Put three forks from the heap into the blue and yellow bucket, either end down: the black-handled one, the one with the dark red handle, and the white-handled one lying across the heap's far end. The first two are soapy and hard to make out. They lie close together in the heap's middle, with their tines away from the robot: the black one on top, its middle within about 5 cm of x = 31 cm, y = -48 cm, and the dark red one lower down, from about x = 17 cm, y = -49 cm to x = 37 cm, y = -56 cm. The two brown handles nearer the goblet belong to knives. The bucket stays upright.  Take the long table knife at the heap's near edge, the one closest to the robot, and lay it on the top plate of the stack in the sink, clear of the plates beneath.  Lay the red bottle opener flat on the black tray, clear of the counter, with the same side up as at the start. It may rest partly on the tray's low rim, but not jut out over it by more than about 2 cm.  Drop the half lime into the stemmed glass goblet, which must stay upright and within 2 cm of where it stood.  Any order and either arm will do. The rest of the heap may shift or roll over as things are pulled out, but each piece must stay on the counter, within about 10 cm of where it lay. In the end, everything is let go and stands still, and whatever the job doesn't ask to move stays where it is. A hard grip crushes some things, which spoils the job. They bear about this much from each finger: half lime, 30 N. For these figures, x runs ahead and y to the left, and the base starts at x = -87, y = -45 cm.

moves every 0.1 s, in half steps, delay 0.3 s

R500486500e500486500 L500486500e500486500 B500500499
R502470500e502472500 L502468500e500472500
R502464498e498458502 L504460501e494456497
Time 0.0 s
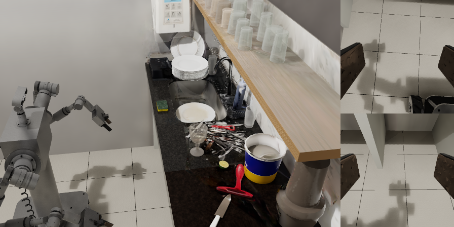C535 R429874518576564510514499401078e283847499 L395873741554583509518500402078e280863728 E500519

R502462498e497452504 L502456498e493452495
R500462500e500458502 L500458500e496458497
R502462500e500464500 L502460500e500464500
R502462498e502466500 L502460500e500464500
R502462500e500464502 L502458498e500464500
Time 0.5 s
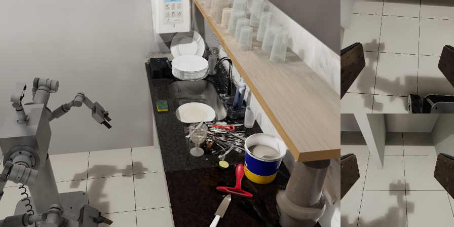C535 R429867518576565510514499401078e283840499 L395866741554584509518499402078e281856728 E500519

R502462500e500464502 L502458498e500464500
R502462498e500466500 L502458500e500464500
R502462498e500466500 L502460500e500466500
R500462500e500466500 L502460500e500466500
R500464500e500464500 L502458500e500464500
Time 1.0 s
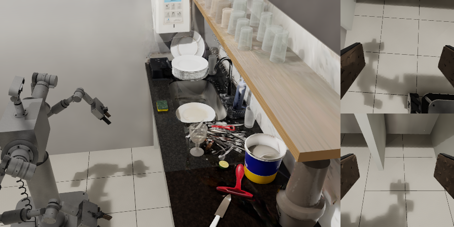C535 R429858518576565510514499401078e283831499 L395858741554584509518499402078e281847728 E500519

R502464500e502464500 L502458500e500464500
R502462500e502466500 L502458498e500464498
R502462498e502466502 L502458498e500464498
R502462498e502466502 L500462500e500464500
R502462500e502466500 L500462500e500464500
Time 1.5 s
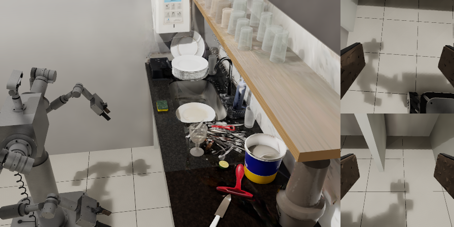C535 R429850518576565510514499401078e283822499 L395849741554584509518499402078e281838728 E500519

R502462500e500466500 L500462500e500464500
R502462498e500464500 L502460500e500464500
R502462498e500464500 L502460500e502464500
R502462500e500466502 L500462500e500464500
R500462500e500466502 L500462500e500464500
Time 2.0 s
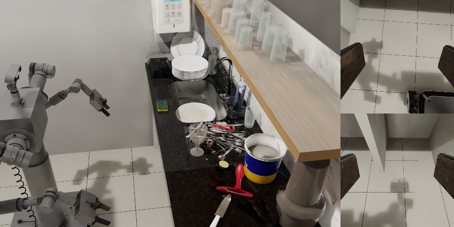C535 R428841518576565510514499401078e283813499 L395840741554584509518499402078e281830728 E500519

R500462500e500464500 L502462500e502464500
R502462500e502464500 L502462500e502464500
R502464498e502466500 L500462500e500464500
R502462498e500466500 L500462498e500464500
R502462500e502466500 L502462498e500464500
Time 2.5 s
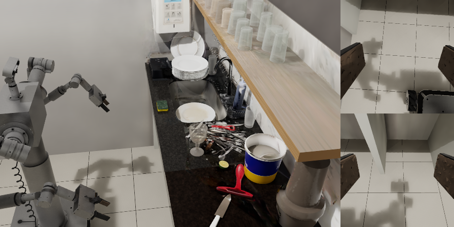C535 R428833518576565510514499401078e283805499 L395832741554583509518499402078e281822728 E500519

R502462500e500464502 L502462500e500464500
R502462500e500466502 L500462500e500464500
R502462498e500466500 L500462500e500464500
R500464498e500464500 L500462500e500464500
R500462500e500464500 L500462500e502464500
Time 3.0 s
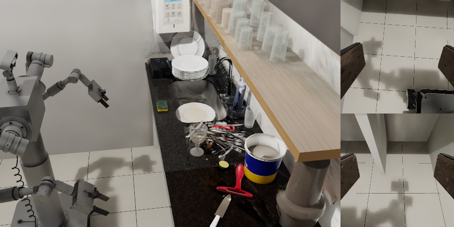C535 R428824518576565510514499401078e283796499 L395822741554583509518499402078e281812728 E500519

R502462500e502466500 L502462500e500464500
R502462498e502466502 L502462500e502464500
R502462500e502466502 L500462500e500464500
R502464500e502466500 L500462500e500464500
R502462500e502464500 L500462500e500464500
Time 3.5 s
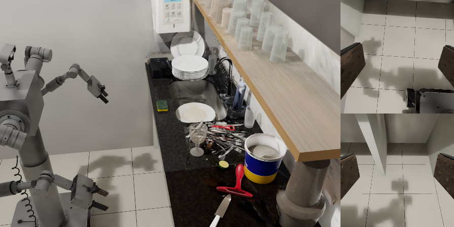C535 R428815518576565510514499401078e283787499 L395814741554583509518499402078e281803728 E500519

R502462498e500464500 L502462498e500464500
R502462498e500464500 L502462498e500464500
R502462500e500466500 L500462500e500464500
R502462500e500466502 L500462500e500466500
R500462498e500466502 L500462500e500466500
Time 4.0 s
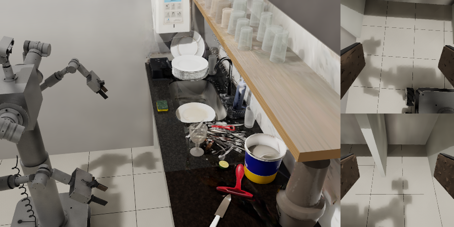C535 R428806518576565510514499401078e283778499 L395805741554583509518499402078e281795728 E500519

R500462498e500464500 L502462500e500464500
R502464500e500464500 L502462500e500464500
R502464500e502466500 L500462500e500464500
R502462498e502466500 L500462500e500464500
R502462500e502466500 L500462500e500464500
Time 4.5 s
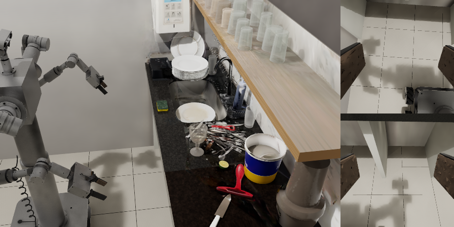C535 R428797518576565510514499401078e283770499 L395796741554583509518499402078e281786728 E500519

R502462500e500466502 L500462500e500464500
R502462498e500466502 L502464500e500464500
R502462498e500464500 L502462498e500464500
R502462500e500464500 L500462498e500464500
R500462500e500466500 L500462500e500466500
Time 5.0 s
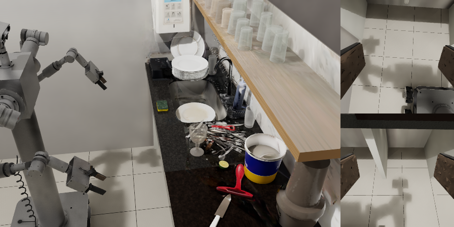C535 R428789518576565510514499401078e283761499 L395787741554583509518499402078e281777728 E500519

R500462500e500466500 L500462500e502466500
R502462498e502464500 L502462500e500464500
R502462498e502464502 L502462500e500464498
R502462500e500464502 L500462500e500464500
R502474500e502478500 L500474500e500476500
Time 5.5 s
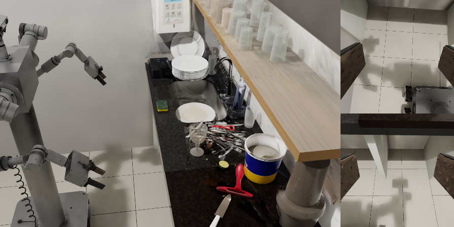C535 R429780518576565510514499401078e283752499 L395779741554583509518499402078e281769728 E500519

R502488498e502492500 L500488500e500490500
Re500498500 L502496500e500498500
Re500498500 Le500498500
Re500498502 Le498498498
Re500498502 Le498498498
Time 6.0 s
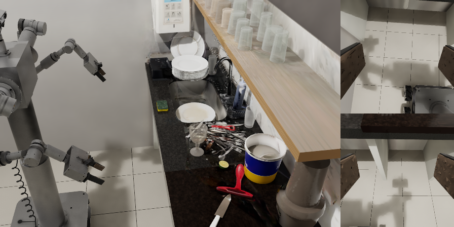C535 R428774518576565510514499401078e283747499 L395773741555583509518499402078e281763728 E500522

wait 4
E500677
E500677
E500634
E500564
E500515
hold
hold
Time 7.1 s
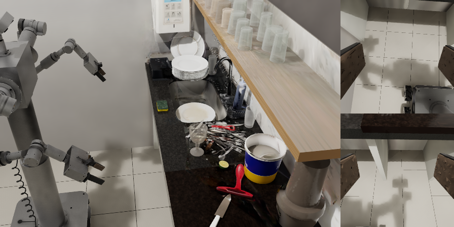C535 R429774518576565510514499401078e283747499 L395773741555583509518499402078e281763728 E500552

B505500500
B510501500
B515501499
B518501499
B519501500
B518501500
B518501500
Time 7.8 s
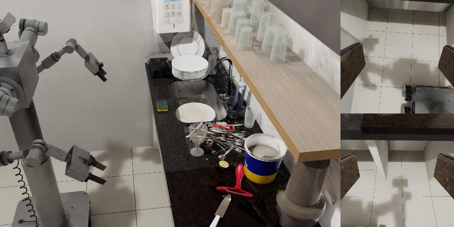C535 R430774518576565510514499401078e285747499 L397773741555583509518499402078e282763728 E500554

B518502500
B518502499
B518502499
B518502500
B518501500
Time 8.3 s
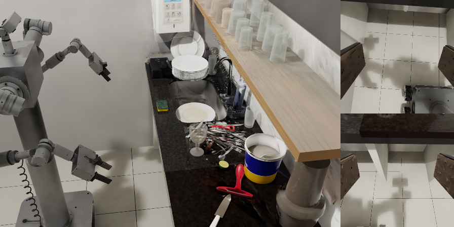C535 R437774520576565510514499401078e291747501 L403773742555583509518499402078e289763729 E500554

B518501500
B519501500
B519502499
B519502499
B518502500
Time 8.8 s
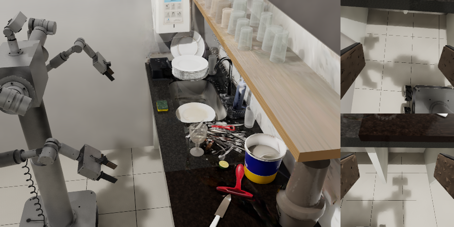C535 R443774521576565510514499401078e297747502 L409773744555583509518499402078e295763730 E500554

B518502500
B518501499
B518501499
B518501500
B518502500
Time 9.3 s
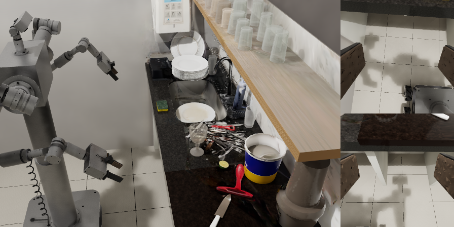C535 R449774522576565510514499401078e303747503 L416773745555583509518499402078e301763731 E500554

B518502500
B518502499
B518502499
B518501500
B518501500
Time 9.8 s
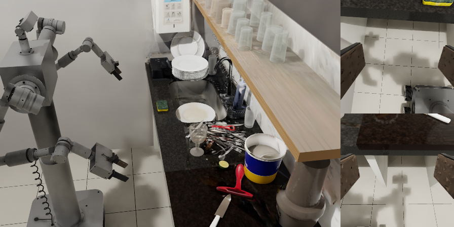C535 R454774523576565510514499401078e309747504 L422773746555583509517499402078e307763732 E500554

B519501499
B519501499
B519502500
B518502500
B518502499
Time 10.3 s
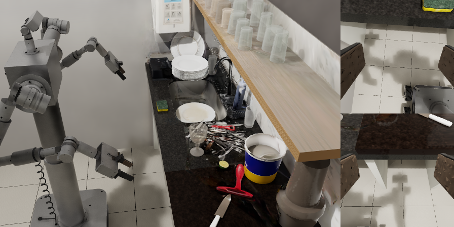C535 R460774523576565510514499401078e315747505 L428773747555583509517499402078e313763734 E500554

B518502499
B518501500
B518501500
B518501500
B518502500
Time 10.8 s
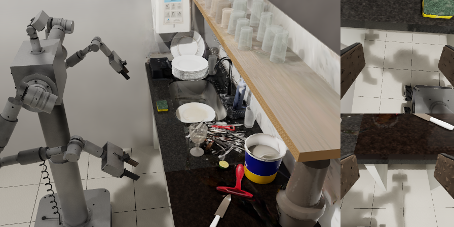C535 R466774525576565510514499401078e321747506 L434773748555583509517499402078e319763735 E500554

B518502499
B518502499
B518502499
B518501500
B518501500
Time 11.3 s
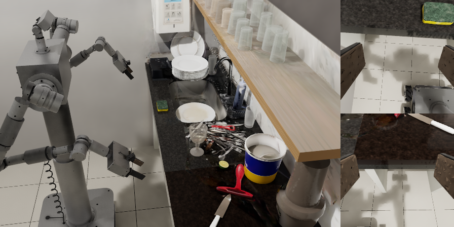C535 R472774525576565510514499401078e327747507 L440773749555583509517499401078e325763736 E500554

B519501500
B519502499
B519502499
B518502500
B518501500
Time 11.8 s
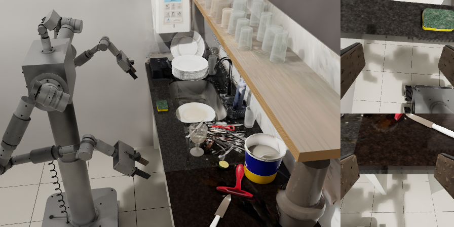C535 R477774526576565510514499401078e332747508 L445773749555583509517499401078e331763737 E500554

B518501500
B518501499
B518502499
B518502500
B518502500
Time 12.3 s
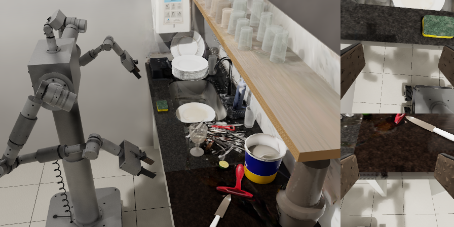C535 R484774527576565510514499401078e338747509 L452773751555583509517499401078e338763738 E500554

B518501499
B518501500
B518501500
B518501499
B519502499
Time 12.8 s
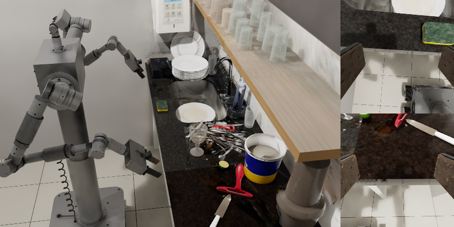C535 R490774528576565510514499401078e344747511 L458773752555583509517499401078e344763739 E500554

B519502500
B519502500
B518502500
B518501500
B518501499
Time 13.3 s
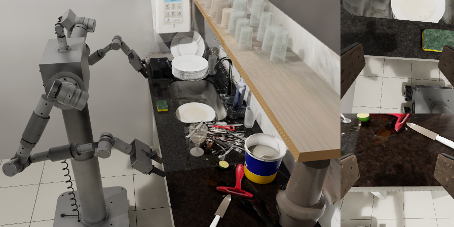C535 R495774529576565509513499401078e349747511 L464773752555583509517499401078e349763740 E500554

B518501499
B518502499
B518502500
B518502500
B518502500
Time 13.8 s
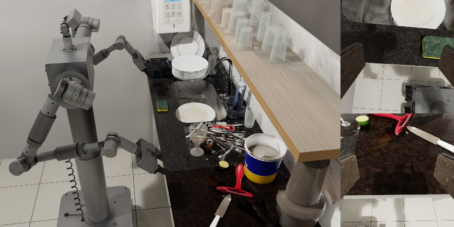C535 R502774530576565509513499401078e356747513 L470773753555583509517499401078e356763741 E500554

B518501499
B518501499
B518501500
B518501500
B519502499
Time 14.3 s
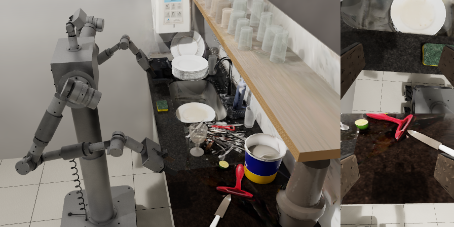C535 R508774531576565509513499401078e362747514 L476773755555583509517499401078e362763742 E500554

B519502499
B519502500
B518502500
B518501500
B518501499
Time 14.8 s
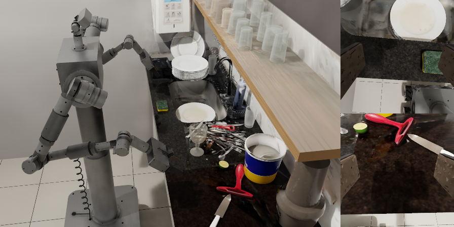C535 R514774532576565509513499401078e368747515 L483773755555583509517499401078e368763743 E500554

B518501499
B518501500
B518502500
B518502499
B518502499
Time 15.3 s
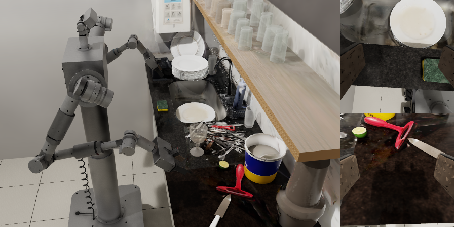C535 R519774533576565509513499401078e373747516 L488773756555583508517499401078e373763744 E500554

B518502499
B518501500
B518501500
B518501500
B519501500
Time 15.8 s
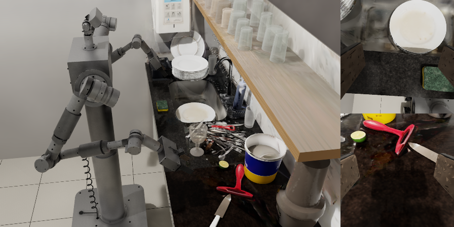C535 R525774534576565509513499401078e379747517 L495773757555583508516499401078e380763745 E500554

B519502499
B519502499
B518502500
B518501500
B518501500
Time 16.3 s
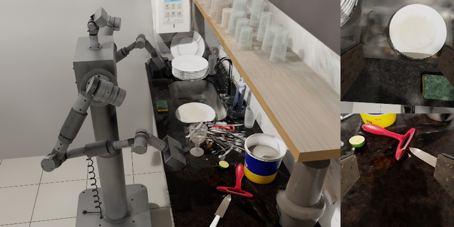C535 R531774535576565509513499401078e385747518 L501773758555583508516499401078e386763746 E500554

B518501499
B518501499
B518502500
B518502500
B518502500
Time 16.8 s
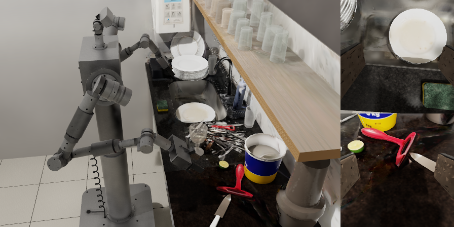C535 R537774536576565509513499401078e391747519 L507773759555583508516499401078e392763747 E500554

B518501499
B518501499
B518501499
B518501500
B519502500
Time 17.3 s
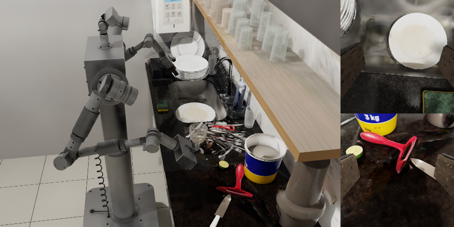C535 R542774537576565509513499401078e397747520 L512773760555583508516499401078e398763748 E500554

B519502500
B519502499
B518502499
B518501500
B518501500
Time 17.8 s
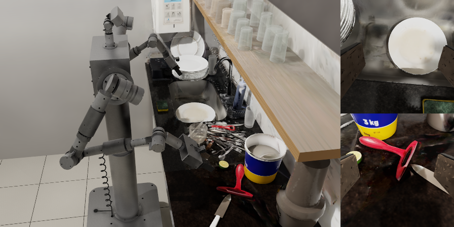C535 R549774538576565509513499401078e403747521 L519773761555583508516499401078e404763750 E500554

B518501499
B518501500
B513501500
B508501500
hold
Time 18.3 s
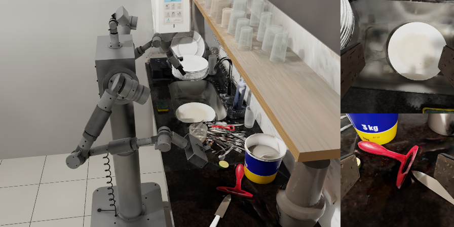C535 R555774539576565509513499401078e409747522 L525773762555583508516499401078e410763751 E500554

hold
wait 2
L503500494e502500500
L509506481496500501500e508502499
L517512462490500503500e518504498
L526516443484498502500e527506497
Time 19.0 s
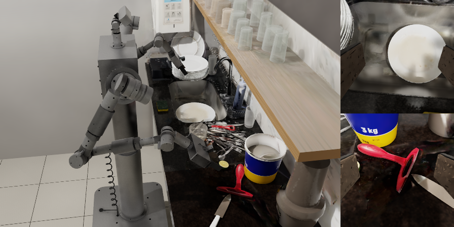C535 R557774539576565509513499401078e411747522 L528773762555583508516499401078e414763751 E500554

L534522424479498503500e535508497
L536526408477500505500e545510498
L538526394475500507500e553510497
L538526380474498511500e561510494
L535524370474498515500e571510493
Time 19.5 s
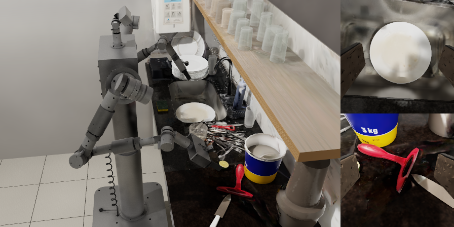C535 R557774539576565509513499401078e411747522 L533777751553585500518489402078e418765751 E500554

L530524363476498517500e574506492
L525522358478496517500e574504488
L517520357479496519500e577500486
L507520358483494522500e581496484
L500520363487494524500e583492483
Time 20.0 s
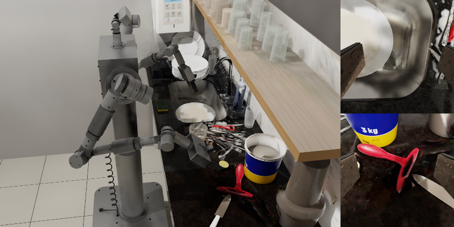C535 R557774539576565509513499401078e411747522 L542786715541589479525467409078e437767749 E500554

L493520372491494525500e584488479
L489518384497490526500e584484477
L484520393501488524500e582480475
L482520405505488523500e578478474
L481520419507486521500e574474474
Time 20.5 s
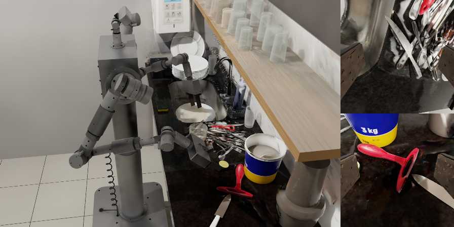C535 R557774539576565509513499401078e411747522 L542792680523593470540463417078e457766744 E500554

L481518433512484520500e570472473
L483518445514482516500e566470472
L488516456515482512500e560468474
L490516468517482510500e554468475
L493514477517482508500e550468474
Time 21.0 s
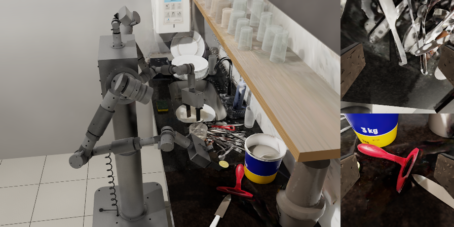C535 R557774539576565509513499401078e411747522 L537799658507597478559478423078e476760738 E500554

L496510483515482506500e543470478
L499508490514484504500e537474479
L501506492512486504500e531476482
L503504494510488501500e524480485
L502502498508490501500e516486488
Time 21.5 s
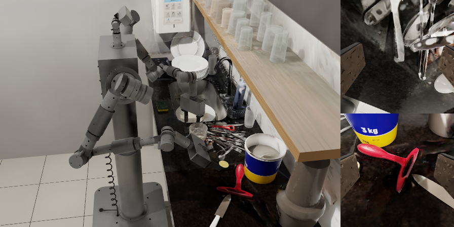C535 R557774539576565509513499401078e411747522 L534803652501600492573494432078e488753732 E500554

L502500500504494501500e509492493
Le504496497
hold
hold
hold
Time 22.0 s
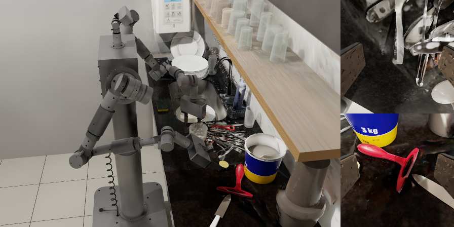C535 R557774539576565509513499401078e411747522 L535804651499600499579500439078e494749729 E500554

hold
L495504495500500500490
L489508490500500500490
L484514484502500500479
L481520479502500500481
L479522479500500500475
L478522481500500500480
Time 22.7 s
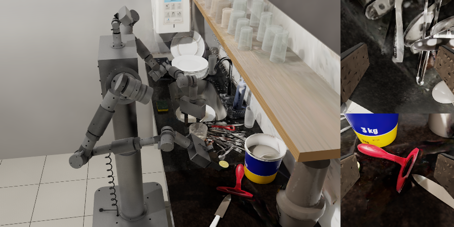C535 R557774539576565509513499401078e411747522 L534805649500600500579500439063e493749728 E500554

L484532486500500500486e498500500
L489542490500500500491e501498504
L496540497
L498536500
L500518500
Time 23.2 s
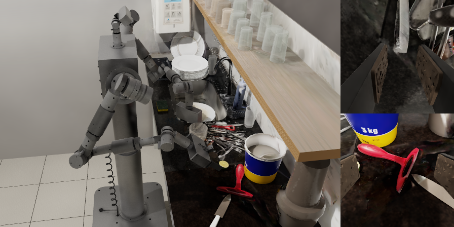C535 R557774539576565509513499401078e411747522 L529812644500600500579500439028e491750725 E500554

L500504500
hold
hold
L500502502
L500504500
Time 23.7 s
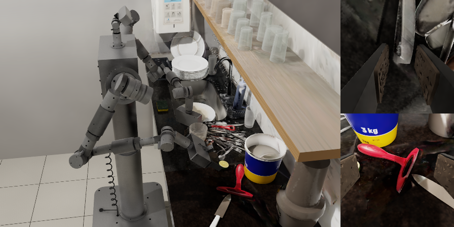C535 R557774539576565509513499401078e411747522 L528818645500600501580501440026e490751726 E500554

L500504500
L500504500
L500504500
L500504500
L500506502e511492510
L500506502e513492510
L500500500
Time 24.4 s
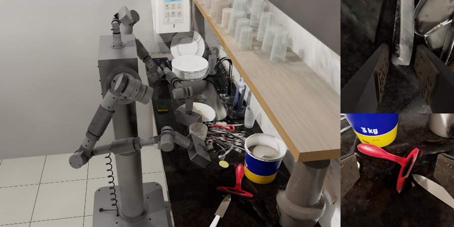C535 R557774539576565509513499401078e411747522 L529819644500600500580500440026e491751726 E500554

L500500500
L500500502
L500498502
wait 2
L498498500500500500474
L500498500500500500474
L500498500500500500483
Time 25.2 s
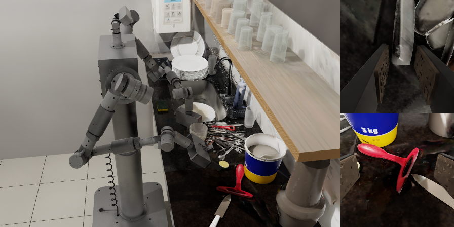C535 R557774539576565509513499401078e411747522 L528820644500600500580500439026e492750727 E500554

L498498500500500500483
L500500500500500500483
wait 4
L499482504
L501464508
L504448533
L507438557
L510462592
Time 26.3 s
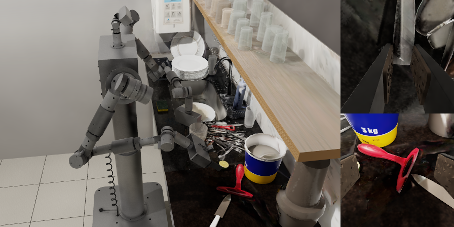C535 R557774539576565509513499401078e411747522 L528818645500600501579501439017e492750729 E500554

L511488616
L509500628
L510500626
L509500628
L509498628
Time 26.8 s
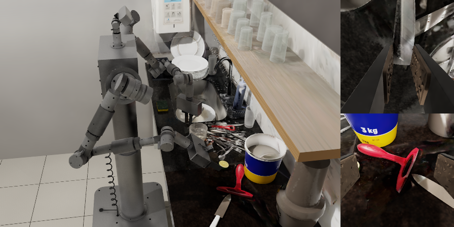C535 R557774539576565509512499401078e411747522 L530808666500600500579500439017e491751745 E500554

L510504626
L510510624
L509536616
L508558608
L503584587
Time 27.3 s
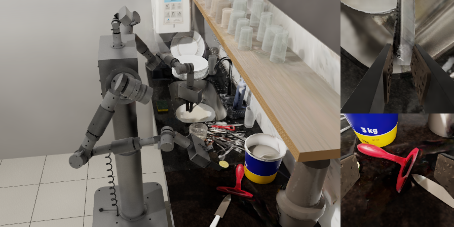C535 R557774539576565509512499401078e411747522 L533808698500600500579500439017e482750770 E500554

L502602565
L500608546
L499604538
L499582524
L498560512
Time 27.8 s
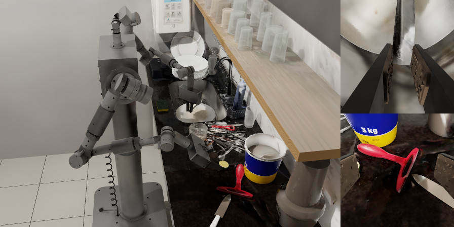C535 R557774539576565509512499401078e411747522 L535828721500600500580500440017e471749784 E500554

L501542504
L500532502
L500514500500500500517
L500502498500500500517
L500500498500500500509
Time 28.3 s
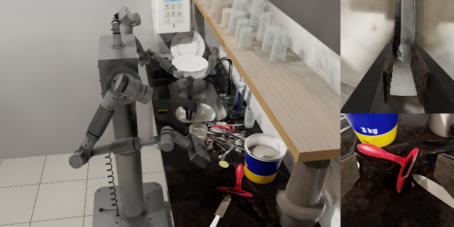C535 R557774539576565509512499401078e411747522 L535846726500600500580501440017e467751783 E500554

hold
hold
hold
hold
hold
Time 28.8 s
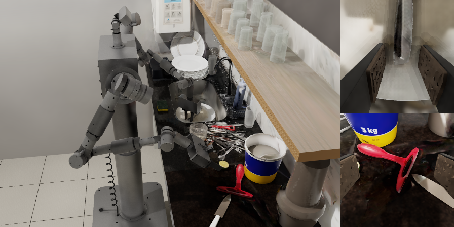C535 R557774539576565509512499401078e413748523 L535847726500600501580501440034e467751783 E500554

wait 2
R504506513499500506500 L502480500501506496500
R509514525498500512500 L504462499501512494500
R520522547497498520500 L508434499499520490500
R528530562498498528500 L510408499500526484500
R537534577498498534494 L514390498505536478500
R541540586495498538494 L518382498507542477500
R544540594497498540495 L535388490512554469500
R544542594497498540500 L550398484517566460500
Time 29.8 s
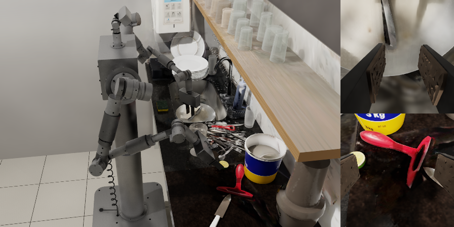C535 R561781548562578507513499401077e432759528 L537831724510599500567493426034e467746789 E500554

R538544579496496530500 L553428481521564462500
R530546566497496520500 L553454483523558465500
R517540541499500510500 L540472487517542474500
R511530524 L527480493512526483500
R505514509 L513490496507512493500
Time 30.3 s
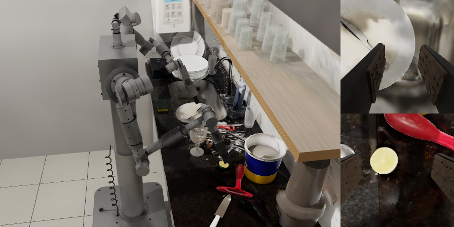C535 R571794570533594505515500401072e470768541 L547807721540592501517493402034e471736799 E500554

L504498499
hold
hold
hold
R498518500
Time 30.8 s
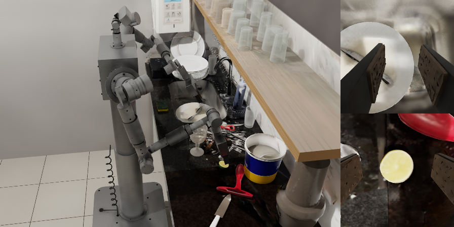C535 R572800575530595505515500401072e473768544 L552804719549587500500500400034e473733800 E500554

R498536500
R496548499502500500495
R498550500502500500495
R498542500500500502494
R498532502500500500494
R500516500500500500494
R498504500500500500494
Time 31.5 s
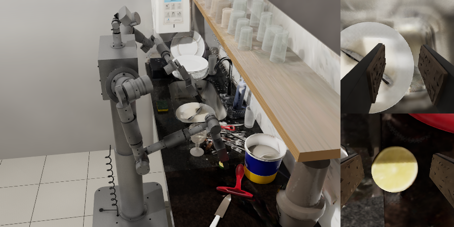C535 R572809574530595505515500401067e469768543 L552804719549587500500500400034e473733800 E500554

R500500500500500500494
R500500500500500500494
R500498500500500500494
R500498500500500500494
R500500500500500500494
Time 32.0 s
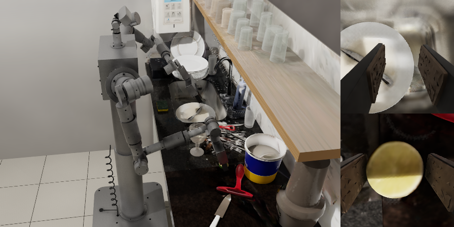C535 R572813574530595505515500401058e467768543 L552804719549587500500500400034e473733800 E500554

R500500500500500500494
R500498500500500500494
R500498500500500500494
R500500500500500500494
R500500500500500500494
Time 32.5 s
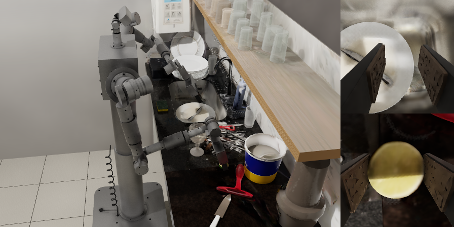C535 R572813574530595505515500401049e467768543 L552804719549587500500500400034e473733800 E500554

R500498500500500500494
R500500500500500500495
R500500500500500500495
R500498500500500500507
hold
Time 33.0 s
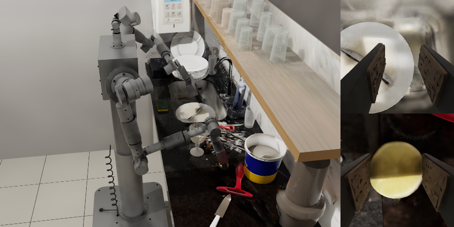C535 R572813574530595505515500401044e467768543 L552804719549587500500500400034e473733800 E500554

hold
hold
R498482502
R495464505
R492434511
R488410517
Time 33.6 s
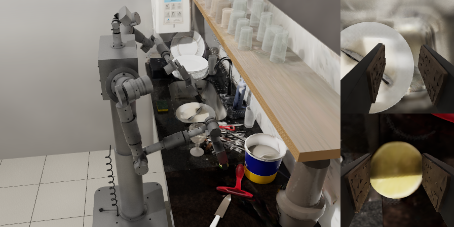C535 R572812574530595505515500401044e468768543 L552804719549587500500500400034e473733800 E500554

R475398533
R464394546
R456396555
R454398556
R447406564
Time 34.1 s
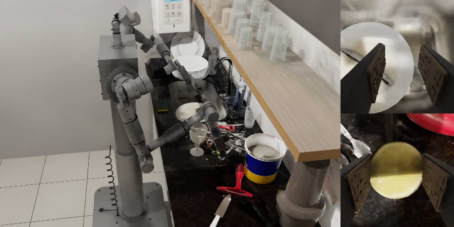C535 R567792580530595505515500401044e473767547 L552804719549587500500500400034e473733800 E500554

R443414567
R433446578
R428476587
R438508570
R457528551e473506490
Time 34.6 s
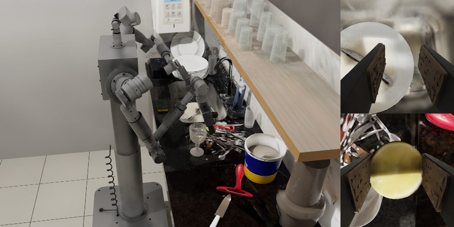C535 R555770594530595505515500401044e481765558 L552804719549587500500500400034e473733800 E500554

R477536523e488508472
R493534505
R500518498500500500517
R500504498500500500517
R500500500500500500505
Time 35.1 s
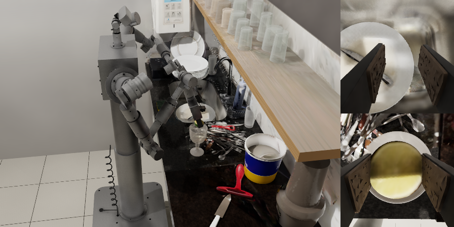C535 R541772610530595505516501401044e475766562 L552804719549587500500500400034e473733800 E500554

hold
hold
hold
hold
hold
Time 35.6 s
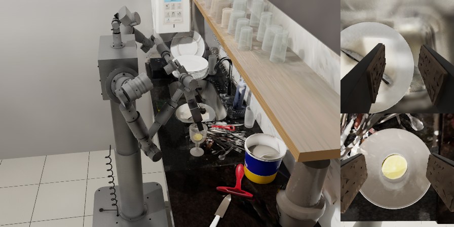C535 R542774609530595505515500401061e474766560 L552804719549587500500500400034e473733800 E500554

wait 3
R511488510
R522480517
R547480541
R567486557e572476532
R580506569501500496500e569478525
R585526574
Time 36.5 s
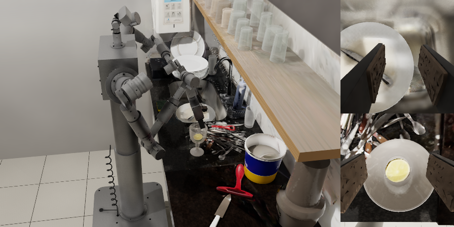C535 R545772612530595505515500401061e478765563 L552804719549587500500500400034e473733800 E500554

R578552569501498496495
R572568564501498494495
R569578559501500494494
R567578557501500496494e534486504
R554576547500498498494e534488500
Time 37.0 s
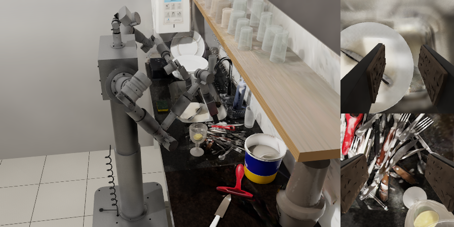C535 R566779630533594505515500401058e492760570 L552804719549587500500500400034e474733800 E500554

R547570538499498496494
R529552526500500498494
R516536514500500500494
R507518505500500500494
R500504502500500500494
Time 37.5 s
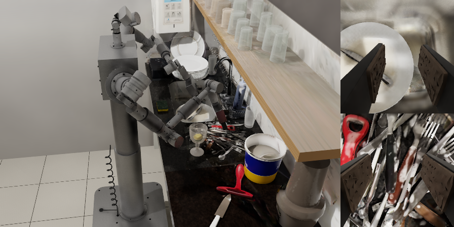C535 R580798641536593506516500401050e497757572 L552804719549587500500500400034e474733800 E500554

R500498500500500500494
hold
hold
hold
hold
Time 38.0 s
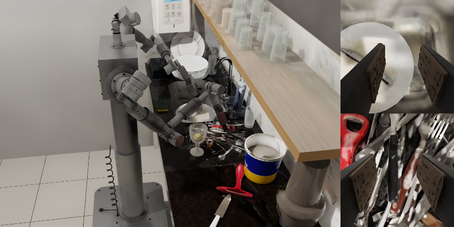C535 R582803643536593506516500401040e497757572 L552804719549587500500500400034e473733800 E500554

R496516503
R491532505500502500500
R489542505
R494546503
R496540501
R498530500
R500516500500502500461e509500489
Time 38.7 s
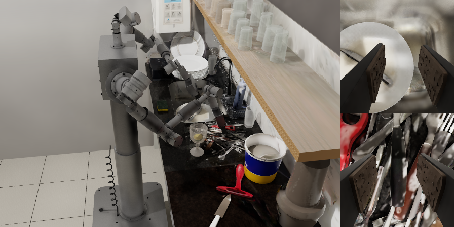C535 R580809645536593506515500401040e496758572 L552804719549587500500500400034e474733800 E500554

R500504500500502500461e511500489
R502498498500500500480
R500498498500500500482
R500500498500500500482
R500500500500500500482
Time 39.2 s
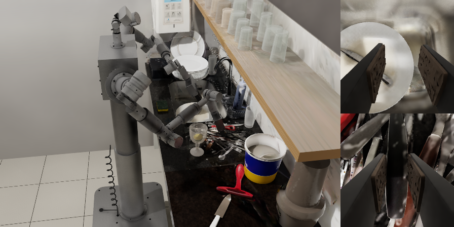C535 R580815644536593505514500401020e496758570 L552804719549587500500500400034e474733800 E500554

hold
hold
hold
hold
R500478500
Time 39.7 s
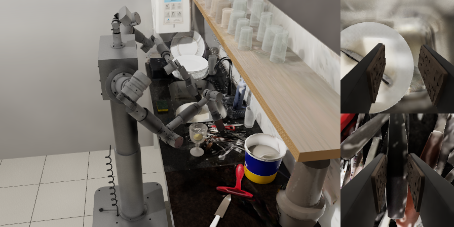C535 R580815644536593505514500401019e496758570 L552804719549587500500500400034e474733800 E500554

R500458500
R510428485485482492490
R518406468469466488490
R529406445450450483490
R537414430436438481490
R540416425429438487490
R540414425424440492490
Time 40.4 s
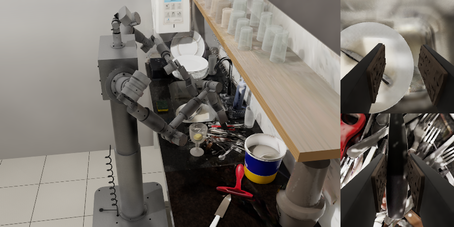C535 R582799640541591497532483407019e502756569 L552804719549587500500500400034e474733800 E500554

R540408425422442498490
R540404425419446501490
R540396425419450505490
R540390425418454509490e557452481
R540388427417462515490e548452486
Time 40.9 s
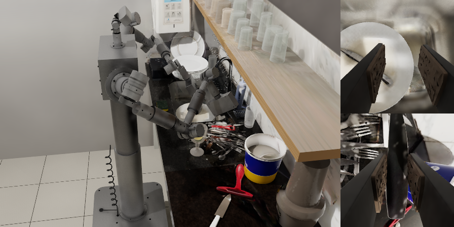C535 R592777619557575467569434471019e522747562 L552804719549587500500500400034e473733800 E500554

R535388430419468518490
R535386430420472522490
R538384428420476524490e548442472
R543404415433484521490e530464456
R547426401447490517490
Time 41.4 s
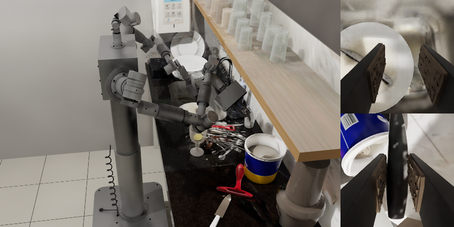C535 R601749600566549443575455549019e537733555 L552804719549587500500500400034e473733800 E500554

R553466386468496512490
R556498382489498509490
R545556405508500517490e465548427
R533598432521500525490e449568455
R520628458528500532490
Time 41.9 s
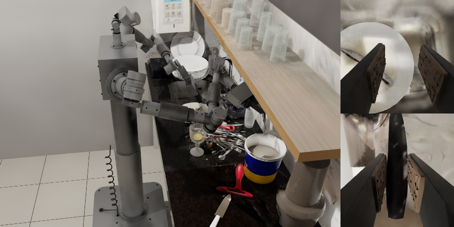C535 R614731576567530433571498570019e545724541 L552804719549587500500500400034e473733800 E500554

R513632476532502532490
R513620481530502530490
R513610481527500528490
R515598480525500525490e475524491
R515588480523500523490e478520495
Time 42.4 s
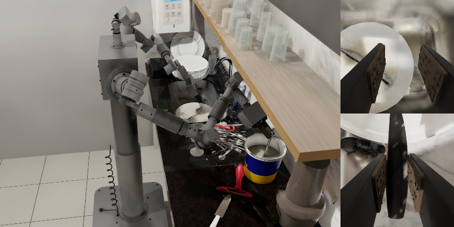C535 R621758562557559442571500570019e536735529 L552804719549587500500500400034e473733800 E500554

R512566485518500516490
R508548489513500512490
R504524497505500507516
R500506498502502502516
R500498500500500500509
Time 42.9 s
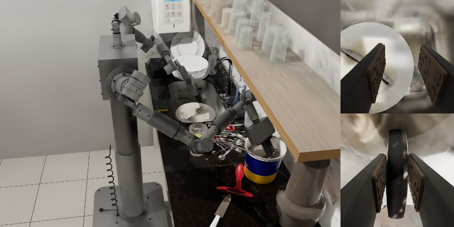C535 R624781557543579456571501570019e531740526 L552804719549587500500500400034e473733800 E500554

hold
hold
hold
hold
hold
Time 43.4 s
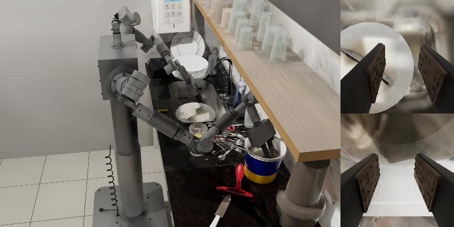C535 R625782557541581458571501570035e531740526 L552804719549587500500500400034e473733800 E500554

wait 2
R500480500
R500462500
R488440513491502489500
R475426523481502479500
R467428552477502473500
R464436576480504469500
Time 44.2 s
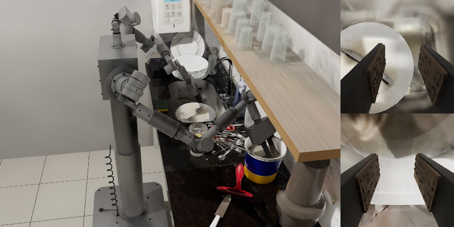C535 R624777557542579456571501570035e532739527 L552804719549587500500500400034e474733800 E500554

R476464606503508478500
R490488624524512487500
R498506629539516493500e490502608
R500516629547520496500e481502604
R497538600556528501500
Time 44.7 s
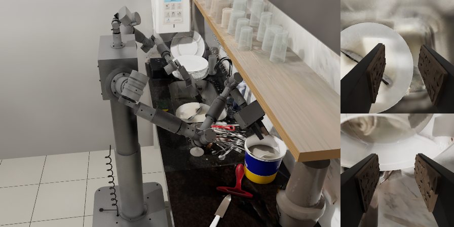C535 R617763576554565447575491565035e533739539 L552804719549587500500500400034e474733800 E500554

R496554578564532502500
R495566552566538507500
R495570540565540511500
R496570534562544516500
R494570533560544520500
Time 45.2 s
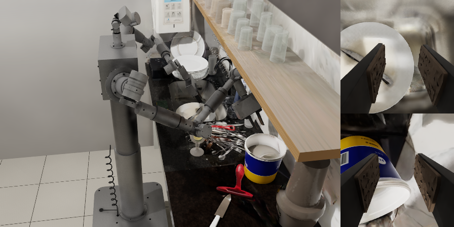C535 R617772603546585473587463532035e529741558 L552804719549587500500500400034e473733800 E500554

R493570535557546524500
R494572533555546529500
R496572534546540530500
R496574534538536529500
R497558526520520517500
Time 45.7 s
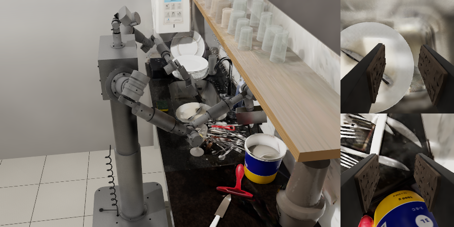C535 R616790612526596510594477473035e522746561 L552804719549587500500500400034e473733800 E500554

R498542514505506505500
R499520506
R500504502
hold
hold
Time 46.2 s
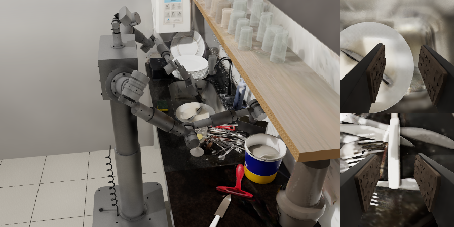C535 R616805618514595527587500452035e521746562 L552804719549587500500500400034e473733800 E500554

R496516497
R492532497
R492544497500502500500
R494548499
R496540499
R498532500
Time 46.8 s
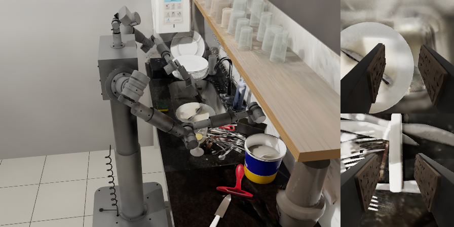C535 R615808618515595528587501451035e520746562 L552804719549587500500500400034e473733800 E500554

R500516500500500500466
R500504500500500500466
R500498500500500500483
R500498500500500500483
R500498500500500500483
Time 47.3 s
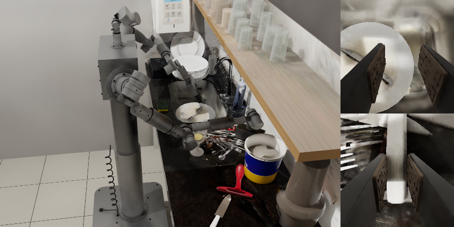C535 R614818618514595527587501451018e519748562 L552804719549587500500500400034e473733800 E500554

hold
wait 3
R500480500
R500462500
R503430492489492489490
R502404486479484479490
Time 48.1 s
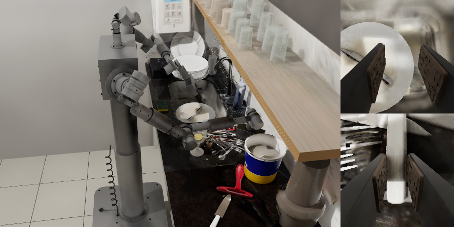C535 R614817618515595527587501451018e519748562 L552804719549587500500500400034e473733800 E500554

R503406478465474471490
R504416472456468466490
R504418470450468467490
R504418468447468471490
R504414468445468475490
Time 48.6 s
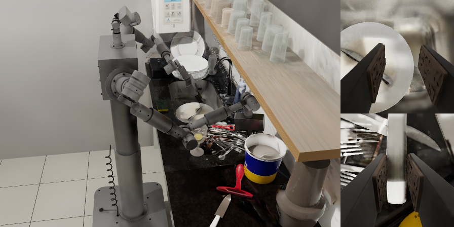C535 R615797615528595512591477466018e518749561 L552804719549587500500500400034e473733800 E500554

R504410468443470476490
R506404471440472480490
R506402471438474484490
R506396471437478486490
R504394470437480490490
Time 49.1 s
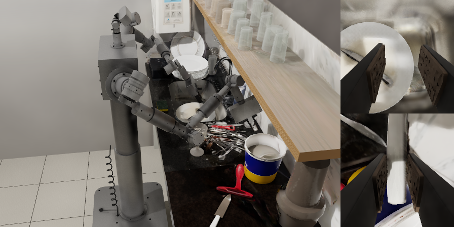C535 R615775606551583477586451514018e522747559 L552804719549587500500500400034e473733800 E500554

R504390468434484493490
R504386468434486493490e531464512
R505384464434490497490e525470509
R503388460434494499490
R506414426448498499490
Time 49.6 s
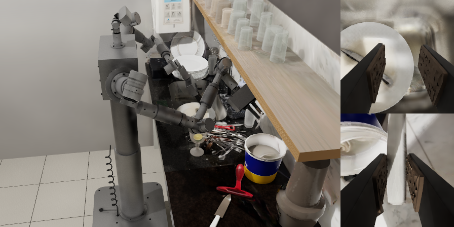C535 R616751598565558450575463555018e532738559 L552804719549587500500500400034e473733800 E500554

R508438394462500499490
R510490380483500506490e486532411
R510534382501500510490e465548415
R507588416517502522490
R508618453528502530490
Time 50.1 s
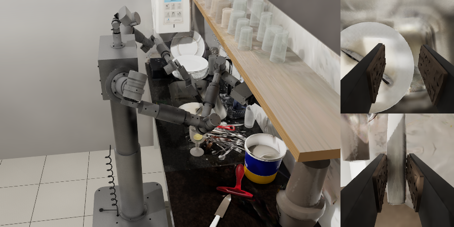C535 R617726582569525432571497570018e539732551 L552804719549587500500500400034e473733801 E500554

R507628475532500532490
R507628481532500532490
R508618483530500530490
R512606481527500528490
R517592480525502523490
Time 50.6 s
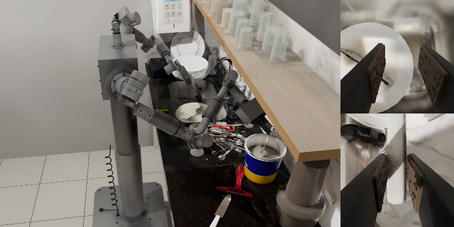C535 R620752562560552439571500570018e530743537 L552804719549587500500500400034e474733800 E500554

R517580478523502521490
R514560484518500516490
R510544487512500514490
R505520493505500507516
R500504498502500502516
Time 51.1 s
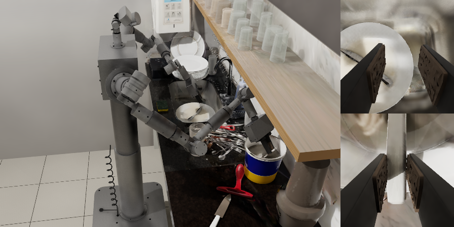C535 R624777558544577454572500570018e526746535 L552804719549587500500500400034e474733800 E500554

R500500500500500500509
hold
hold
hold
hold
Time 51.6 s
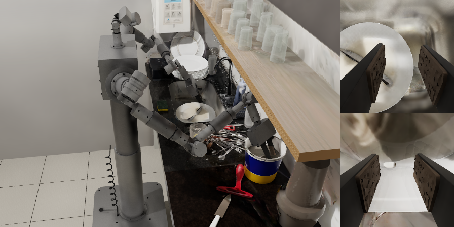C535 R624781557541581458571500570034e526746534 L552804719549587500500500400034e474733800 E500554

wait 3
R500480500
R500462500
R488442513489500489500
R474430527480500479500
R461436553480504471500
R453444569480508465500
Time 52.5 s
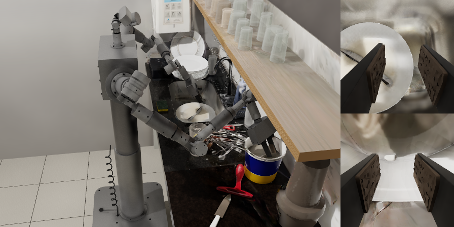C535 R624776557542579456572500570034e527745535 L552804719549587500500500400034e474733800 E500554

R449468596502518466500
R453488613526526469500
R454502621540530471500
R456510619548536470500
R463526602556542471500
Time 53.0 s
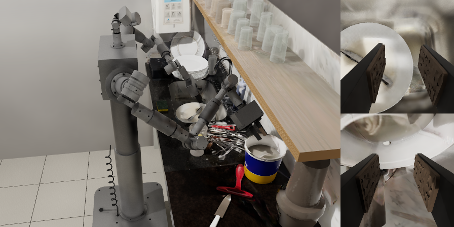C535 R613763574556562445578484561034e524748545 L553804719549587499500500400034e474733800 E500554

R467538586560546469500
R473546567560550469500
R476550557560552471500
R477552552560554475500
R477552552561554478500
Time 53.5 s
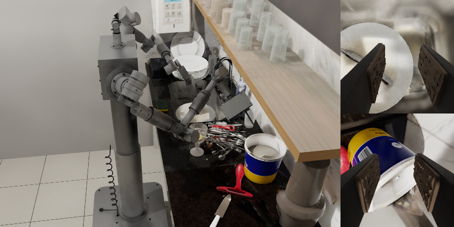C535 R604769601556570456580441508034e514751565 L553804719549587500500500400034e474733800 E500554

R477552552561556480500
R477554550559558481500
R479552550558558485495
R477552550558560487495
R477552552558562489500e474504511
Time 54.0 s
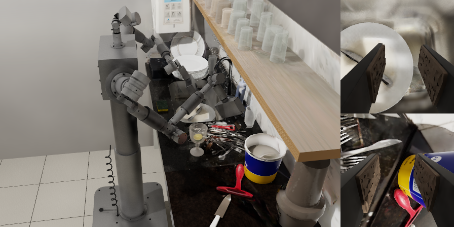C535 R598782615554579470549442435034e500754575 L553804719549587500500500400034e474733800 E500554

R477556553558562491500e480504501
R480558548547554494500
R477562550541546497500
R483552538522524499500e499502496
R489540523e516504482
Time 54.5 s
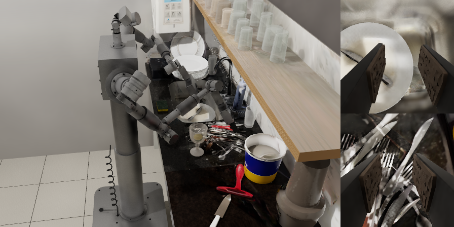C535 R593796628550585485493486401030e492755579 L553804719549587500500500400034e474733800 E500554

R499518506
hold
hold
hold
hold
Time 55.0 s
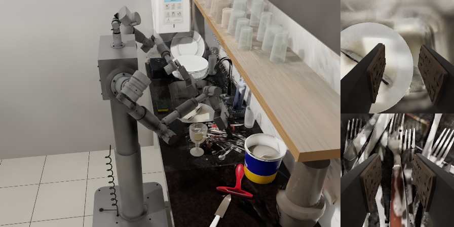C535 R590807634548587489478500403030e490756579 L553804719549587500500500400034e474733800 E500554

R504522501
R508544501500496502500
R504548499
R502544498e517504478
R500526500e516504482
R502506496
hold
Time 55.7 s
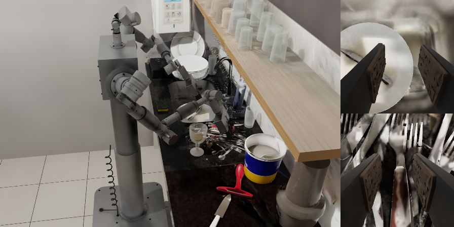C535 R591815635548587490479500402030e491756578 L553804719549587500500500400034e474733800 E500554

hold
R500502500
R500506500
R500508500
R500508500
R500500500
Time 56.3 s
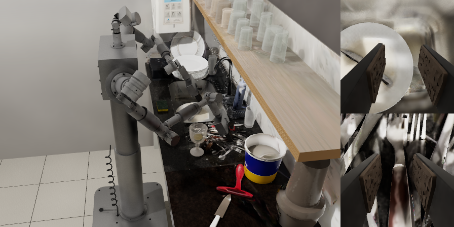C535 R591817635548587489480499402030e493757576 L553804719549587500500500400034e474733800 E500554

R500500500
hold
hold
hold
R498500500500500500470
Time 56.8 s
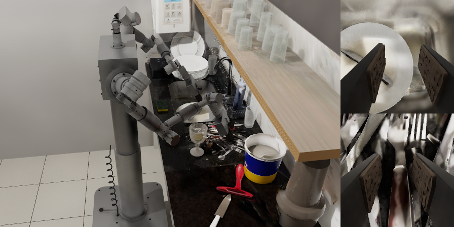C535 R592817635549587490480500402030e493757576 L553804719549587500500500400034e474733800 E500554

R500500500500500500470
R500502500500500500486
R498502500500500500487
R500500500500500500487
R500480498
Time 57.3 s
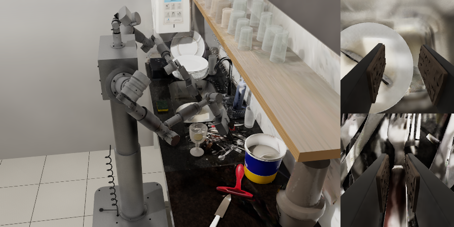C535 R592817635549587490480500402015e493757576 L553804719549587500500500400034e474733800 E500554

R501460494
R505454491
R506456487e518500482
R505474491e516500484
R504492497
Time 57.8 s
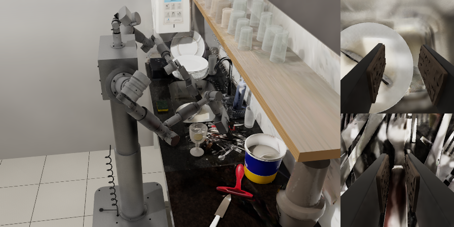C535 R591813634548587489480499402015e493757576 L553804719549587500500500400034e474733800 E500554

hold
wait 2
R501480496496496499490
R501460494494492499490
R509446479472470500490
R517442462452450500490
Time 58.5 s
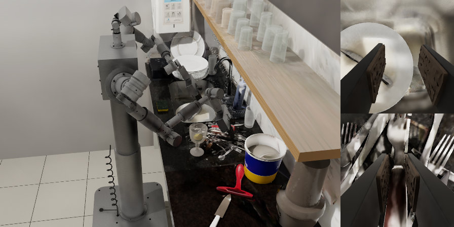C535 R592808632548587489480499402015e496757574 L553804719549587500500500400034e474733800 E500554

R522438452441442501490
R521438448435440504490e559486465
R523436448432440509490e563480468
R525434449432442511490
R523430448431444515490
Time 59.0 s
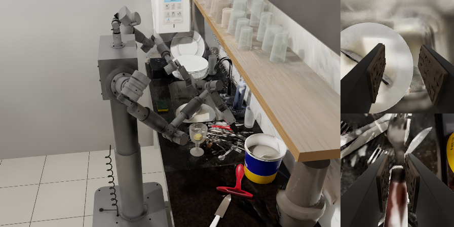C535 R595795624553581477519462410015e503755570 L553804719549587500500500400034e474733800 E500554

R523426448429446517490
R525420447429450521490
R523416446428452525490
R523408446428454527490e549462482
R523404446426456529490e545464482
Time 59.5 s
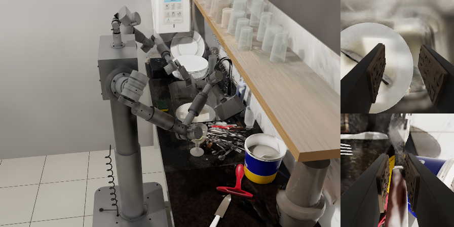C535 R600777610560569458564428473015e519748562 L553804719549587500500500400034e474733800 E500554

R521404448427460533490
R521402446427464535490
R530408427431468533490
R538416410437474532490e534468442
R544454391461486521490e508498424
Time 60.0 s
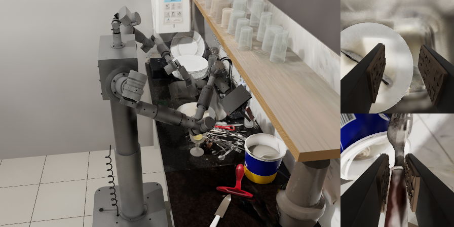C535 R606753596563552442578460548015e533738555 L553804719549587500500500400034e474733800 E500554

R544492381485494510490
R540544394502498516490
R533584416515500522490
R523610447523500525490e461542463
R516618468527500528490e460542483
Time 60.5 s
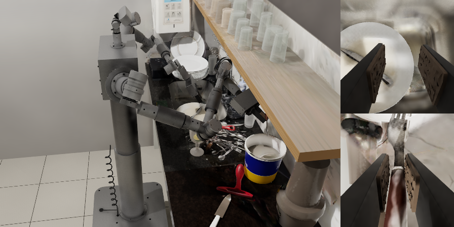C535 R616742571563543436572499570015e539733539 L552804719549587500500500400034e473733800 E500554

R515610478525500525490
R517600476521500523490
R517588478520500519490
R517582478520502517490
R514564484514502514490
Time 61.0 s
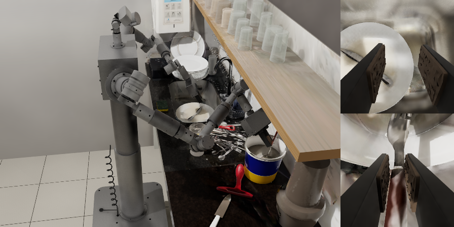C535 R621766560552567446571501570015e532740530 L552804719549587500500500400034e474733800 E500554

R510546485509500511490
R505522495505498507516
R500506498502500502516
R501502496500502500508
hold
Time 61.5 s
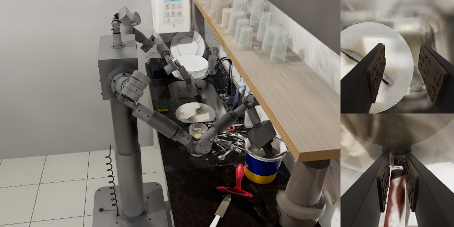C535 R626785557542581459571499570018e529742528 L552804719549587500500500400034e474733800 E500554

hold
hold
hold
hold
hold
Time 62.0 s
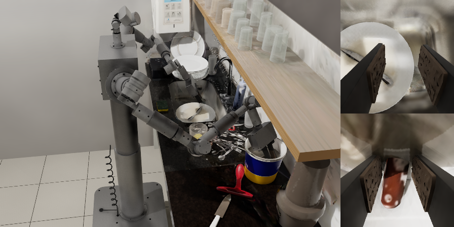C535 R626787556540582459571500570030e530742528 L552804719549587500500500400034e474733800 E500554

hold
R500482500 L510498487500502498500
R500464500 L518498472
R488436513493498495500 L535496446498504498500
R477414523487498488500 L550494426499508496500
R455408538484498484510 L560492409499510496500
R438410544480500481510 L566494400501510496500
R424434538484500484530 L571492394501510496500
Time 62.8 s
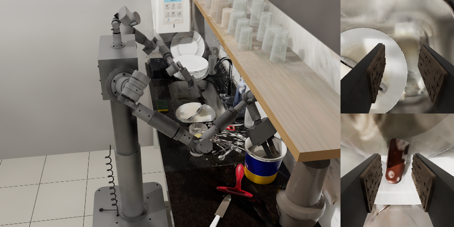C535 R624777557542579456571501570030e531741528 L558804712551586499498500400034e479735794 E500554

R418458527487498488527 L569490394499510494500
R436478514493498493522 L568492396499508494500
R459488509497500496512 L568494396499508496500
R479496503 L561500405499508496500
R494498501 L551508418501506496500
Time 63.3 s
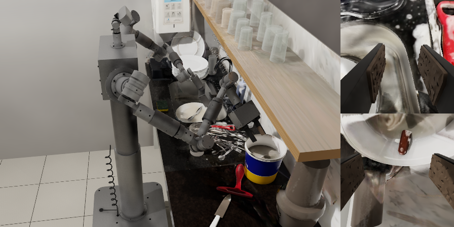C535 R607759566553566446571501571071e531741530 L575803687554584495490500401034e496737774 E500554

L534512444
L521514462
L510508483
L503500494
hold
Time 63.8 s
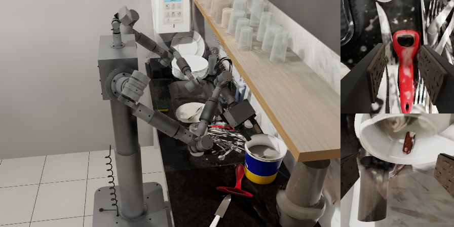C535 R603758567554564445571501570078e530742530 L588805667555583492485500401034e506736756 E500554

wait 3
L500512500
L500526498498498502500
L498538498
L498546498500496502500
L498538498
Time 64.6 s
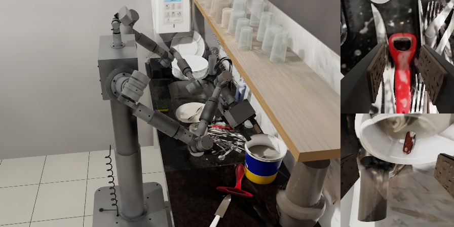C535 R603758567554564445571501570078e530742530 L589807665556583492485500401034e507736753 E500554

L499526496
L500514500
L500504500
hold
hold
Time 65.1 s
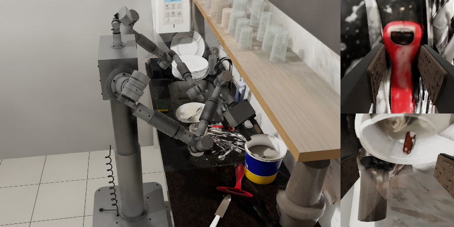C535 R603758567554564445571501570078e530742530 L589816665555583492487500401034e505738750 E500554

L500502500
L500504500
L500504500
L500504500
L500504500
L500506500
L500506500
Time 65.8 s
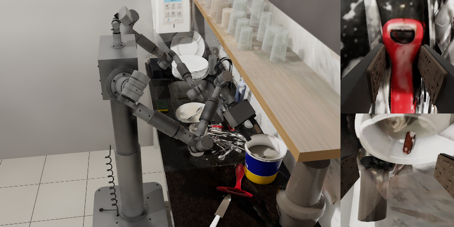C535 R603758567554564445571501570078e530742530 L590817665555583492487500401034e505738750 E500554

L500504500
L500500500
hold
hold
hold
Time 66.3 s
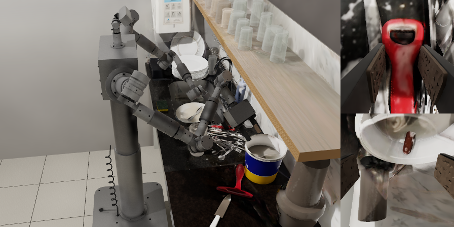C535 R603758567554564445571501570078e530742530 L590817665555583492486500401034e505739750 E500554

L500502500500500500466
L500500500500500500466
L500500500500500500475
L500500500500500500475
L500500500500500500475
L499480504
L501460506
L505454509
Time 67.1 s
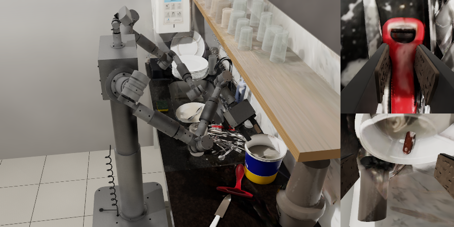C535 R603758567554564445571501570078e530742530 L590817665556583492486500401025e505738750 E500554

L510454515
L507472511
L503492504
hold
hold
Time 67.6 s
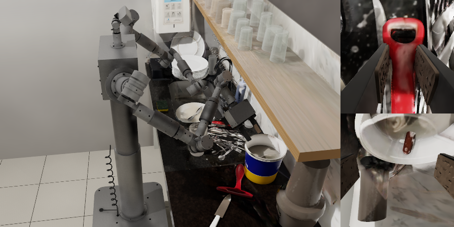C535 R603758567554564445571501570078e530742530 L590810667555583492487499401025e506736753 E500554

hold
L512494518500488502490
L522492535499474504490
L540486566499452506490
L553480590499434508490
L562480595500432502490
L564484593502434498490
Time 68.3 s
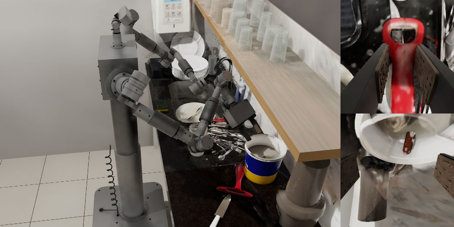C535 R603758567554564445571501570078e530742530 L593809674553585500502499400025e507735751 E500554

L562500577502454498490
L563510555500476498490
L551522539500490500490
L539530525
L523528511
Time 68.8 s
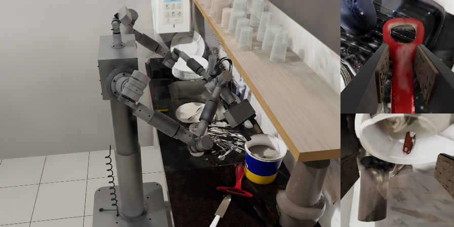C535 R603758567554564445571501570078e530742530 L609807697545585527552500415025e512731741 E500554

L510524503
L502514500500500500514
L500502500500500500514
L500498500500500500509
hold
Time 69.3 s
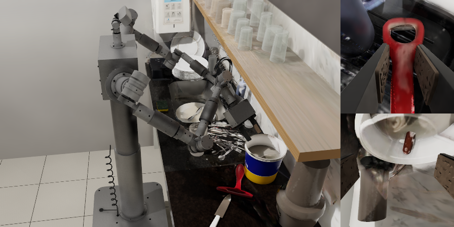C535 R603758567554564445571501570078e530742530 L616814702544585528555500416025e513729736 E500554

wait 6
L493484495
L485468490
L464446483500500500506
L446430481500500498506
L427446490500500500524
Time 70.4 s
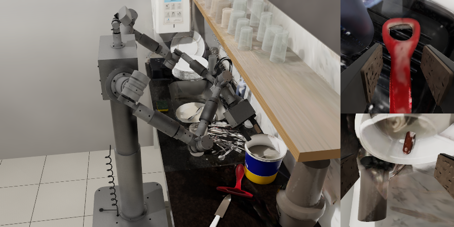C535 R603758567554564445571501570078e530742530 L615812701544585528554500416039e513730737 E500554

L413466503500500500523
L430484507500500500516
L453492508500500500510
L477496503
L494500501
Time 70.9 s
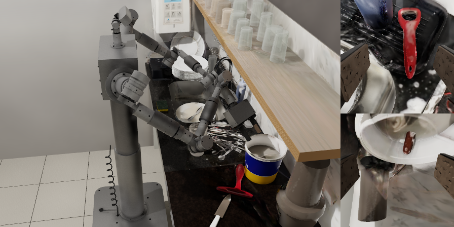C535 R603758567554564445571501570078e530742530 L599798697545585528554499416071e511732748 E500554

hold
hold
hold
hold
hold
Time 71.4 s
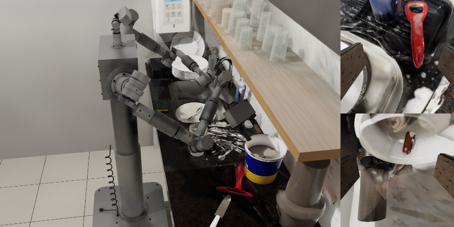C535 R603758567554564445571501570078e530742530 L594798698545585528554499416077e509734751 E500554

hold
hold
hold
hold
hold
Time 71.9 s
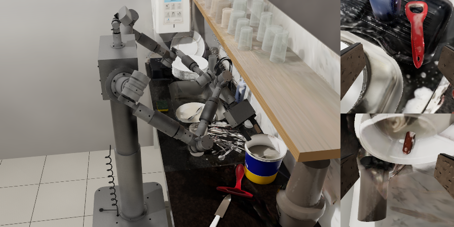C535 R603758567554564445571501570078e530742530 L594798698545585528554499416077e509734751 E500554

hold
hold
hold
hold
hold
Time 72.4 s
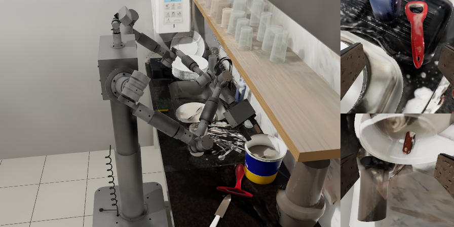C535 R603758567554564445571501570078e530742530 L594798698545585528554499416077e509734751 E500554

done
